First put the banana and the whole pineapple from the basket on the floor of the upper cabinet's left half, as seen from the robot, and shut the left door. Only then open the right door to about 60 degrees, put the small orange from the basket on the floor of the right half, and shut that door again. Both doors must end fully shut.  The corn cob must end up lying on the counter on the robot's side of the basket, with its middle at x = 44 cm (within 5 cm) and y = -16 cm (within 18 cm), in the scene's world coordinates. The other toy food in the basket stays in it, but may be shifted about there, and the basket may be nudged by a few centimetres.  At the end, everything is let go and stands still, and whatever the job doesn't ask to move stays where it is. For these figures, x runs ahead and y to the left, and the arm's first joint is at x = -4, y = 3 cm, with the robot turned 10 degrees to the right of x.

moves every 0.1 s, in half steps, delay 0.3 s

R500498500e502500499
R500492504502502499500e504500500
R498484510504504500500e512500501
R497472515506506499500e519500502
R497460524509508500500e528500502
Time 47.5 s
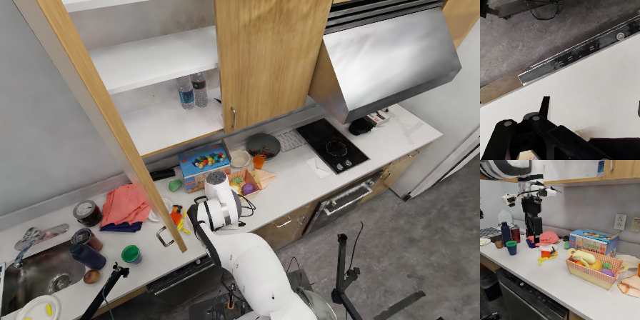C551 R476750355499600494400498497088e521649252

R496446531513512500500e538500503
R498436535513514500500e545502504
R498430539516516501500e551502508
R499426541516520501500e556504512
R502426544515522503500e561506518
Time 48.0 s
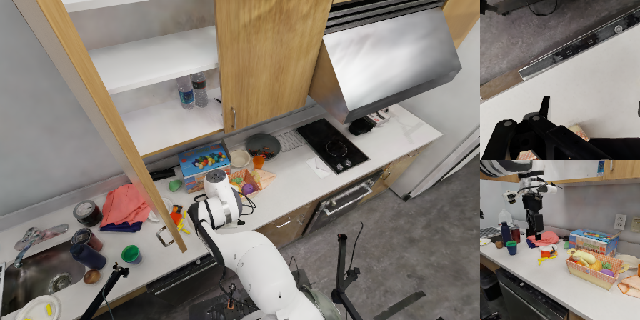C551 R475745358498600498400498502088e525649254

R504426547515524503500e565508525
R509430552513526504500e565510534
R510436555511528503500e566512545
R512446559509532504500e564514555
R513456561508534503500e562516565
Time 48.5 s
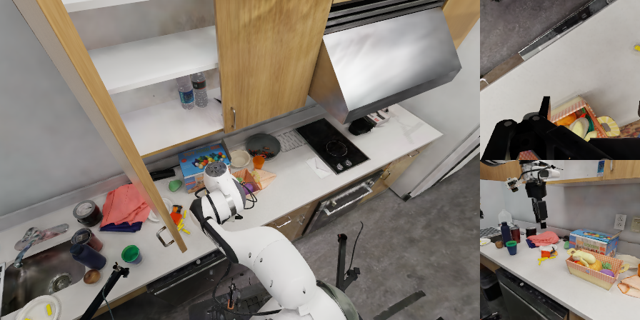C551 R476734367496600509401495514088e534649258

R515468564506536504500e557518572
R514482567504536503500e553522581
R514496571503536501500e546524589
R513512574502538499500e536528596
R512526577500538496500e527530601
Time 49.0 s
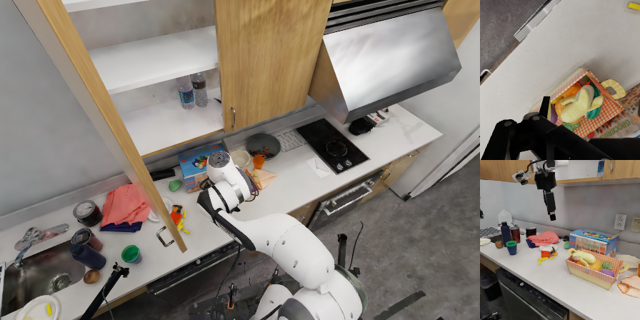C551 R478728380496599516406491532088e544652268

R508540577499538494500e518534605
R506552578500538491500e508536608
R503562575502538490500e498538606
R502570573501536488500e489540605
R498574571502534486500e480540602
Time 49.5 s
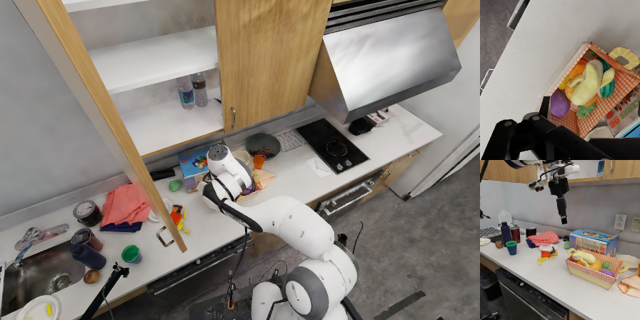C551 R480735395503598519415493553088e547656285

R497578569503534485500e471542598
R495578565507532483500e467542593
R493576562509528482500e461542585
R494570559509526482500e458540580
R494564555511524481500e456538572
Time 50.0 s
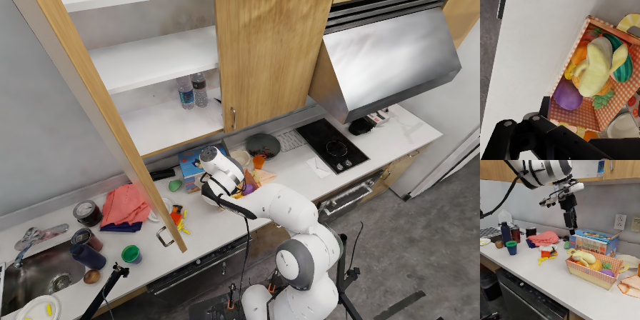C551 R481751407517596521428498569088e543661300

R493556553511520483500e457538565
R493550548511518483500e458534558
R495542543511516486500e462532549
R496532540510514488500e467528541
R497524533507510492500e473524534
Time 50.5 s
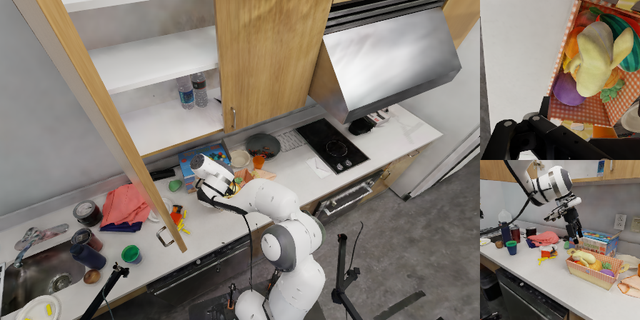C551 R480763415531592525437500578088e535666311

R498514528505508493500e482520527
R499508521503506496500e489518522
R498504519
R499504516
R498504514
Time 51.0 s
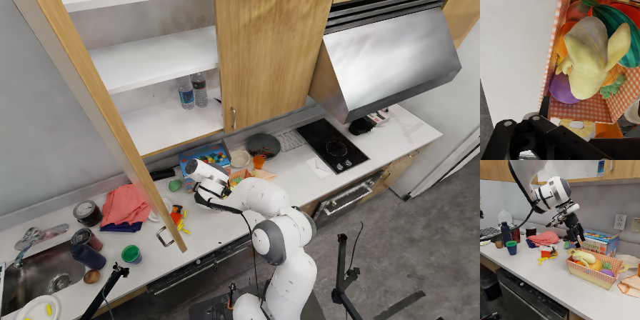C551 R480767418537589528441500581088e530668315

R497504513
R495504512
R496504509
R498502505
hold
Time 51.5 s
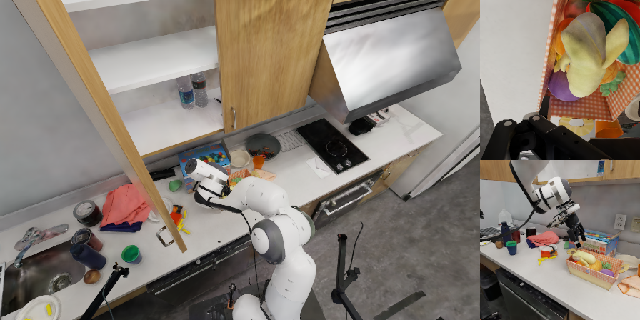C551 R480768420538588527442500581088e530669316

hold
hold
hold
hold
hold
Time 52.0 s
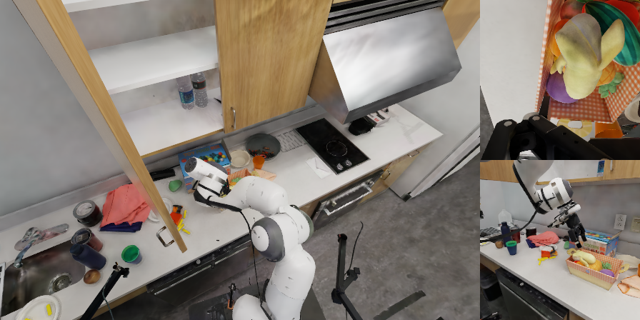C551 R480768421538589527442500582088e530671318

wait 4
R510518497
R519536497499502498500
R526564502
R530586505
R520590508
R510586511
R501570511501498506500
R497556511502498508500
R491538509504498507460
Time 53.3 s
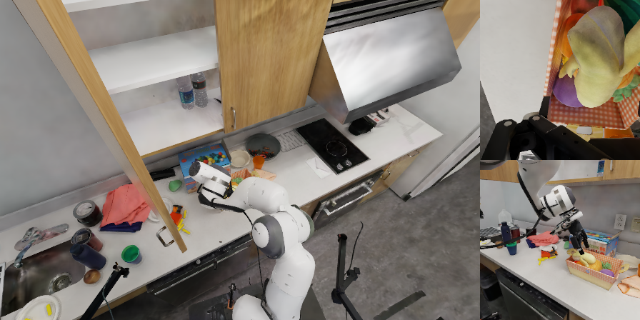C551 R486778421542587525444503583088e531673320

R489526505503498505460
R488518504503498505460
R487514502503500505460
R488514504501500506460
R490514503501498506460
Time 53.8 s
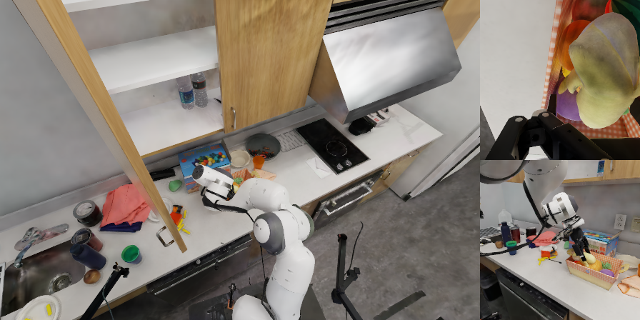C551 R487784422541588526443502582066e533676323

R494484501500498504460
R496454497500500504462
R499402489501496502463
R503352483501492502463
R501320468504474495490
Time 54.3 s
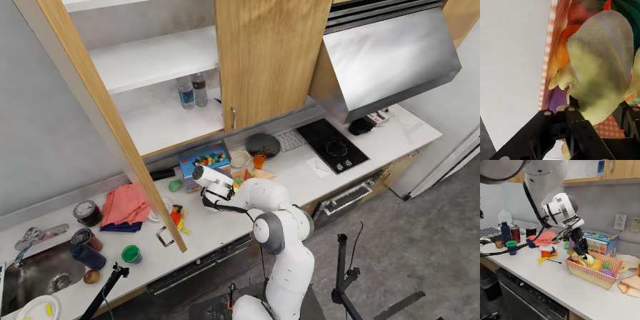C551 R486784423539588527443501582037e533675321

R501310454509458491490
R499336442511448486490
R502370434511444483490
R509410435509450482490
R515438441506456481490
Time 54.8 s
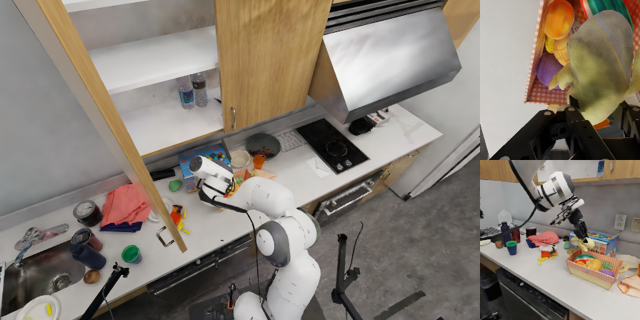C551 R481755423531587538431493572037e533665308

R514444448506456481490
R507442452506452481490
R493422452510442484490
R483402450512432487490
R474380446512424494490
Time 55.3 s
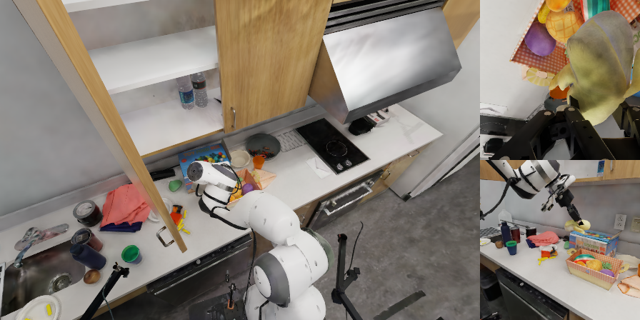C551 R479736415524581554413494549037e534654287

R472368440511422495490
R467354440512420496490
R462346439513420495490
R453342443513424495490
R446340451512430494490
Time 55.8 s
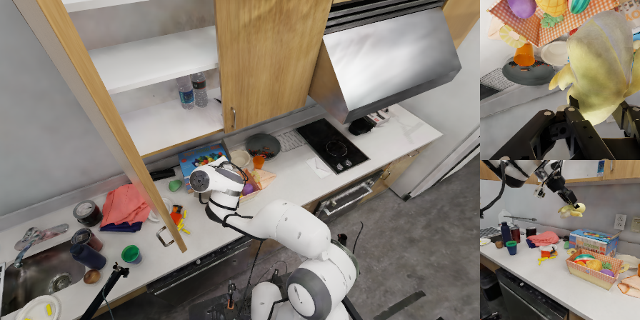C551 R472713410503573569400496508037e552658282

R438344462511438495490
R431350470506444495490
R436372476504454494490
R443390480503460492490
R456420484501470493490
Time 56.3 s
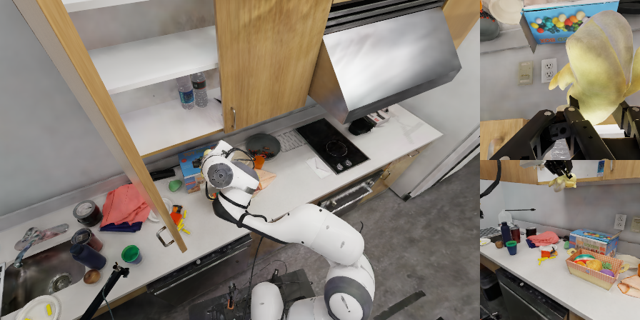C551 R462682403473564572405497468037e568667283

R468442485500476491490
R481468485498484492490
R491486487495488491490
R495498487495492491490
R497502486495492491490
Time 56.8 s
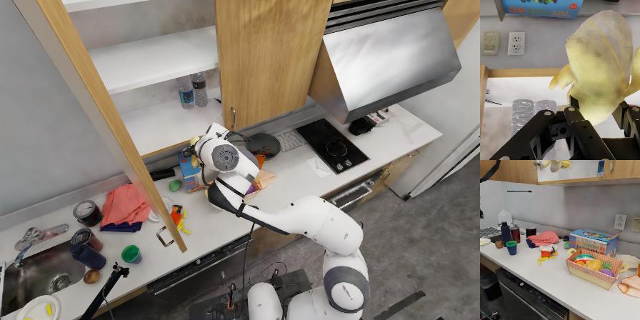C551 R454666403461562569412498453037e568669290

R495502487496492493490
R495502487496492493490
R496500488497494495490
R497498490
R499498494
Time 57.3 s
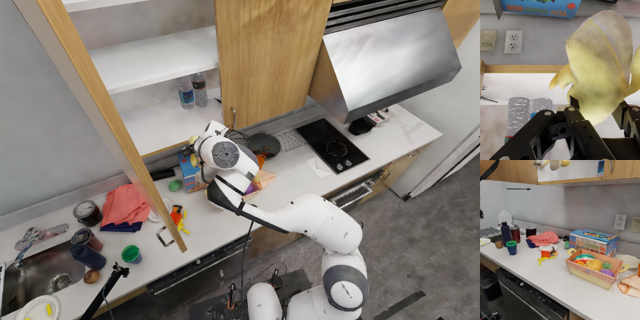C551 R454666402461563567413499450037e567669290

hold
hold
hold
hold
R477502516499498498490
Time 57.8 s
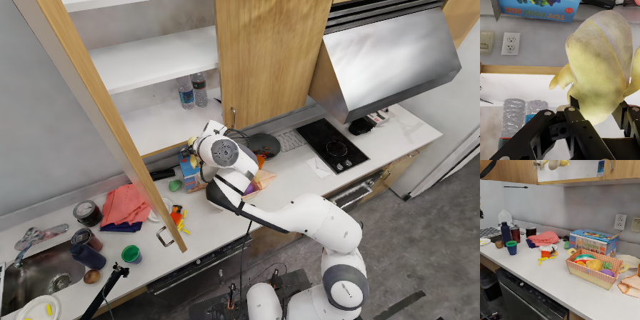C551 R453666401460564566414500449037e565669293

R454504533
R410506562497492499490
R375508589498490496490
R350504606500490496490
R341494615503490496490
R351482612505492497490
R363472610508494498490
R379468605508494498490
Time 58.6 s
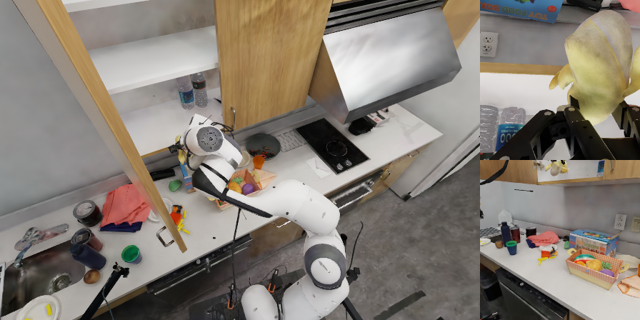C551 R432672412456569558419497441037e551669305

R388468602506494499490
R407476590504496500490
R421484579503496501490
R442504566
R459524559500500500490
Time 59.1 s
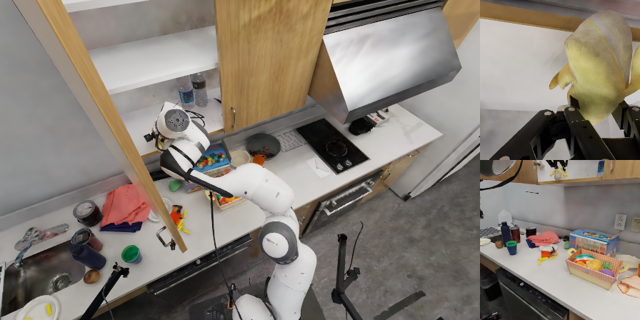C551 R407672428454569555423500436037e524672319

R475534553
R485536546
R495526539
R502516530
R506506529504504500538
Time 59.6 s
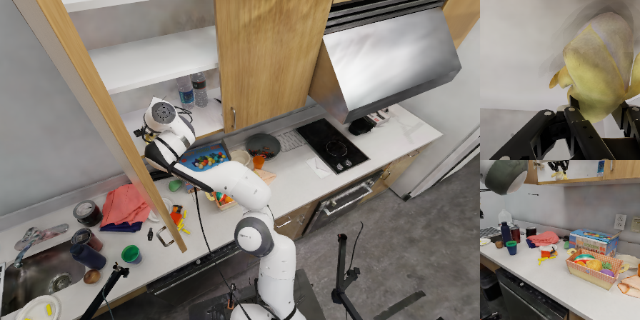C551 R397676434452570553425499434037e510678324

R507504526505504497538
R508504525505504497537
R508500525506504499530
R521472505508504503521
R531444482508502507512
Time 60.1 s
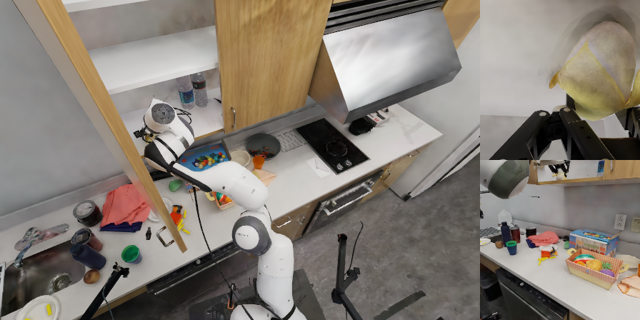C551 R396679435453571552425499434053e508679325

R551426458509502509500
R569420438511502508500
R592444421509504504500
R604472409505506502500e654436432
R618502397502508499507e666442417
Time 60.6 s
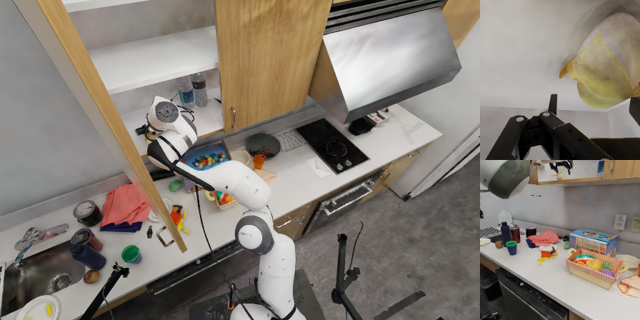C551 R401671435450567555425499434075e515677324

R624522391502506499507
R630532386502506499509
R632538381500506500500
R614542385498506501505
R596540393
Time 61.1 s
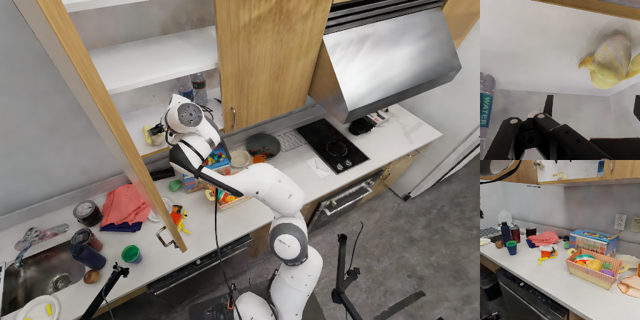C551 R424662422451564559424501436082e539670314

R564540411
R540540425496498505500
R516538443496498505500
R500536455
R491532464
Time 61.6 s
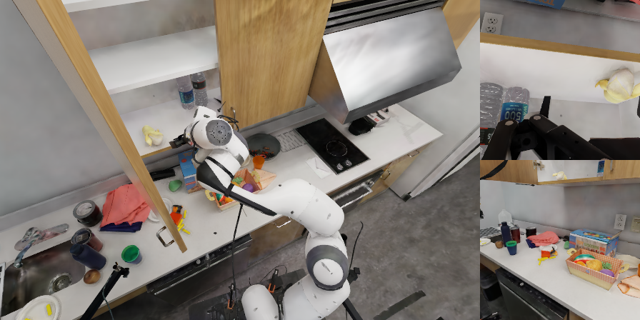C551 R445663409454564561422502438087e559669301

R486528469
R488526472
R490522476
R494518483
R498512492
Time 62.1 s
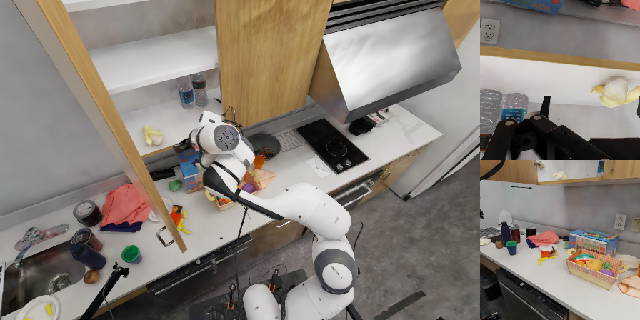C551 R446665406452564560422500437087e563671300

R499506498
hold
R499498503
R499498503
R499498503
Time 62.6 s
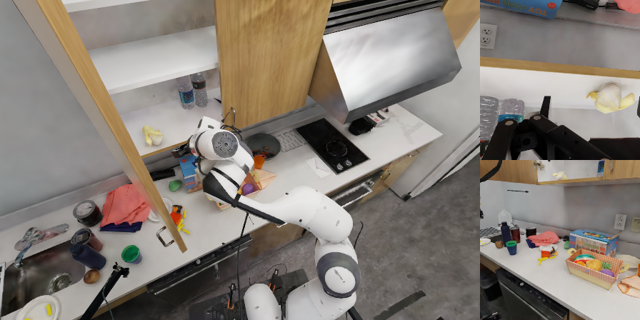C551 R445667403452564560422500437087e564671298

R499498503
R499498503
R499498503
R499498503
R499498503
R499498503
R500496504
R500496504
R500498504
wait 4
R497510504e497500504
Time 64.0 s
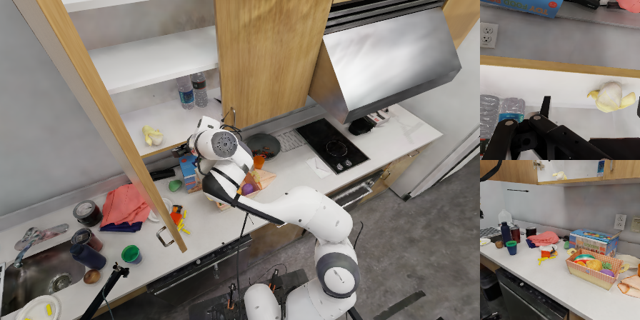C551 R445667404453564560422500438087e564670298

R492534511493500499500e494500510
R484570522487502497500e487500518
R476614532480502497500e476502528
R471654540473504496500e468502539
R471690544468506494500e460504545
R479718542464510491500e454504546
R491738540462514488500e449502546
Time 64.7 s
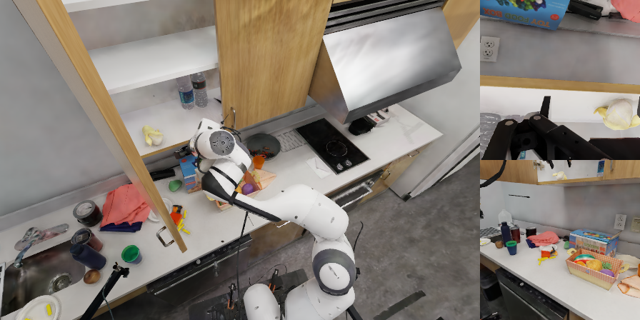C551 R444681409455570555420497440087e561670301

R508748534461518486500e446502543
R529750530463522485500e444500540
R549744525465526484500e441498535
R571732520469530482500e442494527
R588714513470532482500e441492521
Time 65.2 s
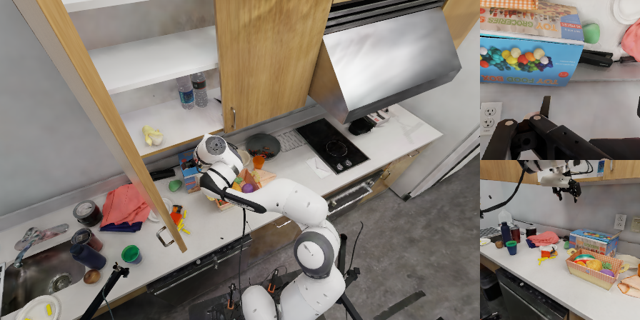C551 R446724419466585540414489450087e553671309

R603690508475534481500e445488515
R612666503479534481500e446486509
R614640500484534481500e451484505
R611618493486532482500e455484500
R601598486489528483500e459486499
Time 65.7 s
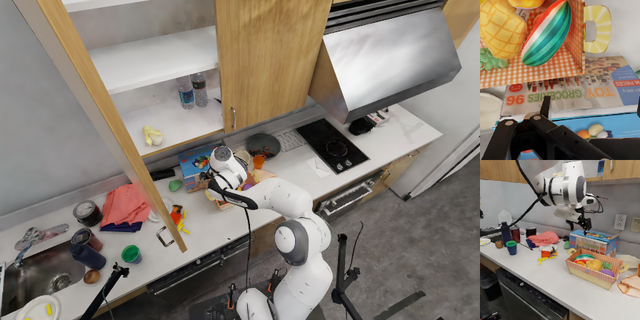C551 R466762427482594530405491471087e545671314

R582580480491524487500e465486498
R561566473492518488500e471490497
R532556466492510493500e479492499
R505550461491504496500e485496501
R487548457490500498500
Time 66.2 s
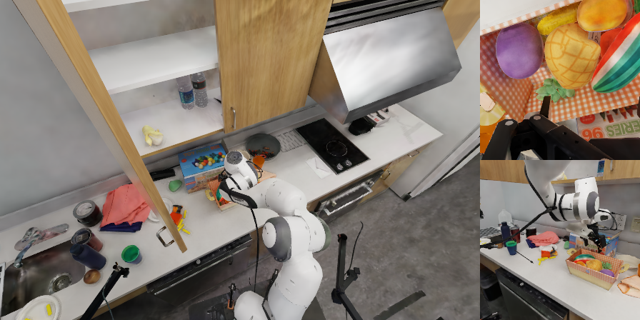C551 R490775432496595529400499490087e539670314

R478548457490498498500
R475548456488498499500
R475550456489498501500
R478550457489498501500
R481544463491498500500
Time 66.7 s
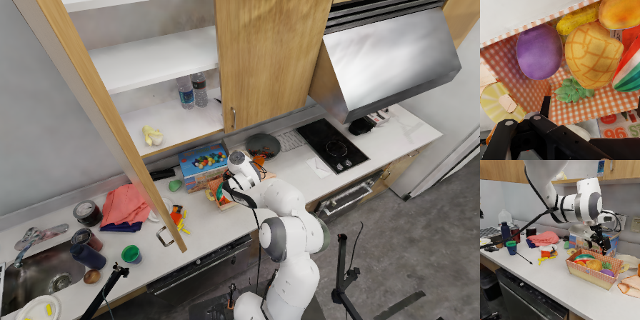C551 R493775433498595530400500493087e537668313

R486530478494498501500
R493516490
R496504502
R498500505
R499500507
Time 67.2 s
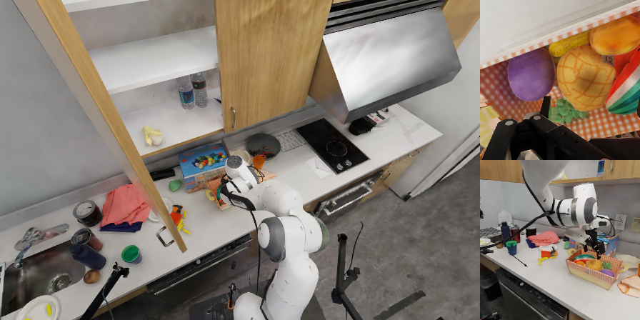C551 R490781427499597525400500492087e537668313

R498500505
R498500505
R498500505
R500500504
R500500504
R500500504
R500500504
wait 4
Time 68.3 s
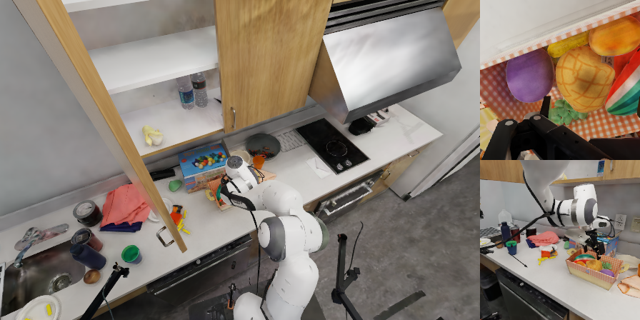C551 R490781428498597526400500493087e537669314

hold
R498524505
R498548510
R497580517
R499602525
R497602529
R494592528
R493570526503504496500
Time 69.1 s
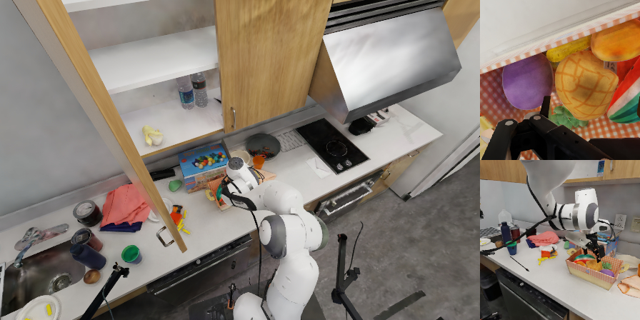C551 R490789428497597524400499492087e538673318

R497550524504504495500
R498526521506504495500
R500512518506504495500
R503504514506502495500
R504500512504502495500
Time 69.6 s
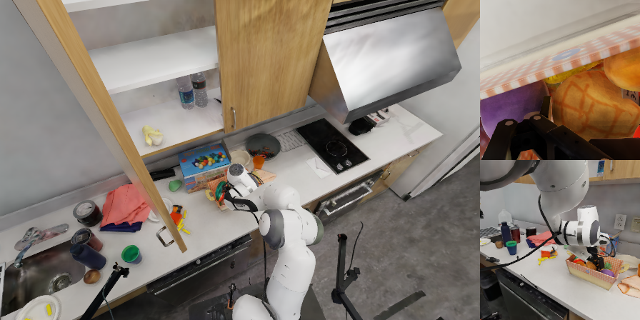C551 R489803430496597523400498492087e539680324

R504500512504502495460
R505502511504502495460
R503502510504502495460
R503502505503502496460
R504476503502502499460
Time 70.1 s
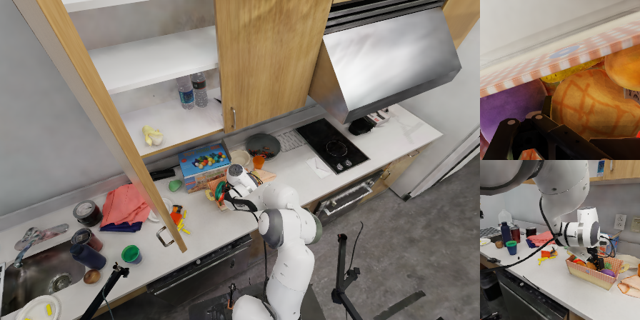C551 R489803431497597524400499492075e538681325

R505450502500500500460
R508404494500500500460
R510362484
R511326461500492500490
R514306439504486498490
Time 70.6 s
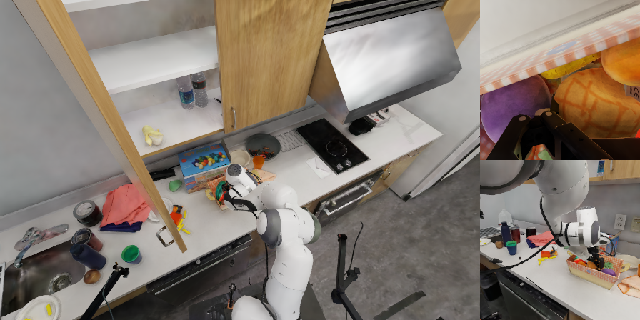C551 R489800434497596527400499494071e537679323

R512312413508476498490
R510330392512468496490
R510366387513466495490
R512398393514468493490
R514434405512472492490
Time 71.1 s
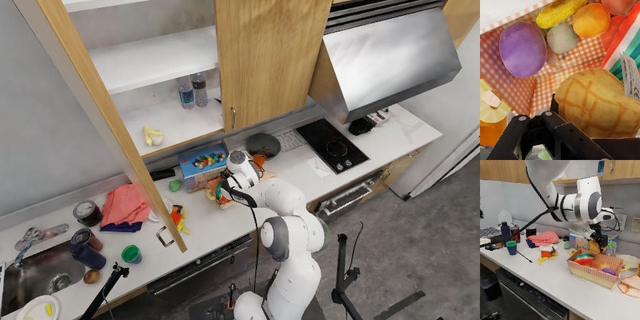C551 R486765433489593535401493486071e538667309

R516460418509478491490
R514470426509478491490
R512470431508478494490
R504444424512472496490
R496418417516464501490
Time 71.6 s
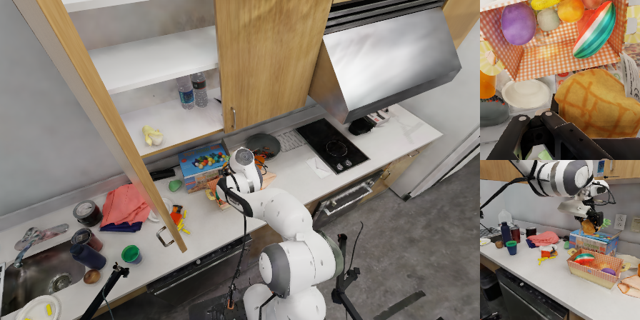C551 R485742422481588543405494471071e537654288

R480384409522456507490
R472360402522452513490
R462350400521450514490
R454348402521450514490
R443352415520452512490
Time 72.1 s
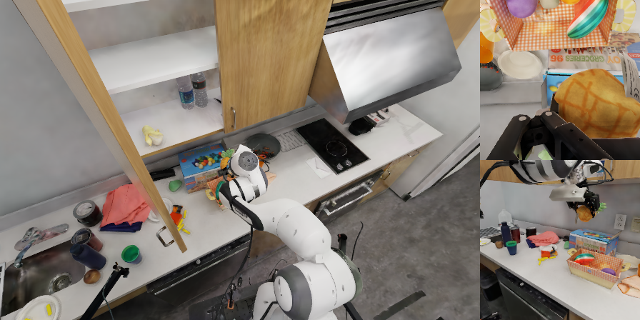C551 R483721415473580553410499456071e548655276

R432356429518454509490
R423364447517458507490
R416372462514460506490
R419394470511466503490
R425412473507468501490
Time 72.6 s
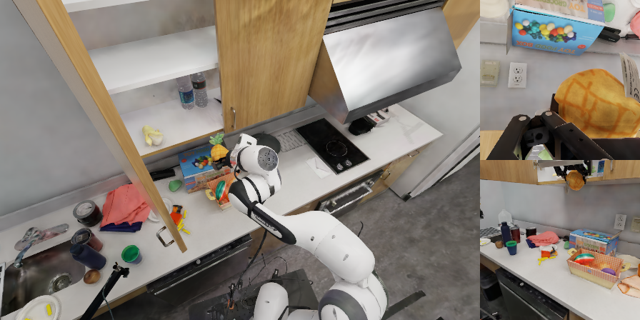C551 R475687406450565557423497436071e566663270

R440442475505474497490
R451462475502478495490
R463490476501482493490
R472508476497484490490
R476520474497486490490
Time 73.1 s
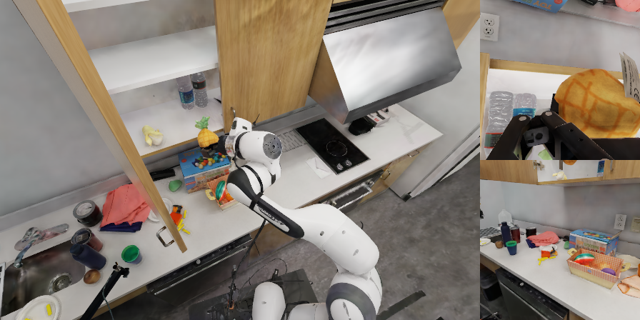C551 R465666405439556556431498427071e570666276

R477524476495486491490
R477524476495488491490
R476524474495488491490
R480520479497490490490
R486514485498492492490
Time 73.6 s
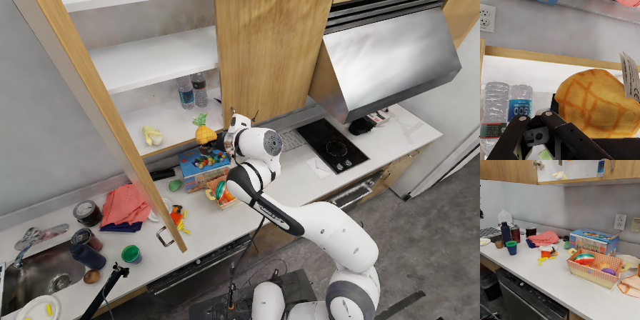C551 R464664405438556555433498426071e569666278

R493508490500496496490
R498502496
hold
hold
R503502501
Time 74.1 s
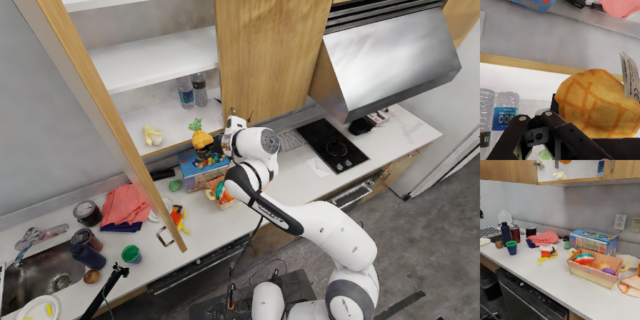C551 R462667402437558551437499422071e569666278

R504504503
R504502503
R504502503
R504502503
hold
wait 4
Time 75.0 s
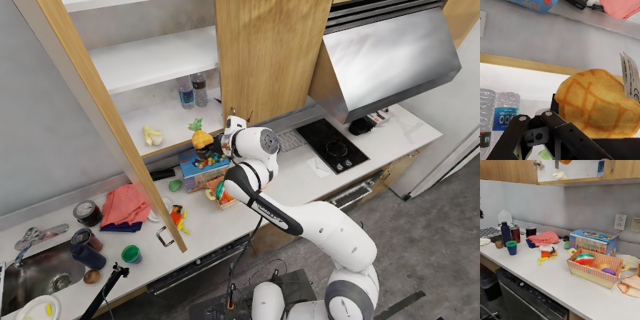C551 R462667403437559551437500422071e568665279

R482500518
R467502537499500498490
R441502573498500496490
R415498606498500496490
R401492627497500495490
R396484634499502494490
R406478627503502492490
R417476614503502492490
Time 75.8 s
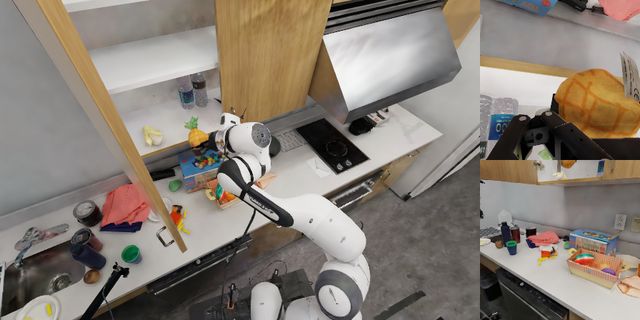C551 R453671412438562548437497422071e560663286

R429478604503502492490
R435484596498500492490
R444492585496498493490
R450502577496498493490
R461522565496498493490
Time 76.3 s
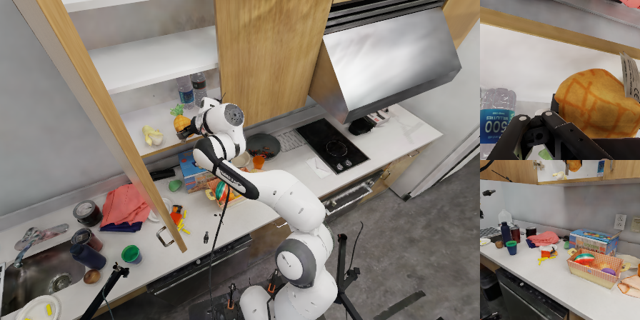C551 R437669431440563549436499423071e540662303

R468544557494496492490
R475558549492496493490
R479562542493496495490
R482552534495496496490
R485540523495496496490
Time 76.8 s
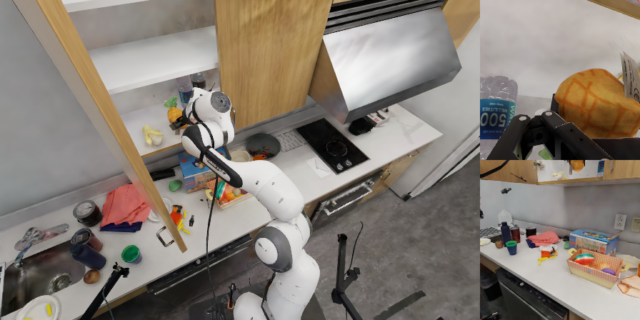C551 R431669440443566549435501424071e529666312

R487530518498498496517
R486526516498498496517
R503510501500498500517
R519494488504500503512
R539476467505504506500
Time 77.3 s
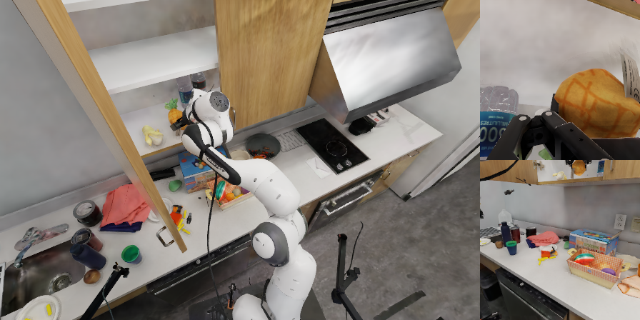C551 R431673442443567548436500423077e529668314

R554464448509506509500
R560480433509512509500
R556500424510516506500
R548530422508520503500
R541548423505522502500
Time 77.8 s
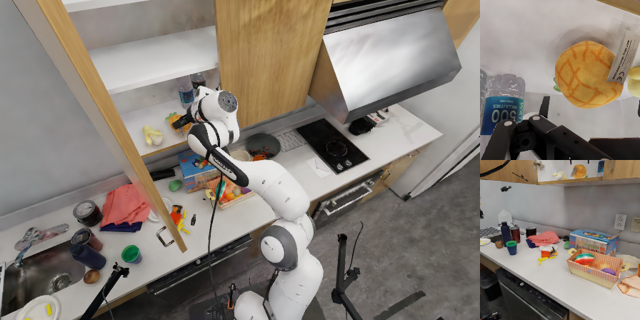C551 R438663438440561551434499425088e535665308

R540558421505526504500
R543558422505528506500
R546554423506528508500
R546550423508526507500
R535544433506520508500
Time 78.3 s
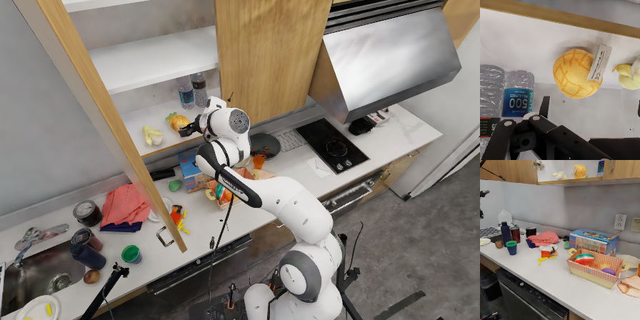C551 R448662424444555562426501432088e545657289

R526536442505514509500
R514526457502508508500
R507518470501504506500
R501512479501502506500
R498510483
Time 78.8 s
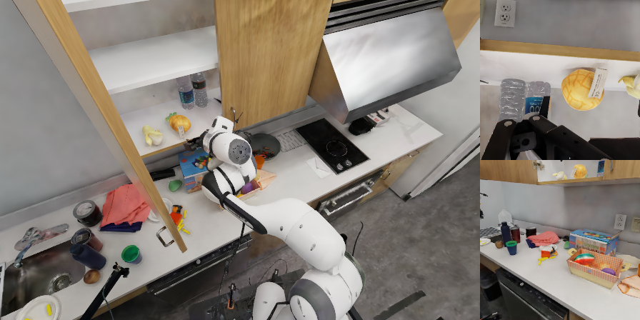C551 R455667414452552571418502443088e550654275

R497510486
R496512488
R496510488
R500506491
R500502496
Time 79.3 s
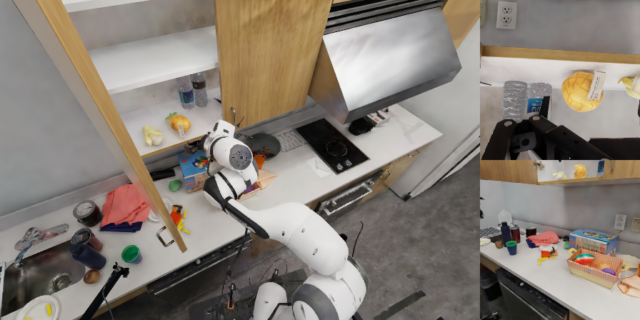C551 R455668413452551571417501444088e551655273

hold
hold
hold
hold
hold
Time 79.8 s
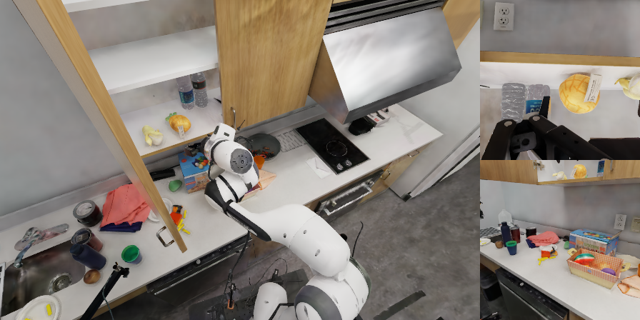C551 R455669412451550571418500443088e552655271

R514510479504504500491
R530522458508510503491
R546534418509516504479
R559544387507520505487
R563542351500518504476
R564538326496518502486
R564532310494516501475
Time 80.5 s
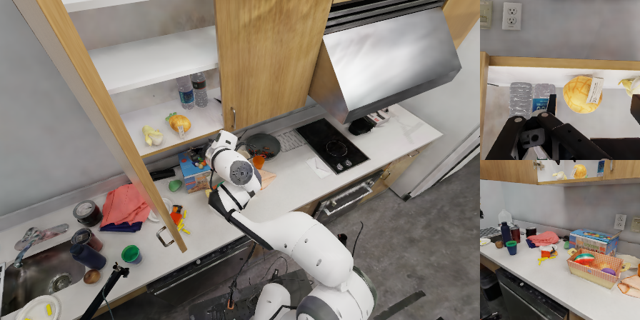C551 R459672404456546577414502450067e554656262

R570532300490518498483
R576534297489518497476
R580536297489520497481
R578538298489520497478
R577542299488520499487
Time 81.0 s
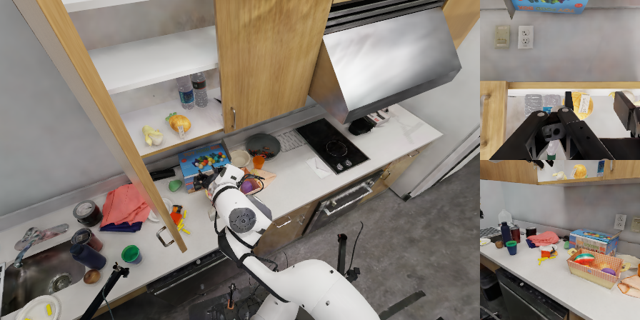C551 R467677373464548580409501459037e564667236

R568540312488516499475
R560540323487514500485
R532536342487508502485
R507532355485504501492
R468528368485500501500
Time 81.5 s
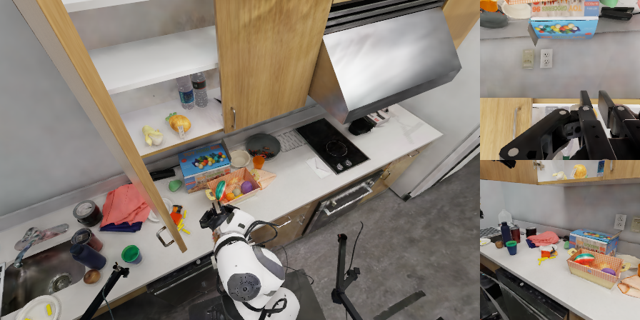C551 R479681340477552582404502472008e577693217

R442522377482498500500
R417518383481496498500e512450545
R403510386479494495500e499420550
R397504391477494494500
R393502396476494492500
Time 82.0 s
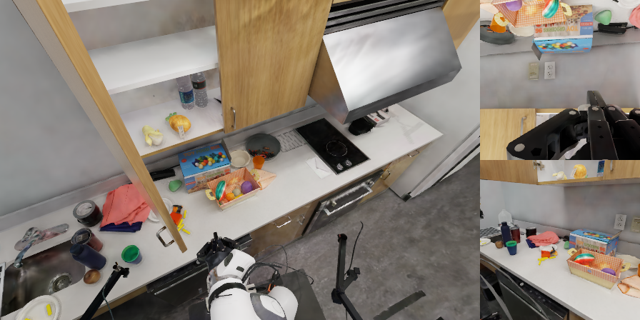C551 R475685317479554581403500475000e582705214

R399502421478496491500
R407502446480496492500
R415502483480498492500e446390530
R418502511481498494500e440392528
R428498535485498497500
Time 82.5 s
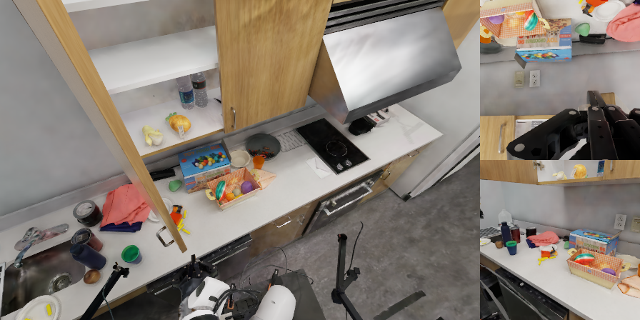C551 R458685302477558578404500472000e580695218

R441494555489498497500
R474492567493496499500
R502490569495496498500
R530488568497494499500
R553490567501490497500
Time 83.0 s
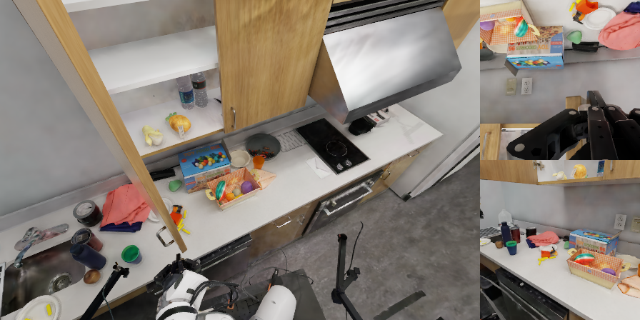C551 R449687307478562575404500472000e574683221

R571496581504488498500e545538517
R586498589504486500500e556554516
R596502604507484501500
R598504612507480501500
R593504621507478501500
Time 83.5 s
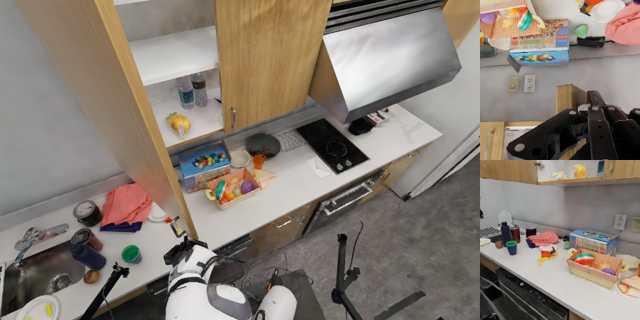C551 R457685322477561576404500471000e575683223

R589506630508480503500
R580504639508480503500e526510534
R573504647509482500500e518490545
R561504653509482500500
R548504660507484501500
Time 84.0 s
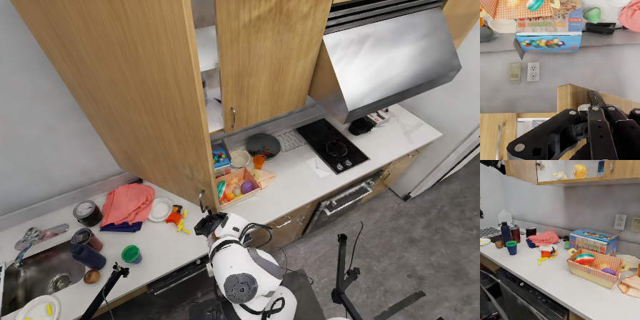C551 R474685345468556577407499463000e582690227

R535500669506484499500
R525496680505486497500
R512494690507486496500
R502494697507486496500
R491494702509486495500e468420674
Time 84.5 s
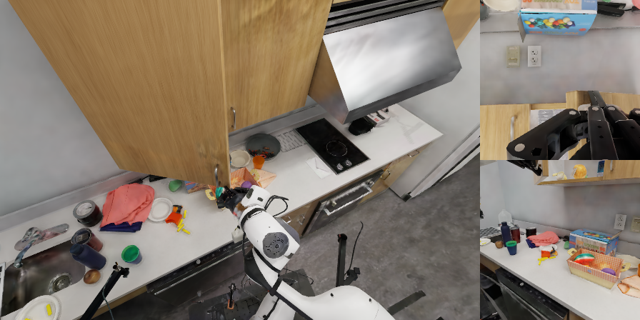C551 R485686371459549577411497455000e584687237

R483494704509486495500e463432683
R472492701511486495500
R466490697511488495500
R468488678512490496500
R471486659512490496500
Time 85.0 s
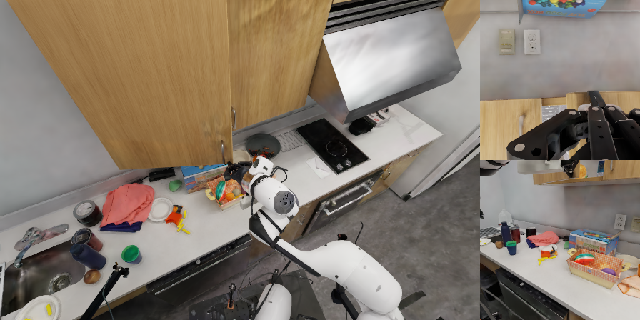C551 R485687401450544575416495447000e582677260

R479486630512492496500
R486486608510494497500
R489488584507496496500
R489490566505498497500
R489492553
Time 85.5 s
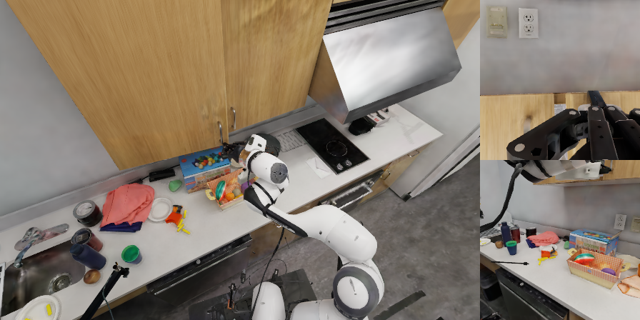C551 R480686425445540574419498441000e578676284

R489494544
R491496539
R493496535
R493496535
R495496534
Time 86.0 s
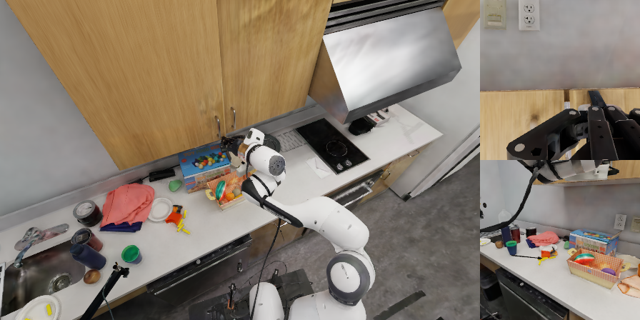C551 R479686431444538574420498441000e576677291

R496498531
R495498530
R496498527
R498498526
R498498526
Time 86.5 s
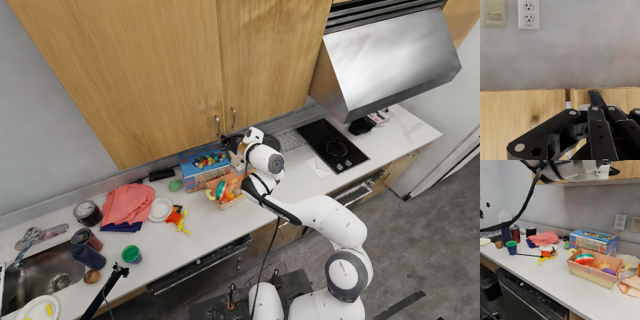C551 R478686432444538574420498440000e575677292

R498496523
R497496517
R498498510
R500498504
R500498504
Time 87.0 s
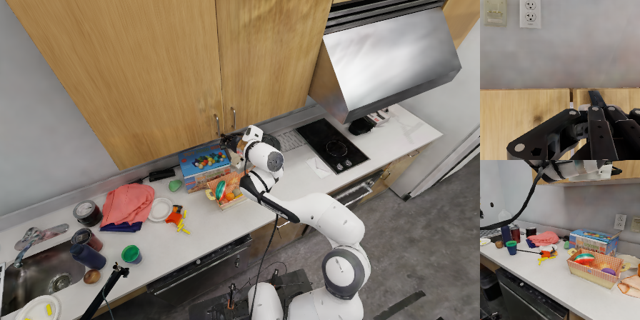C551 R478685435445539574420500440000e574676293

R500498504
R500498504
R500498504
R500498504
R500498504
R500498504
R500498504
R500498504
R503496505e497496499
R513484504e495490491
R528470502499504498500e493480477
R546452497501508497500e486466460
R562434493501510497500e482454442
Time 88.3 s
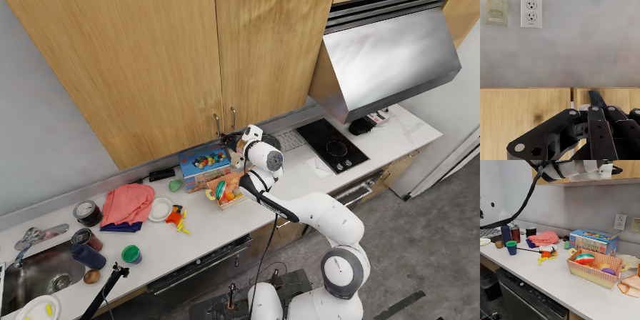C551 R478685435445539574420500440000e573675293

R571432484499510494500e475446425
R570442473496510493500e469440417
R564458467495510491500e461440415
R554476465493510490500e453442416
R544494464490508489500e449446423
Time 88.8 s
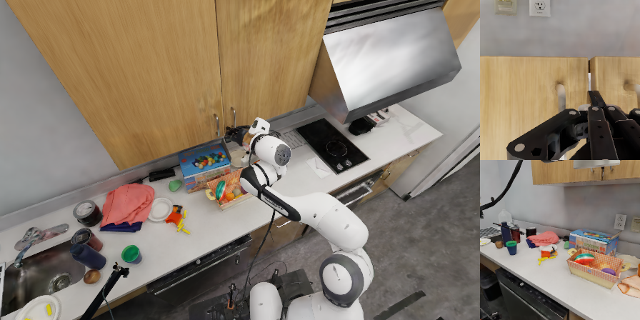C551 R486673436446537576418499443000e570669286

R535512464487506488500e448452430
R528524468486504491500e450458438
R523530470486502491500e456466449
R518532473487500493500e465474457
R511532474490500494500e478484466
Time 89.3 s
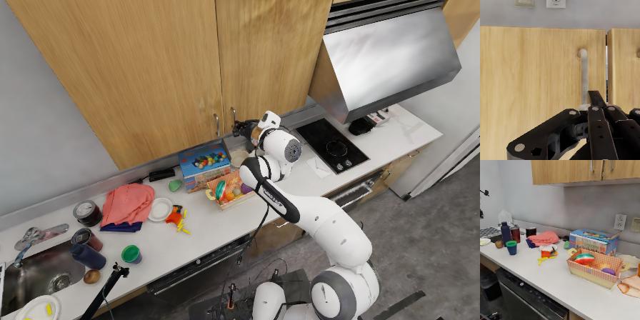C551 R495665433451538579415500447000e561660276

R507528474491498496500e491492473
R502526474491496496500
R502522474492496497500
R502520474492496497500
R502520472493496499500
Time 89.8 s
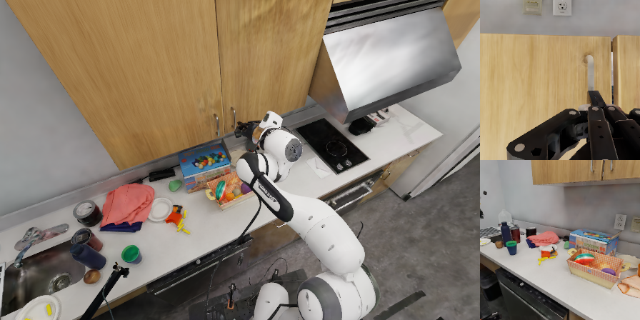C551 R497666433454541579414501449000e555656272

R502516477493496499500
R500510482
R498504487
R498498492
R499498494
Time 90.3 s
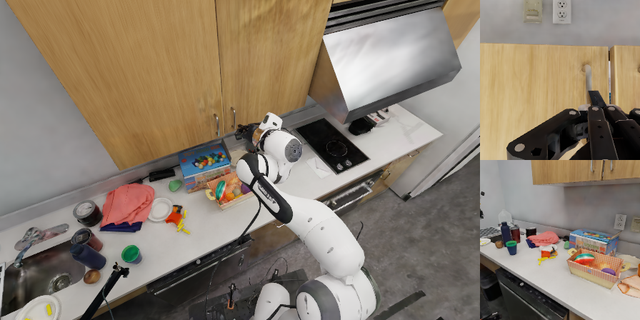C551 R497669431455544577414501449000e555656270

hold
hold
hold
hold
hold
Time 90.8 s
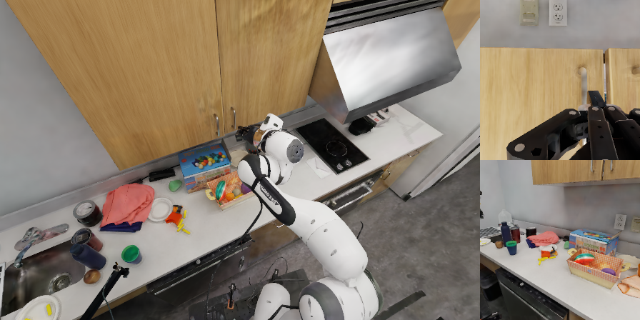C551 R497669429453544576415500448000e556656269

hold
R490500523500500500540
R478500545500500500540
R471498562500500500537
R468494577502502499528
R474486572504504498519
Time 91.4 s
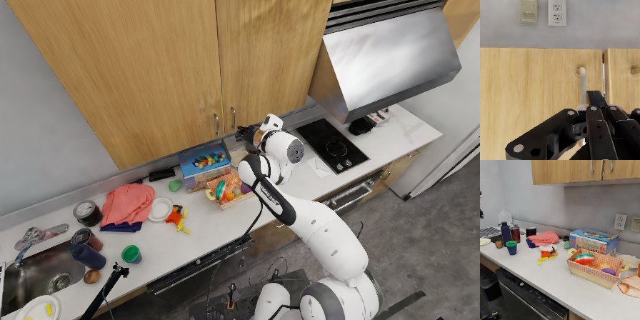C551 R496670430452544576415499447012e555656271

R481482564504506498510
R492478547505506497461
R500478536505506497460
R505478527504506498463
R506480521504506498472
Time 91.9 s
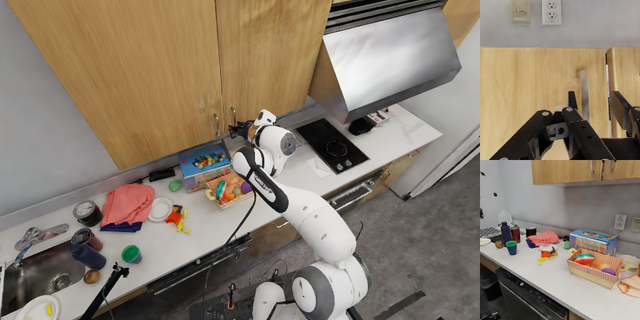C551 R490672438450545574416498445037e553656279

R506482520504506498482
R497482515504504498491
R497482515504504498492
R498482514504504498492
R498482514
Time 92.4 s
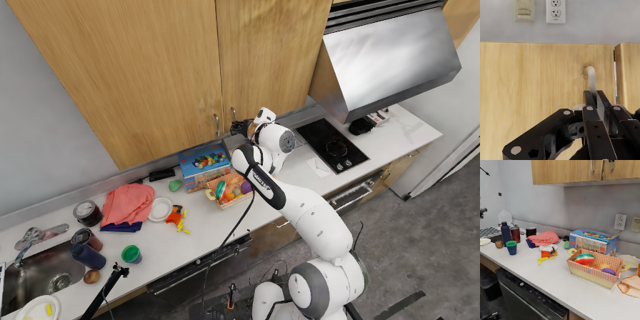C551 R491671439452545575416499446008e551656279

R498482514
R498482514
R498482514
R513482491504502498492
R528482468
R545482443504500498492
R560482424503498501492
R570482413
R580482407504494503492
R587484406506494504492
R593484405506494504492
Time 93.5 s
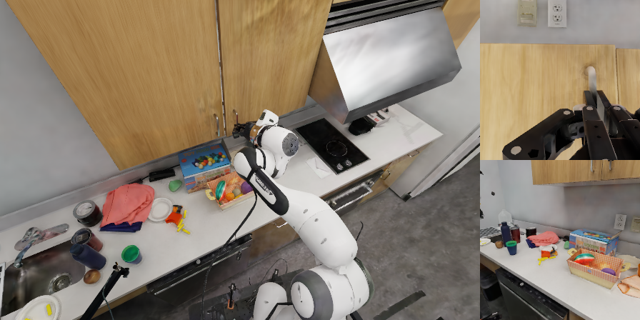C551 R496671433452546575416500446008e554656273

R575484428506496504492
R579484430506498504492
R583484433505498502492
R591484428506500499492
R578484442506502499492
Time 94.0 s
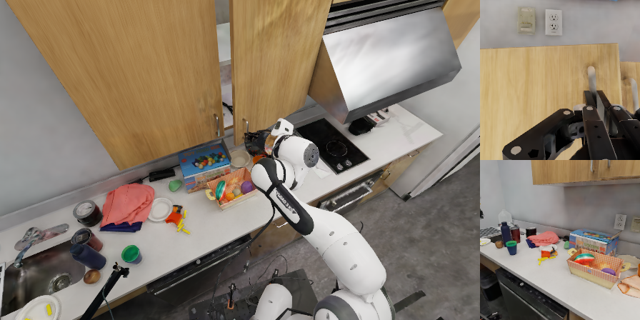C551 R506671420448546572418499442008e564661261

R585484443506502499492
R592484442507502501492
R601484439506500499492
R585484452506502499492
R593484453506504499492
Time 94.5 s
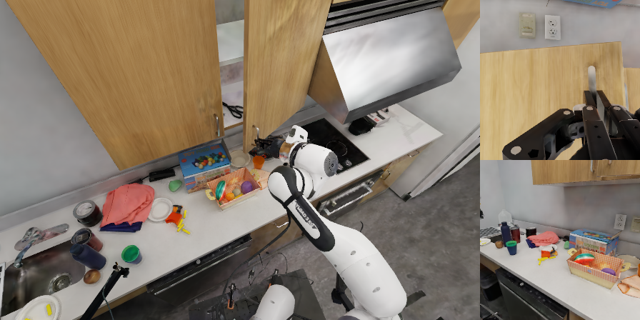C551 R517671411446546571420498440008e571667252

R598484454506504499492
R608486452506504499492
R589486463506504499492
R596486464506504499492
R602486466506502499492
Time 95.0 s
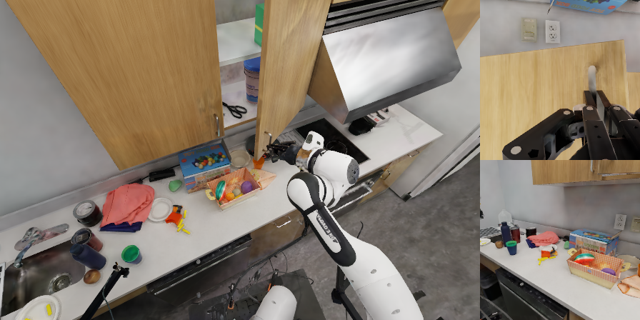C551 R529671403444545569422498437008e577673244

R610486464
R592486473
R598486477504504498492
R604486478
R614486477503502496492
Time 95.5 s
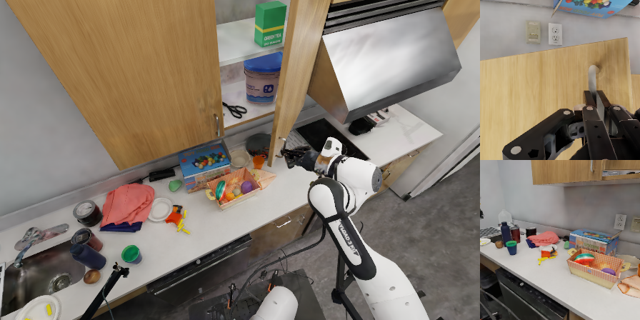C551 R542671396442544568423498436008e580679239

R596486485
R603486486503504496492
R605488491503504496492
R608488492
R592488495503504496492
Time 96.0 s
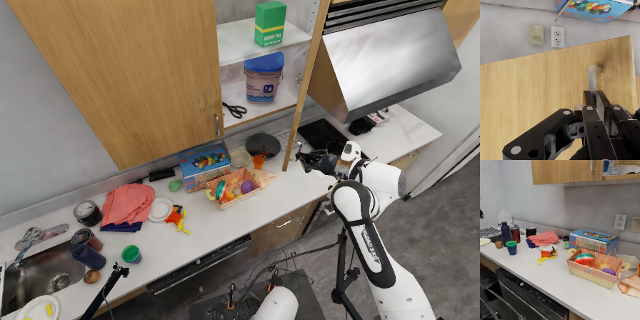C551 R555671392440544567425498434008e583683237

R583488500
R572488504
R564488506
R557488507
R553488507
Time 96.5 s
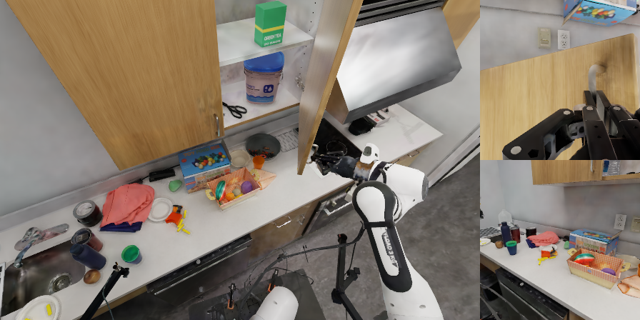C551 R569671390440544567426499433008e584685237

R547488508502504499492
R542488508
R540488509
R540488509
R542488508
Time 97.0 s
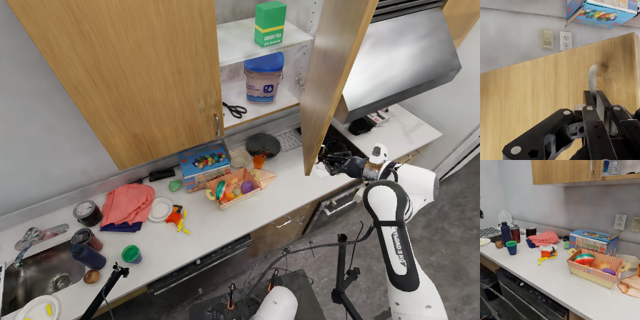C551 R574671390439544566426499433008e585686238

R538488508
R531488509504504498524
R527488509504504498524
R522488509504504498523
R517494507501502497514
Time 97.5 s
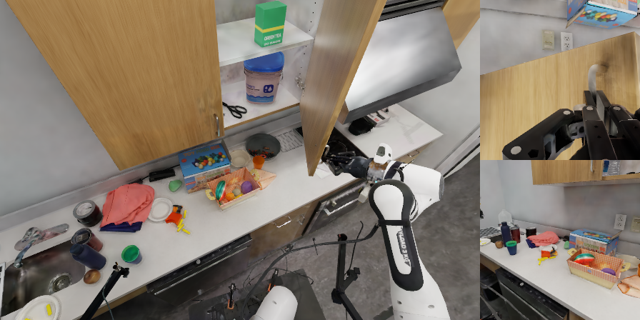C551 R578671389439544566426499433009e586686239

R513498504501502497505
R510500502
R504500500
hold
hold
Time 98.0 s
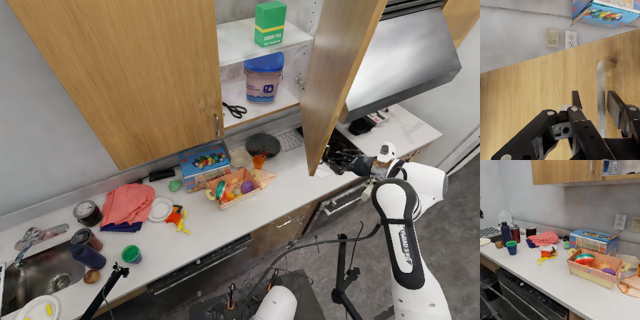C551 R580669391440544567425501433033e586687240

hold
hold
hold
hold
hold
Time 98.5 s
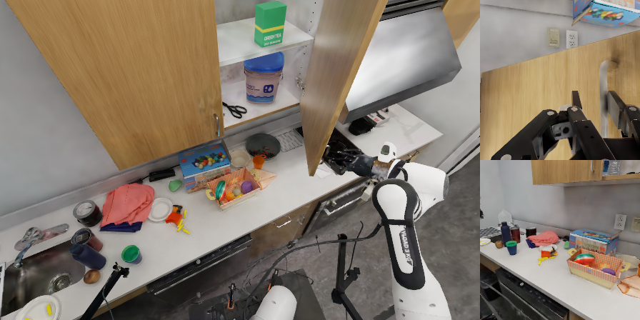C551 R581669391440543567425500433033e587688240

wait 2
R512488480
R528478463
R532478448
R531482437499502498500
R507502427495502496500
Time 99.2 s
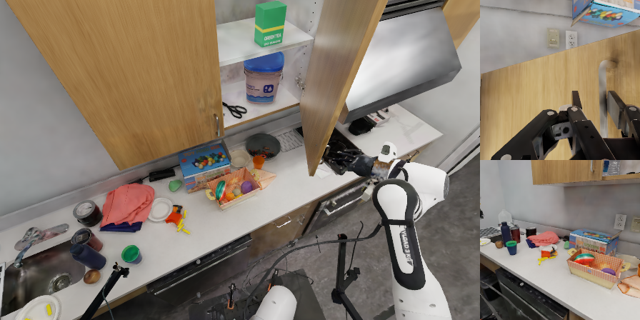C551 R581668390440544567426500433033e587688239

R486520420495502494500
R459540415492504493500
R438554415491504491500
R417562430489506492500
R404566448491506491500
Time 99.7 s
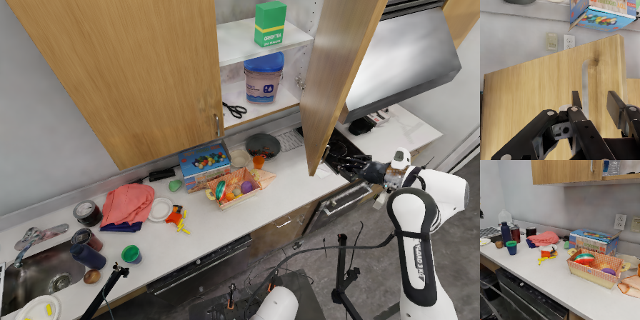C551 R584667378441546566425500434033e584688232

R379570474491510491500
R361574497491512491500
R341580510488516490500
R333588516487518488500
R345602523479526490500
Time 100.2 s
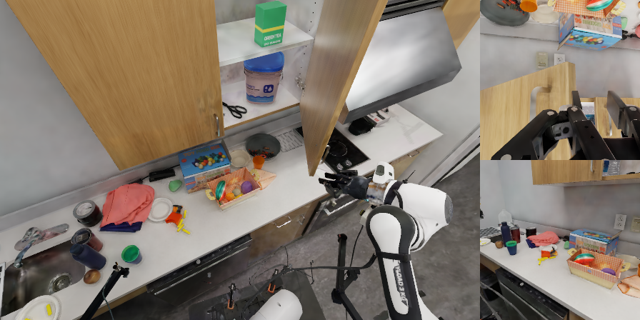C551 R567676369446555563424499435033e577688220

R363616530473534491500
R394632543464546496505
R417644554456556498505
R443650560451562500507
R459650564448566504500
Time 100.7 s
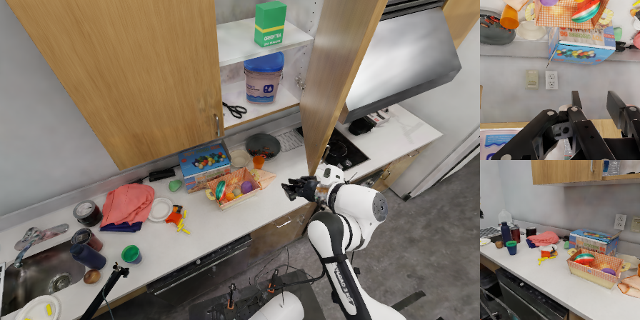C551 R536689371454565561417494445033e568681218

R469648567447566507506
R472646568448566509500
R472644568448566509507
R472640568449566510500
R474636572449568510507
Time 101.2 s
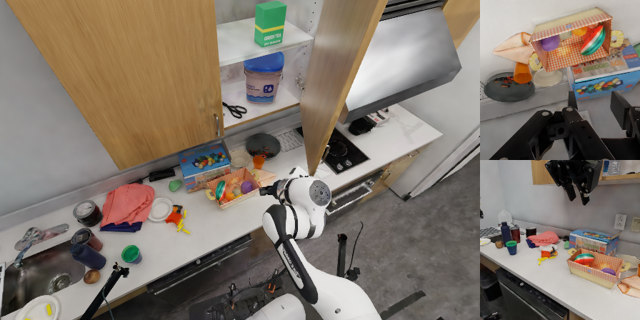C551 R523711379472582550404479481044e553664228

R475634574449568510500
R475636574446566509507
R474638572446566509500
R472638568445564510506
R467636567445564510500
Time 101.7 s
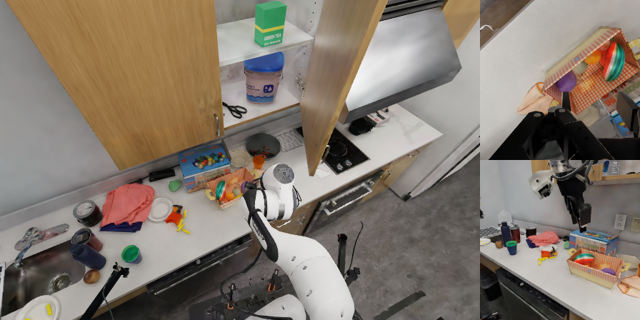C551 R513733388482593531407474524052e537652251

R465636567445564510509
R466634569445566510506
R467632575445566510506
R468630582445566510500
R470628594446566509500
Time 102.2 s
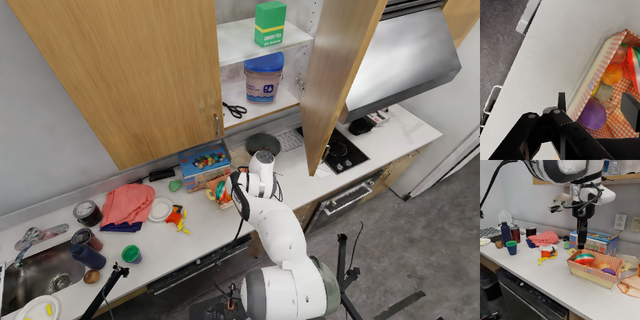C551 R503754397482598506425482563065e522651279

R472626604447566511500
R476622616449568510500
R476618625450568512500
R481608620455562512500
R482600615459558512500
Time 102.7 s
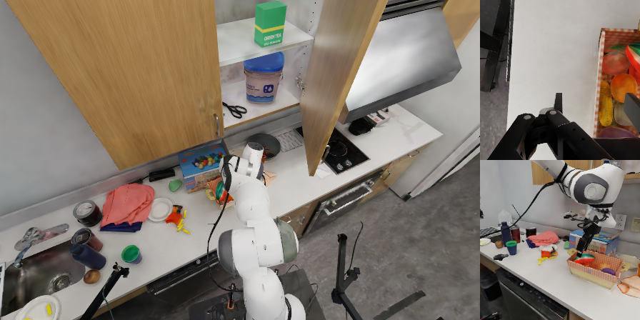C551 R492772409474595483455503589065e508665307

R493582596469546509500
R502566578475538508500
R512546554483526506500
R516530537489518505500
R522520525494514505500
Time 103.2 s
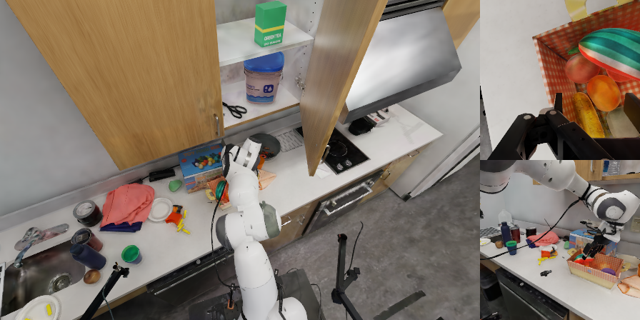C551 R484786425464589472482523596065e504685328

R523516518496512506500
R525516514497512508500
R526518511496510509500
R525520510496508506500
R518516509497506504500
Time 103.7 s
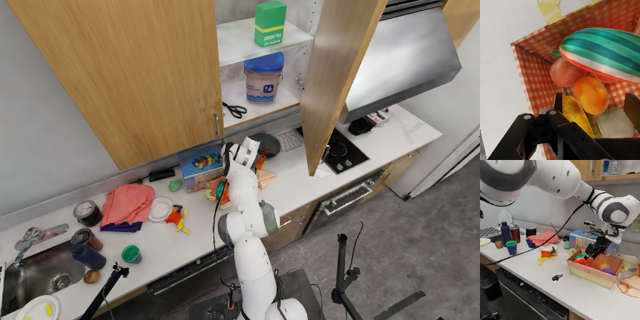C551 R483788428463588471486525596065e505693333

R505510506
R495502503
R491496500
R495494498
R498496496
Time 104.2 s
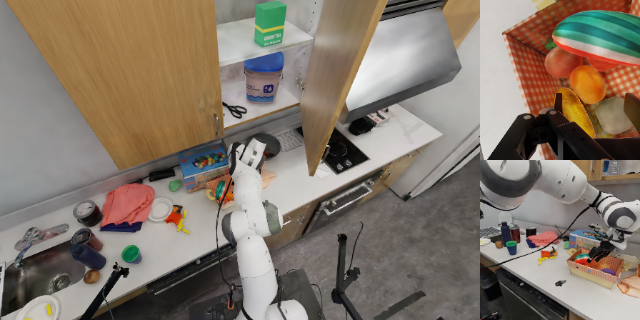C551 R487791429459586471490527596065e508695335

R502498495
R504500494
R504500495
R504500495
R504500495
R504500495
R504500494
R504500494
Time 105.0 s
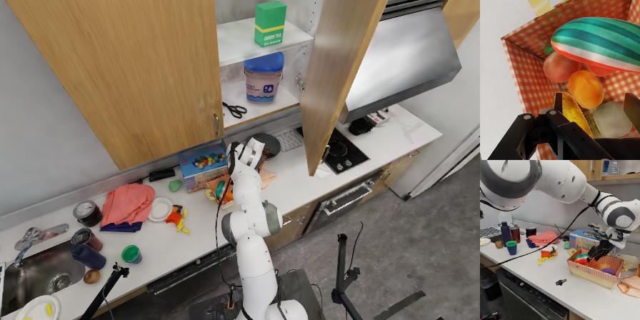C551 R486790430459587471489527596065e507696335

R502500495
R502498495
R501498497
R501496497
R501496497
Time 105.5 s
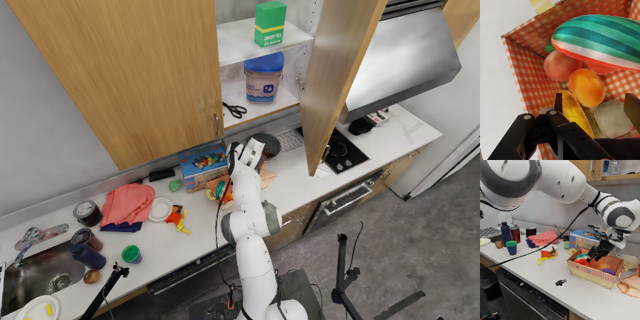C551 R486791429460587471490527596065e507695335

R500496500
hold
hold
hold
hold
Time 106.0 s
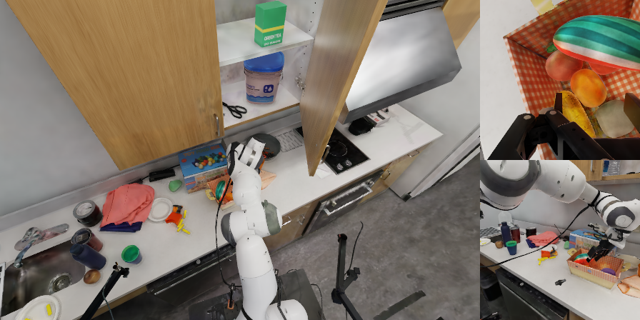C551 R486790429459587471490527596065e507695335

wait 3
R495524498
R490546494501498502500
R482570491
R477590490
R476590492
R476582497
R479564504
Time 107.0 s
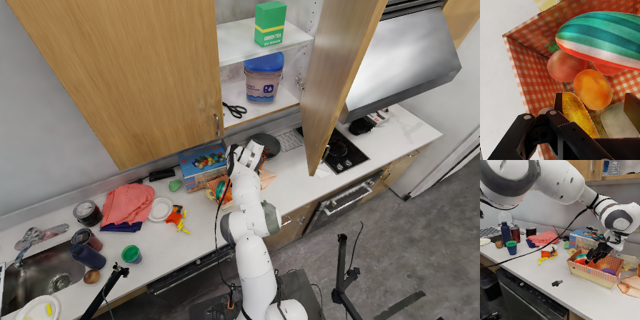C551 R485796426460587470489528595065e506696335

R481550507505500504500
R488534511505500504500
R491522514505500504500
R491516514505500506460
R492514515505500506460
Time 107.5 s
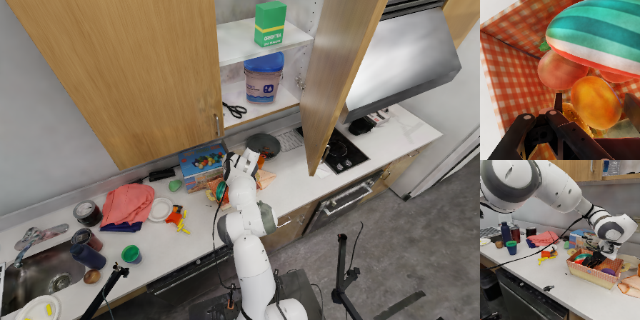C551 R482806424462587469489529595065e503698335

R492514515504500507460
R492512515503502505460
R503486519503502505460
R514458522502500504460
R525422527503500501460
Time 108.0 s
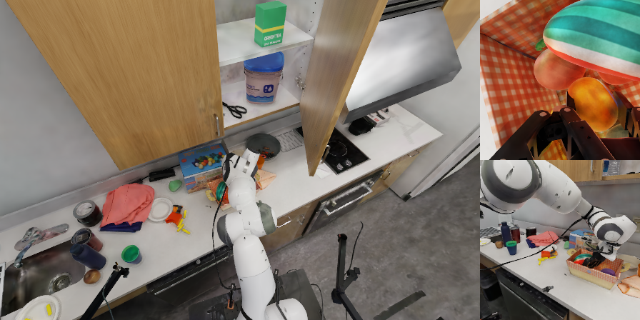C551 R482807424461587470488528595043e503698335

R533392526503498501460
R538374503506490499490
R538368483511484495490
R542368451520472487490
R543372422528464481490
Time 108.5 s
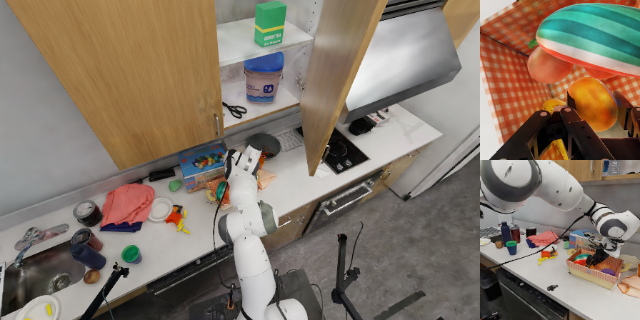C551 R485798429460588474488523597043e504694333

R541370405538456478490
R539368397544452477490
R538364399545450479490
R539364406545450479490
R539366419546450481490
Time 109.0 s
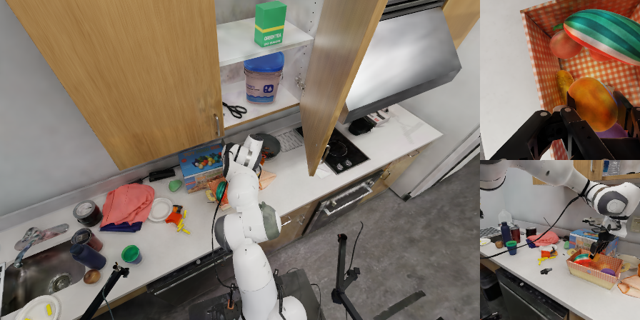C551 R493776426475596487469505595043e504677320

R540368433546450481490
R537368445546448481490
R536368452548448480490
R534368458549448482490
R534368460549448482490
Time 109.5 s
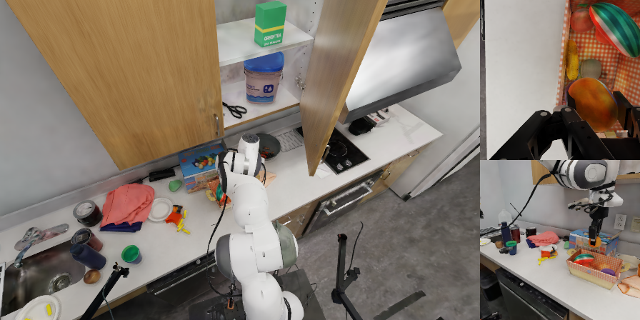C551 R500751419491599512440485579043e511656295

R534368465549446482490
R533368467548446480490
R530368476550446479490
R529366483550448479490
R529366496551448476490
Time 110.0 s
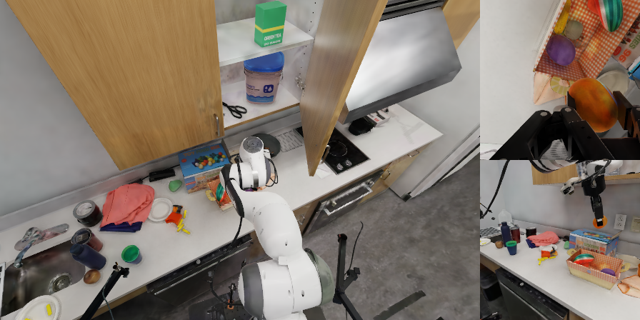C551 R507726417497591541417475549043e526649274

R532366506551448476490
R537366519550448474490
R536368531550448474490
R533370542550450474490
R528368551548450475490
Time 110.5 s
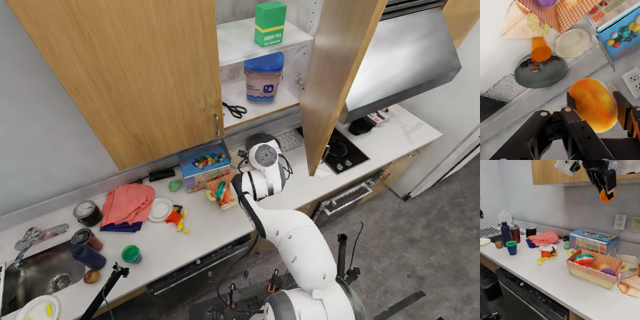C551 R512700419490574567403477512043e539650262

R524376551544456477490
R519384551539460480490
R512410541530468484490
R507428532521476489490
R504452521514484493490
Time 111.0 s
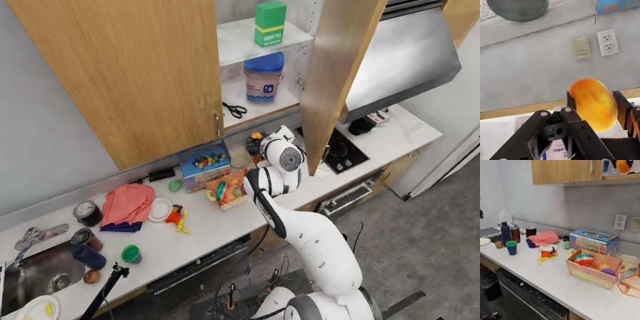C551 R518678427478554582403493479042e549653261

R502468513509490495490
R500478509505494497490
R502484508
R502484508
R502484508
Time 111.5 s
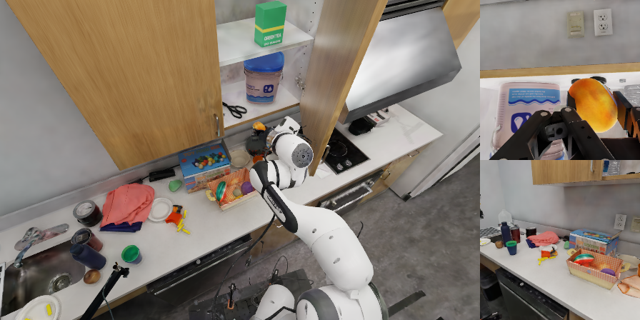C551 R518671430473548584405499469042e554655264

R503486505
R502492504
hold
hold
hold
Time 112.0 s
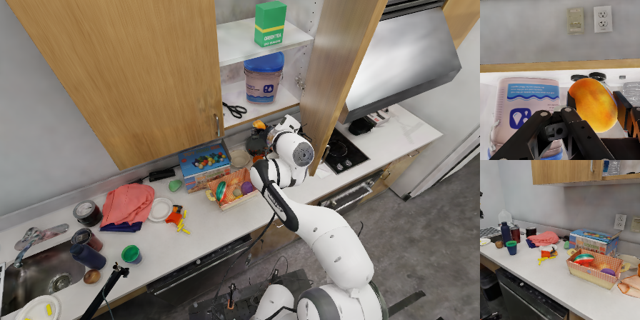C551 R519669431472547584405500468042e555655265

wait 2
R498504526
R495506552
R494508584
R493508609
R492502616502504495490
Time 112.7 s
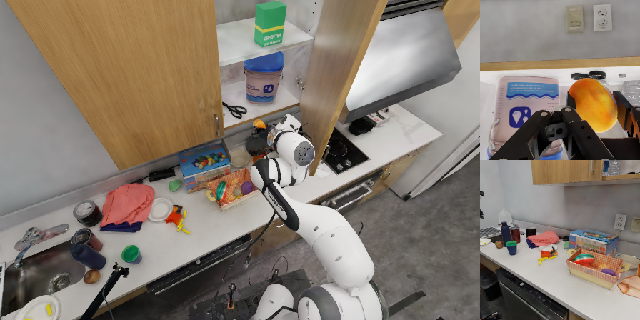C551 R518669433470546584406499467042e554656268

R492494616504506494490
R496486610505506493490
R499482604506506495490
R501482607505506497490
R502484609505504497490
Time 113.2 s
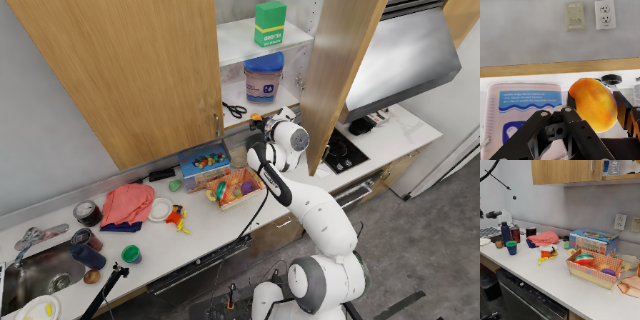C551 R516674452469547582406498466042e551658285

R503490606
R500500601
R504516588
R508528577498502505490
R511530562498504505490
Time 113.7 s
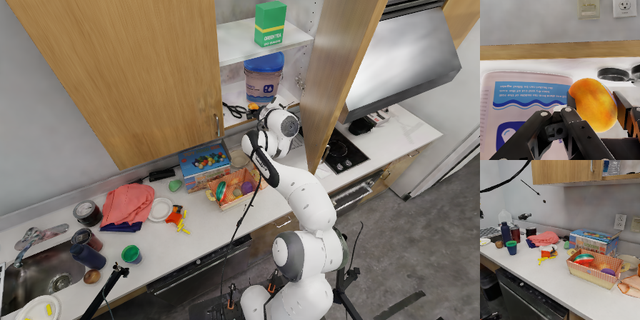C551 R513674470472546584406502467042e545663302

R512526550500504504490
R515510533500506504490
R515502520500506504490
R515502512499506503532
R514502511499506503532
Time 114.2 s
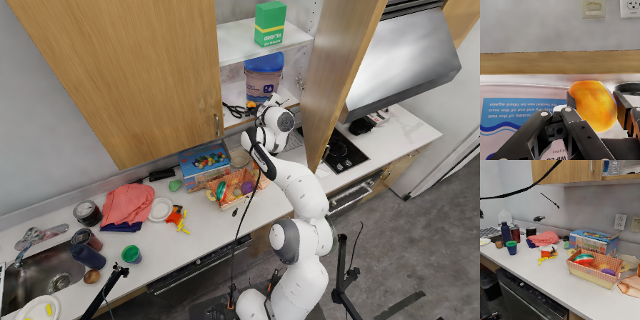C551 R512680480470546584406502466042e545670312

R516502510499506503532
R515500508499506503525
R520476485500504504515
R523456461500502504506
R525444426
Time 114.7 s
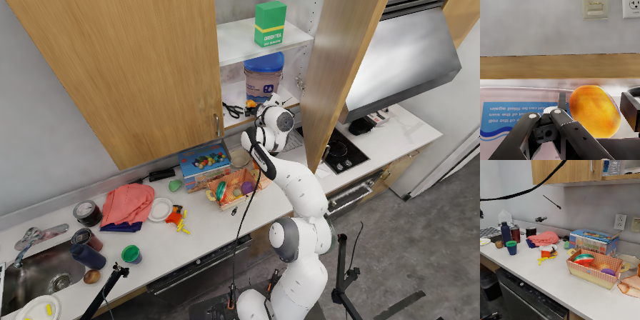C551 R513682481471546584406501467067e545670312

R525444395497502499500
R518468369494504496500
R508492357491506491500
R499518359492506488500
R498538369491508487500
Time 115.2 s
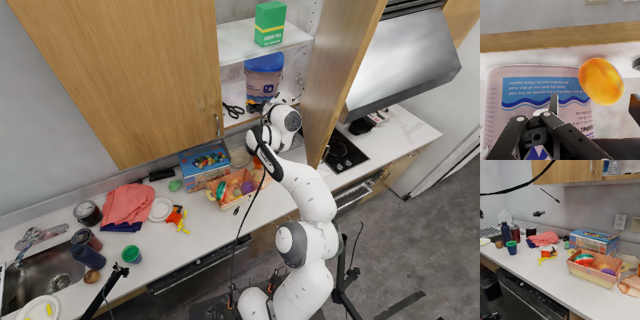C551 R518669473470541586405496468074e548667305

R501552383491508487500
R504558394491508487500
R505560414494508488500
R503558431494508492500
R500558457495508494500
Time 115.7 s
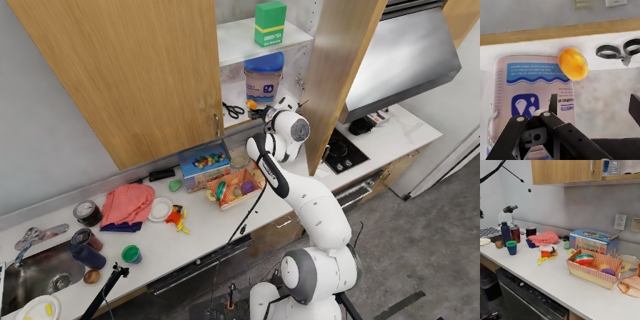C551 R518663451472544585405497470074e548656284

R496558475495506494500
R494556488495504496500
R495552494495504496500
R495550496495504496500
R495548496495504496500
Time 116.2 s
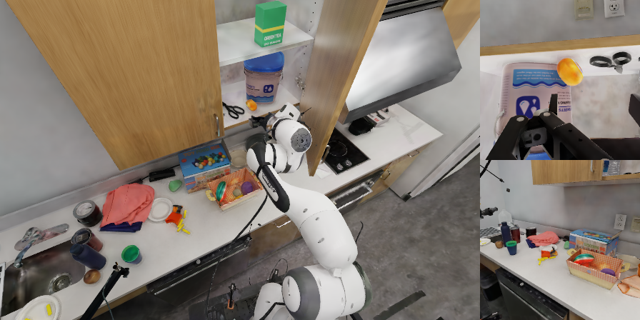C551 R519664443474545586404499472074e548654275

R495542496495504496500
R497530499
R498516501
hold
R501496502
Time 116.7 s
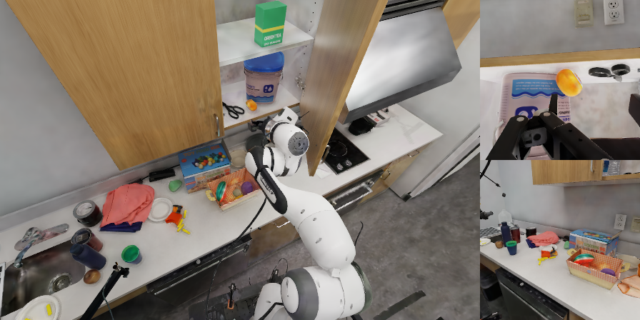C551 R519670442476547585404500473074e547653274

R502494499
R502492499
R500494500
R500494500
R498494501
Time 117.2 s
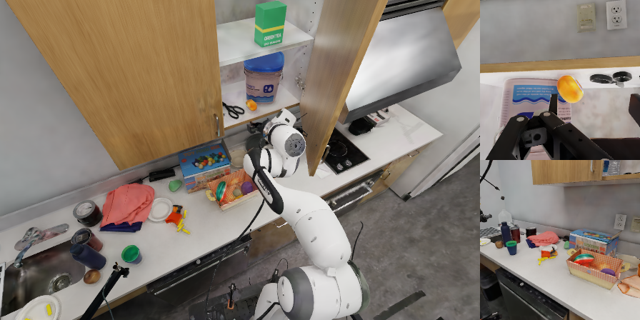C551 R519671442477547585404501474074e545653274

R498494501
R498494501
R497496499
hold
hold
hold
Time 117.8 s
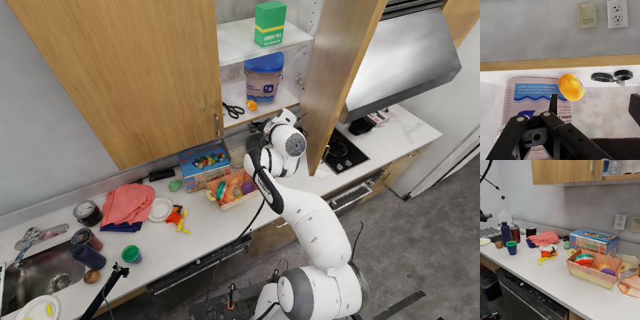C551 R519670442477547585403501474074e545653274

hold
hold
hold
hold
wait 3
R508504471500500500489
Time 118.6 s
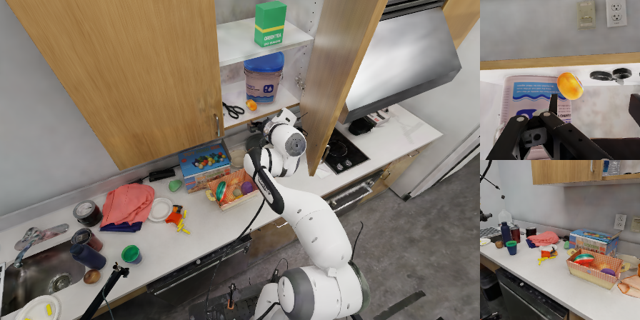C551 R519670442477547585404500473074e546653273

R515504445500502500489
R531506394499502498475
R545510356499502498484
R555512323497498499473
R559512304498494501484
R557514291498490501476
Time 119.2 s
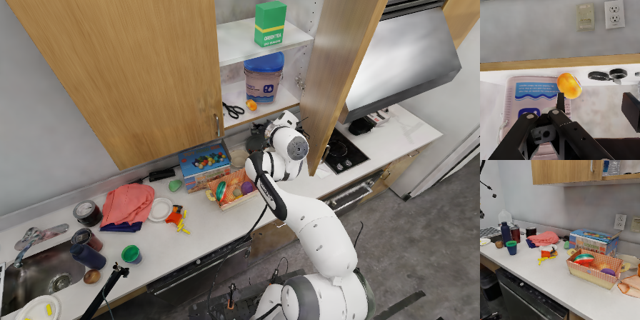C551 R521669434478547585403500475051e549654264

R552516287500490500482
R548518291499490498478
R543520298500490496488
R543520325502490495478
R547520350502490495488
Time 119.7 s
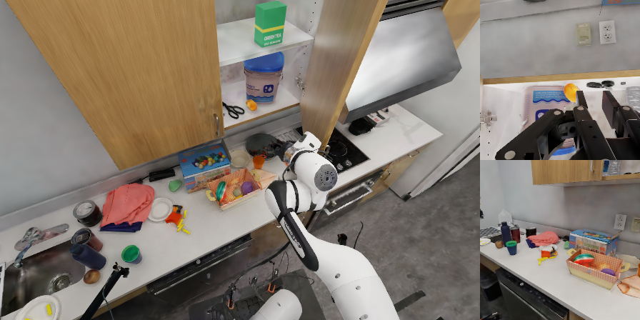C551 R534668401475549583404498473022e560665235

R561522386504488494489
R572520413503486492500
R595518444503484492500
R613518467501482493500
R630510483502482495500
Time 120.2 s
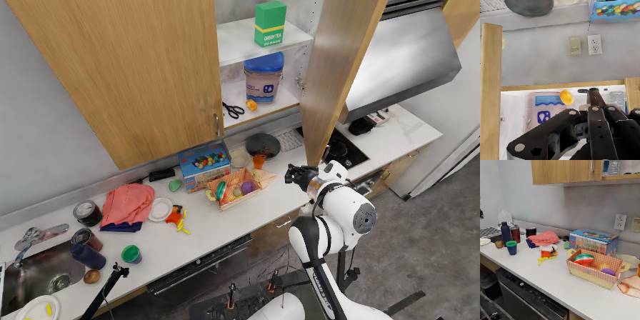C551 R546669374470550582406497467000e567683214

R634502494502480495500
R619496504503480496500
R604492510503482496500
R576490526502484495500
R557490541502488495500
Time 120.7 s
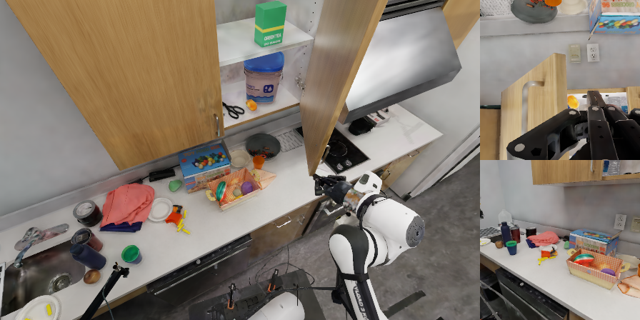C551 R569672368463550578409498458000e574693212

R533490564502490495500
R521492584501492493500
R503494584500494491500
R492492581499498489500
R471490562500502491500
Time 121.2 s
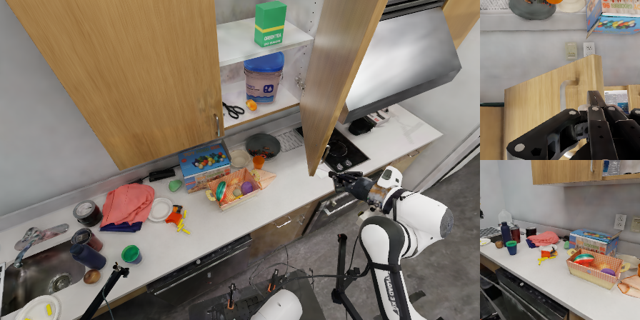C551 R579672374455547575413497450000e582695221

R457490547502504490500
R438490536503508492500
R418492529504508494500
R389494530504508495500
R366498533505508497500
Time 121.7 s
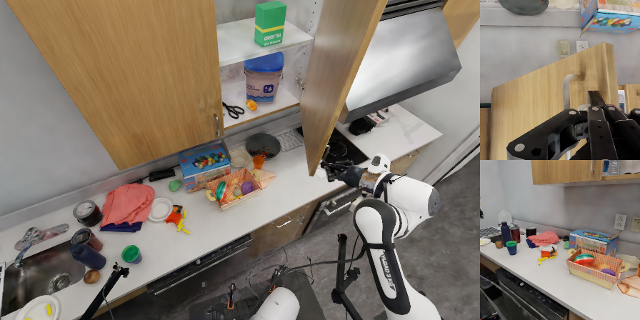C551 R572672383451548573416498446000e585692229

R350500541504508500500
R340502548504508500500
R337504559504506500500
R338504570505506502500
R340504582505506502500
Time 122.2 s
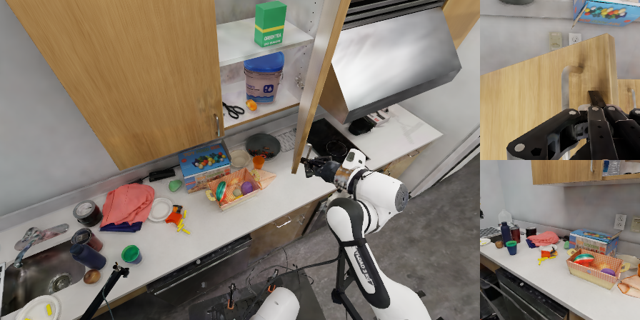C551 R551670388451546574416499446000e583687231

R343504589505504502500
R349504600505504502500
R355504608505506502500
R363504619507506501500
R373502630507506501500
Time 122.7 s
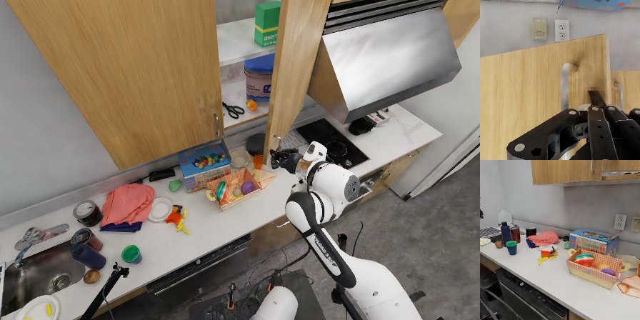C551 R522670400450543575417499445000e578677242

R385500640507506501500
R394496644507508501500
R414494634508508498500
R431490623510510497500
R450488604509510495500
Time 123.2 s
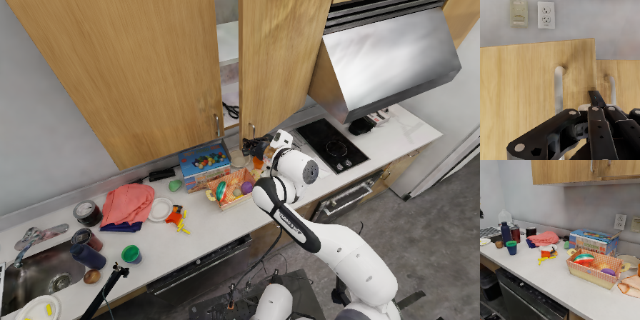C551 R498672418447539575418497443000e570665262

R465486590510508497500
R480484571509508495500
R490484559509506495500
R497484547511506495500
R500484540511506495500
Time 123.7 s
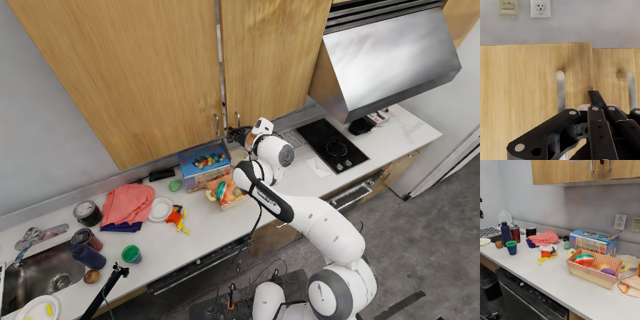C551 R485673434447538576417496444000e561661279

R503486532509506495500
R503486528509506495500
R504486525509506495500
R506486524508506494500
R506486521508506494500
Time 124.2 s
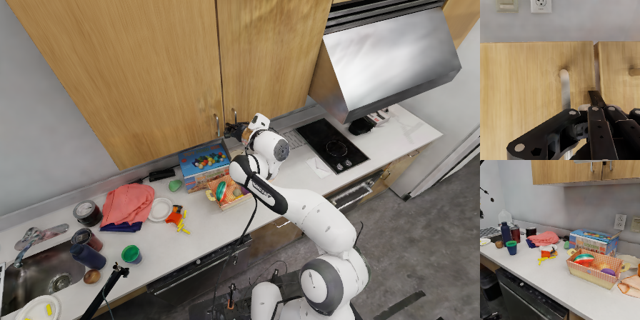C551 R484672438447538576417496444000e558660284

R507486519508506494500
R506488517508506494500
R506488515508506494500
R505490513509504495500
R503494510505504497500
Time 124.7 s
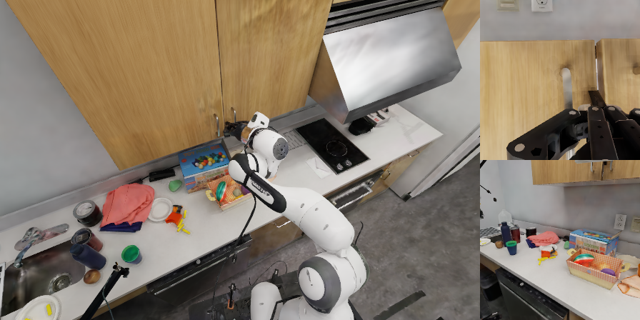C551 R483672440447537576417497445000e557660285

R503496505
R500500500500500500500
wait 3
R512502476
R525504449
R540514421496502502500
R549528398492504502500
R546556393482512505514
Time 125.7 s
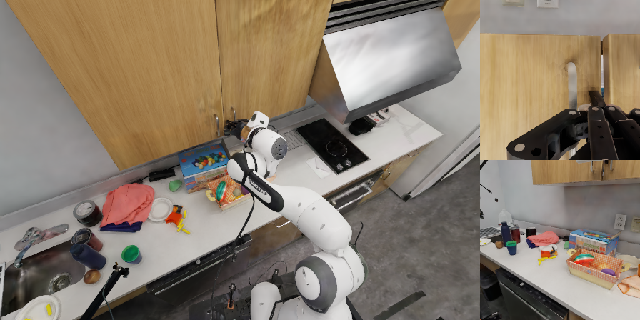C551 R485670440449536578416500446000e556659282

R540574394473518509500
R538604390461528511506
R537628389450534512500
R541646391443542511500
R545654396438546511505
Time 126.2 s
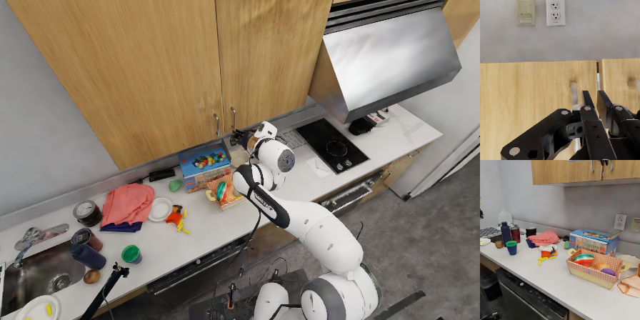C551 R494678427456543579411493454014e555656269

R540656407437548510510
R537652418437550510508
R530648435439550509509
R524646450439550509505
R517646467438552507511
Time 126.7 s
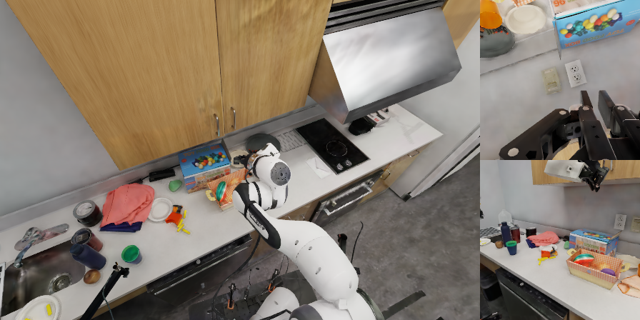C551 R501704412470567568405474484019e547653257

R511644481438552507507
R504640498438552507511
R498636514438552507505
R496636527437552505510
R495636534437552505505
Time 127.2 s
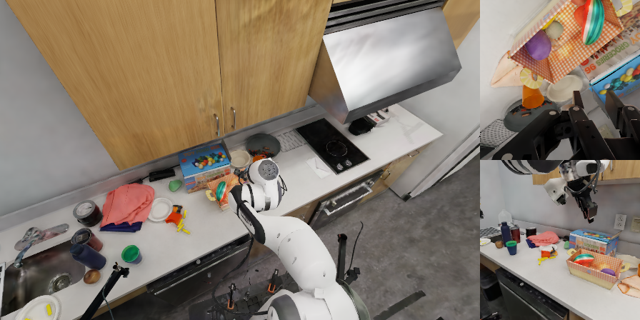C551 R503732406481587545408468523031e535650265

R489634539437552505513
R486634543437552503508
R482628552435552504507
R477622561435552504500
R477610570437548505500
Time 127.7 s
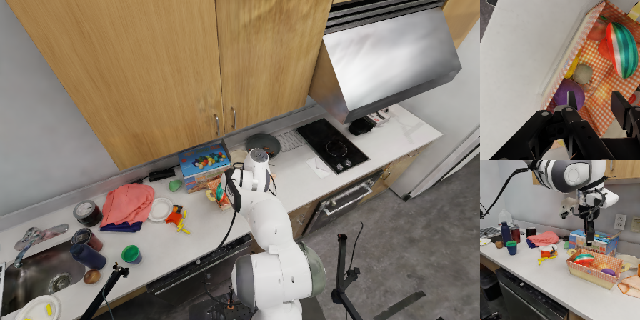C551 R500757410484597515422478559048e516654288

R476600575439546504500
R476588571445542506500
R477578568446540505500
R480574553457532504500
R484572540468526503500
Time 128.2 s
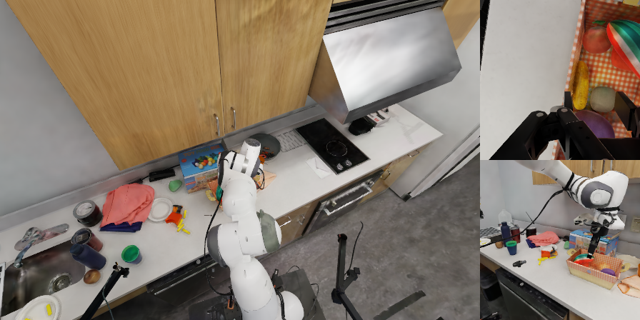C551 R493779422479596484444501583048e499675317

R491558522479518502500
R496542509485514501500
R503514501487512502500
R507490496490512503500
R512478496490512503500
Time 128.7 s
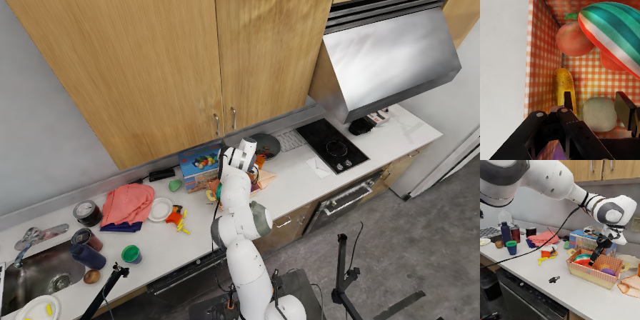C551 R488794428476594474451511586048e498693331

R512474494490512503500
R514476493490512503500
R515478490490512503500
R516482492492510502500
R512486494494506501500
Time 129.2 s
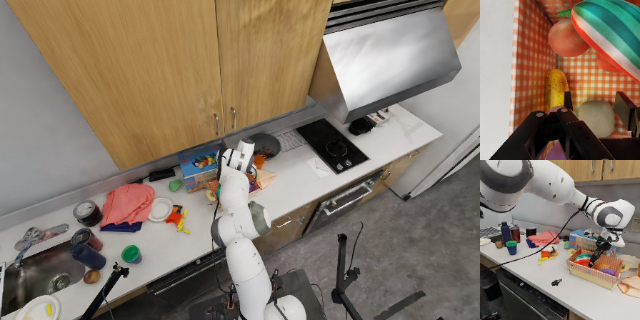C551 R487795429476593473451512587048e498696333

R505490493
R499494494
R496496493
R497498495
R500498496
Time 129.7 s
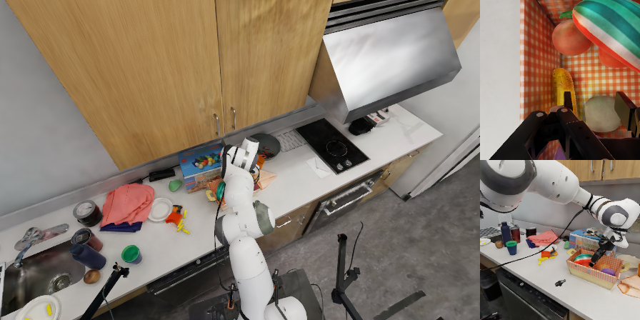C551 R490794429473592471456515588048e501696334

R503498496
hold
hold
R500502496
R500502496
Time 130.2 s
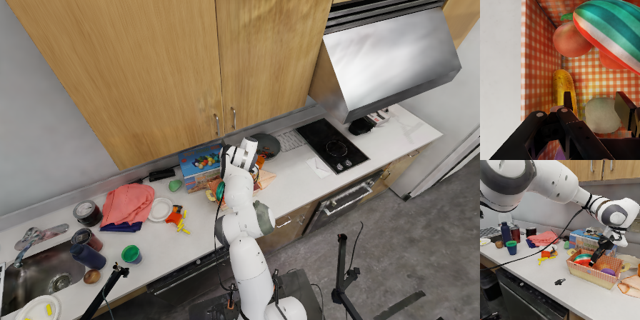C551 R489793428474592471455515588048e501696334

R503502496
R503502496
R504500498
hold
hold
hold
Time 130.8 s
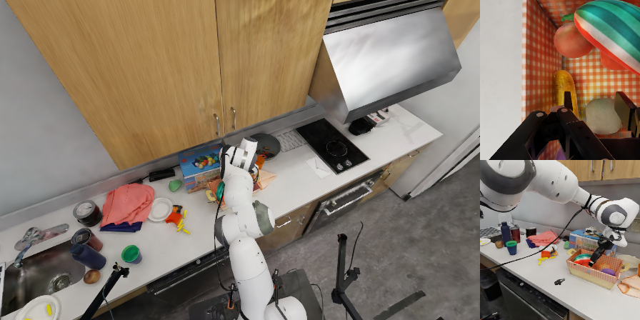C551 R489793428475592470455516588048e501696333

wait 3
R497524490495498498500
R494546479488496495500
R490564471483494493500
R487578471482492491500
R489574483485494492500
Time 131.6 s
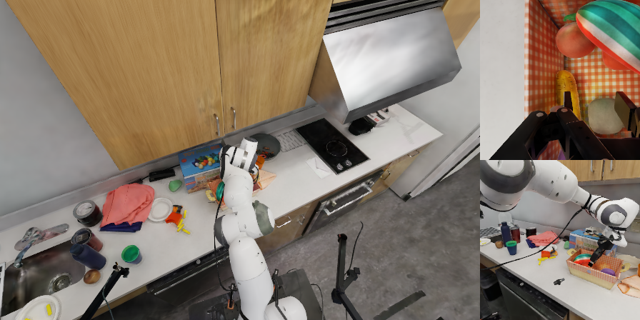C551 R489794427475592469455517588048e500696334

R489564497490496494500
R492550506495498496500
R492540511
R491538514
R489544514
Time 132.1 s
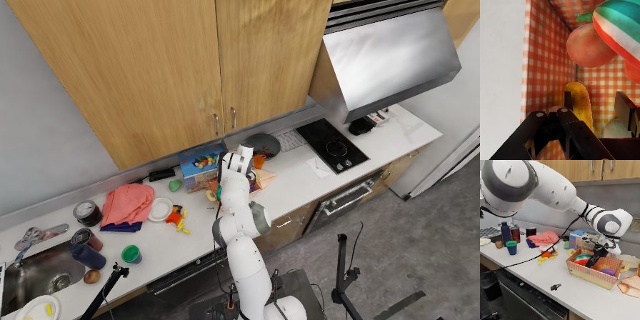C551 R487805421478590462453525584048e498701335

R491538518
R492532520
R492526529504502500500
R489520535507504501500
R485518541510504502500
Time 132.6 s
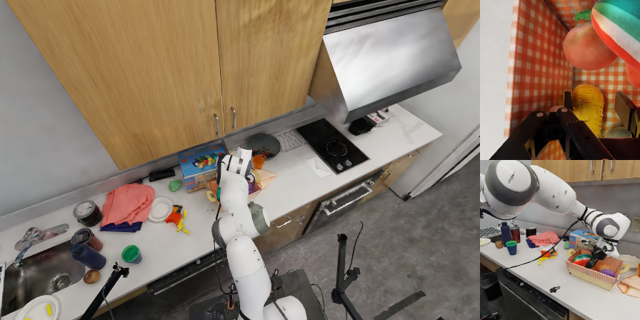C551 R486808420479589460452526584048e498702335

R483516545511506503500
R481516546512506505500
R478518545513508507500
R482518539510508506500
R484518531507506505500
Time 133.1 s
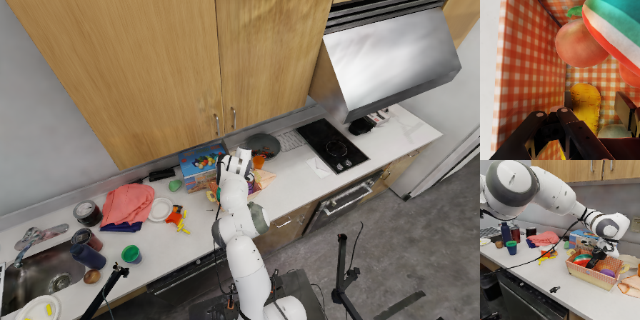C551 R486808422479591463453523585048e498703336

R486518525506506504500
R487518522505504504500
R487518522505504504500
R488518520505504504500
R489518519
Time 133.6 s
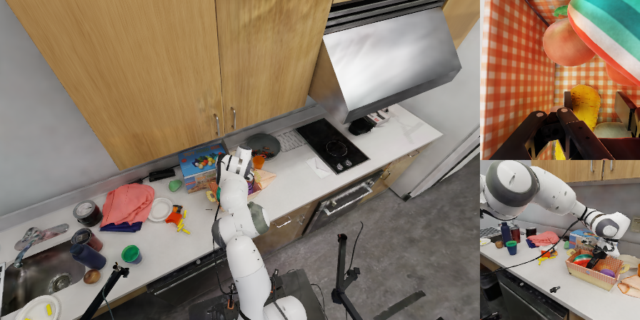C551 R485808425478591466453520586048e498703336

R494518514
R497518513
R499516512
R500516509
R500514509
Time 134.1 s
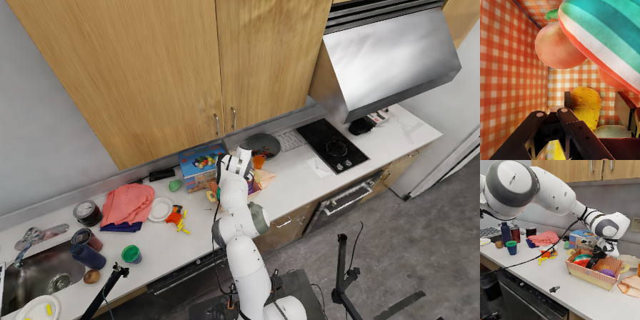C551 R483809426476592468454518587048e498703336

R501514506
R502514504
R502514504
R502514504
R502512504
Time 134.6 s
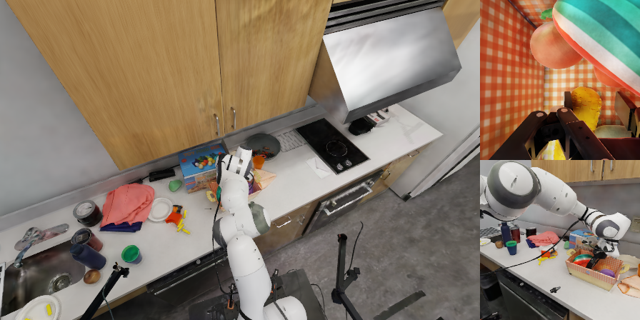C551 R483809427475591468455518587048e498704336

R502512504
R502512504
R502512504
R502512504
R504512503
R504512503
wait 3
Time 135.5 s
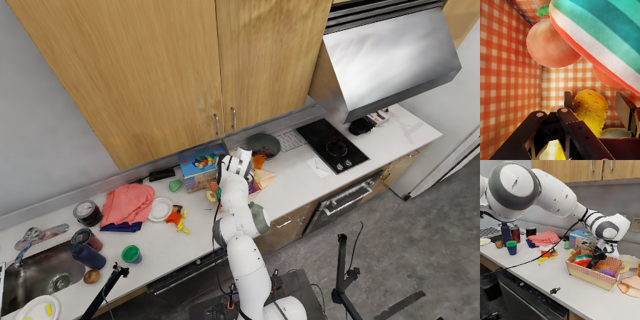C551 R483811427475592469455517588048e498705336

R501498497
R501498497
R501496497
R501496497
R502496495
R502496495
R502496495
R505502497505512502500
R511506499512526505500
R515508499516532505500
R518508495517532503500
R516508487512524501500
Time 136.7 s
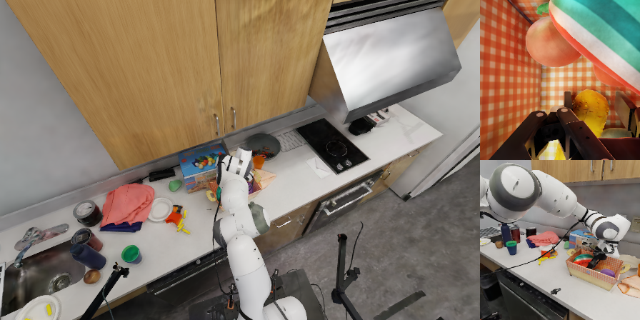C551 R483811428473592471457516589048e498704336

R512506480508516498500
R510506479504510495460
R509506478504506494460
R509506478502506495460
R508506476502504495463
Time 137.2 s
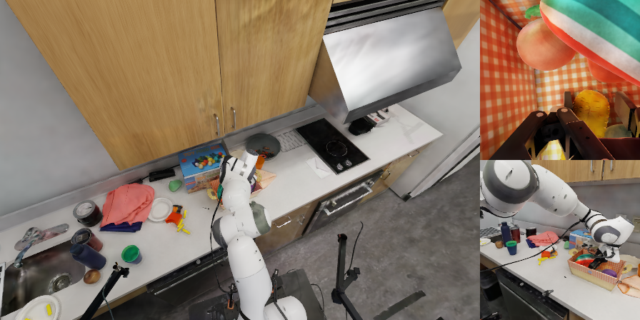C551 R484811431466592480468509594045e498700335

R510482475500504496465
R512458476498504496465
R517426476497504499465
R520400478498504501490
R531378468504506503490
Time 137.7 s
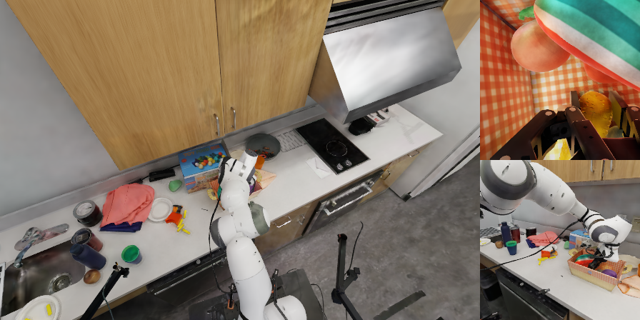C551 R484810431468593483469507595036e497696333

R535364455507506505490
R537374445510508506490
R533388442513506507490
R525420444510504506490
R518446448507500505490
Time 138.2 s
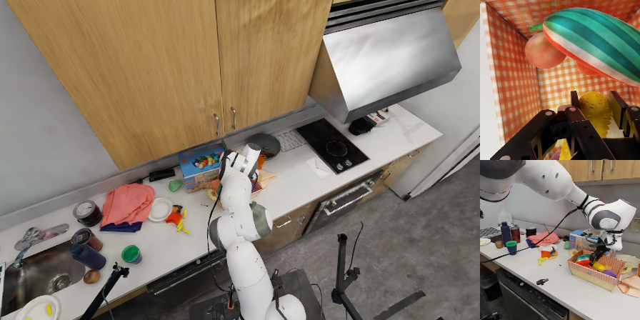C551 R488790432467594491473500596035e498685326

R514476457
R512494467
R511504474
R510508479
R510506484
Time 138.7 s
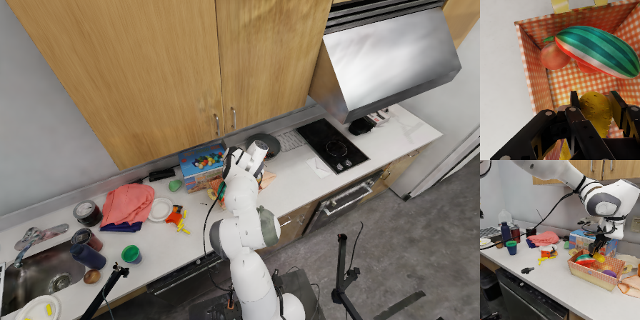C551 R490777427463593498477493597035e500673317

R509502486
R505498493
R503496496
R502496499
hold
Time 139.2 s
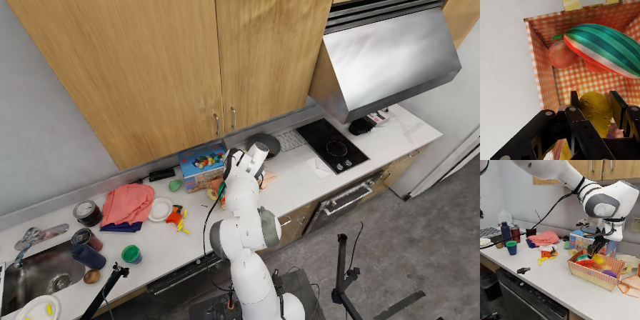C551 R491779425464593497475494597035e501672316

hold
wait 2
R514502479
R529502456497500499490
R551500420
R566494392497502499490
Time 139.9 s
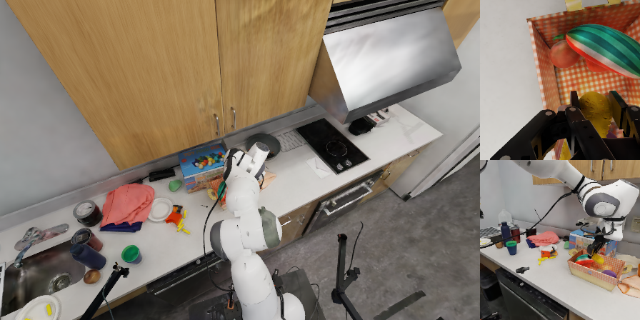C551 R492778424464593497475494597035e502670315

R568494382
R561494379499502503490
R544508397
R533522416499500503490
R518546439
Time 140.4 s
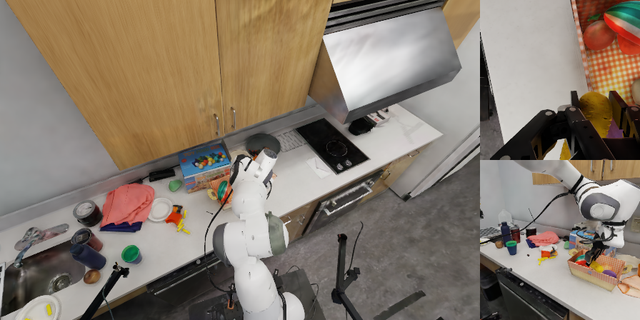C551 R504780409466594494475497597035e505664308

R511566461
R502594479
R495614494
R494620505
R497620513
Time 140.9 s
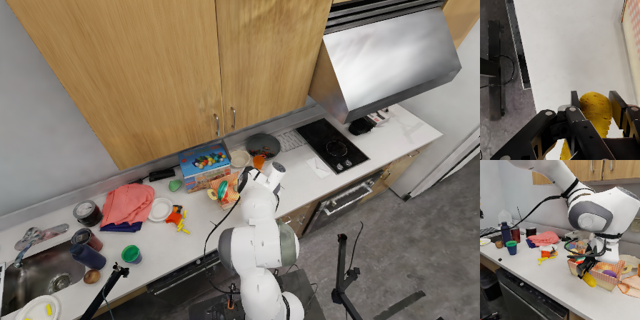C551 R510788395465593493474498597035e508661304

R503598519
R505576522
R506556529
R503544532504504503490
R502530535504504503490
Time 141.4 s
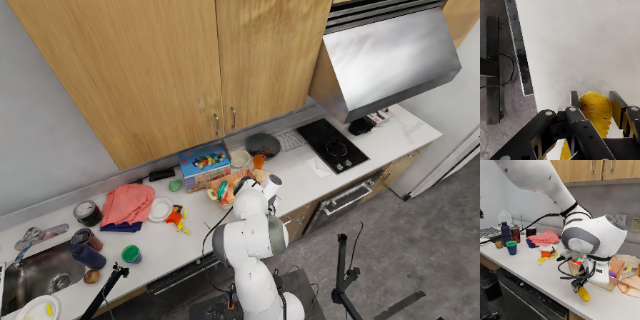C551 R508806391466594492474499596035e503666310

R501520533504504503490
R501514533504504503515
R499512532504504503515
R506486533504504503515
R510462533502504504509
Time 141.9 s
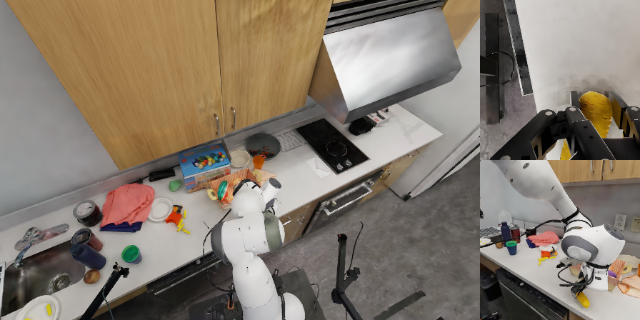C551 R509810391466594492474499596035e502669313

R518424527
R523390515
R525362496497504504522
R520344483496504505522
R511356474496504505531
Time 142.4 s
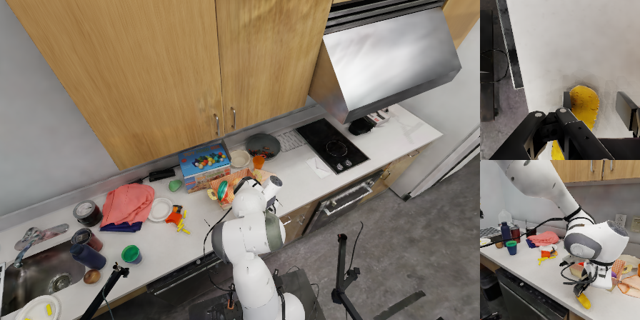C551 R512805396467594495473496596050e504667311

R505374466496506505522
R500408464494506505517
R497436463493504504508
R495464469493504504500
R494480476492504502500
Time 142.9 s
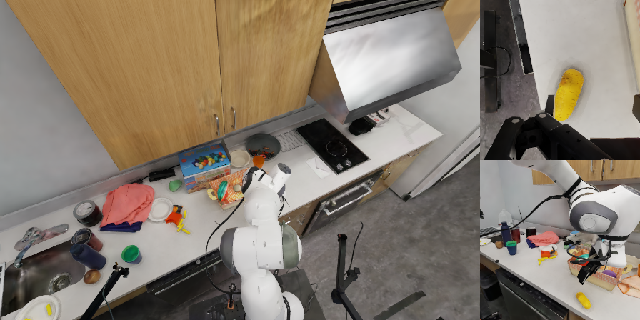C551 R517781396466594496474494596084e511658300

R494490479492504502500
R494492483493504499500
R494492485493504499500
R494492485493504499500
R495490487494504501500
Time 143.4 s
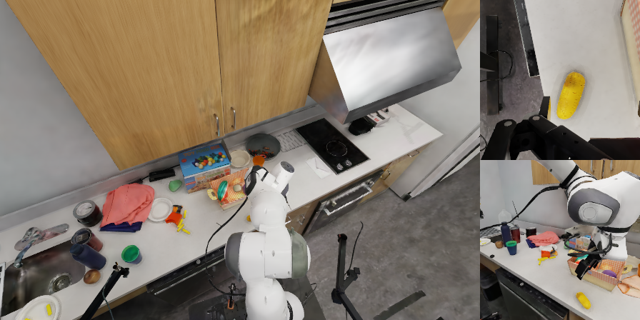C551 R517778394465593496474494596088e514656296

R497492490
R500494496
hold
hold
hold
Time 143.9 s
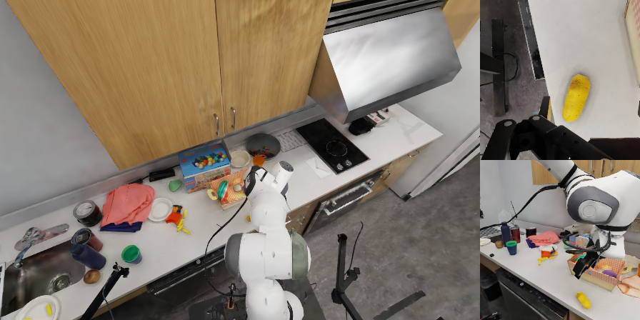C551 R516777392465593494476497597088e514655295

hold
hold
hold
hold
hold
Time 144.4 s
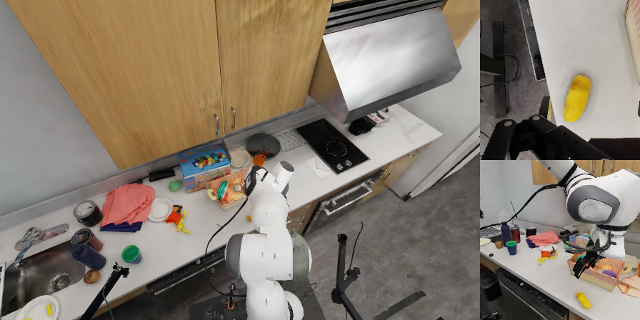C551 R516776392465593494476497597088e514655295

hold
hold
hold
hold
hold
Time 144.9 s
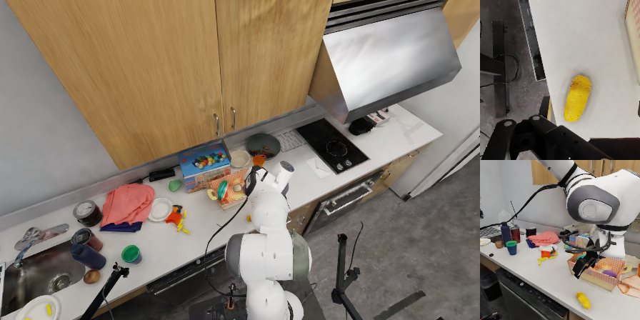C551 R516776392465593494476497597088e514655295

hold
hold
hold
hold
hold
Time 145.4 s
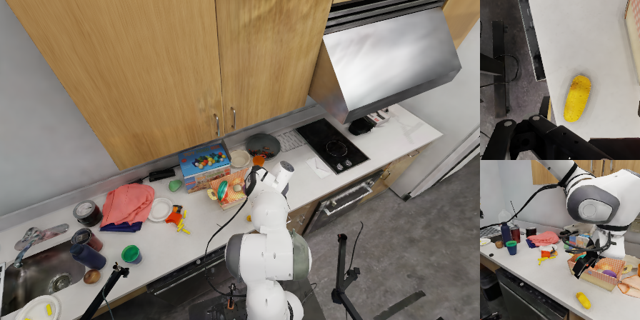C551 R516776392465593494476497597088e514655295

done
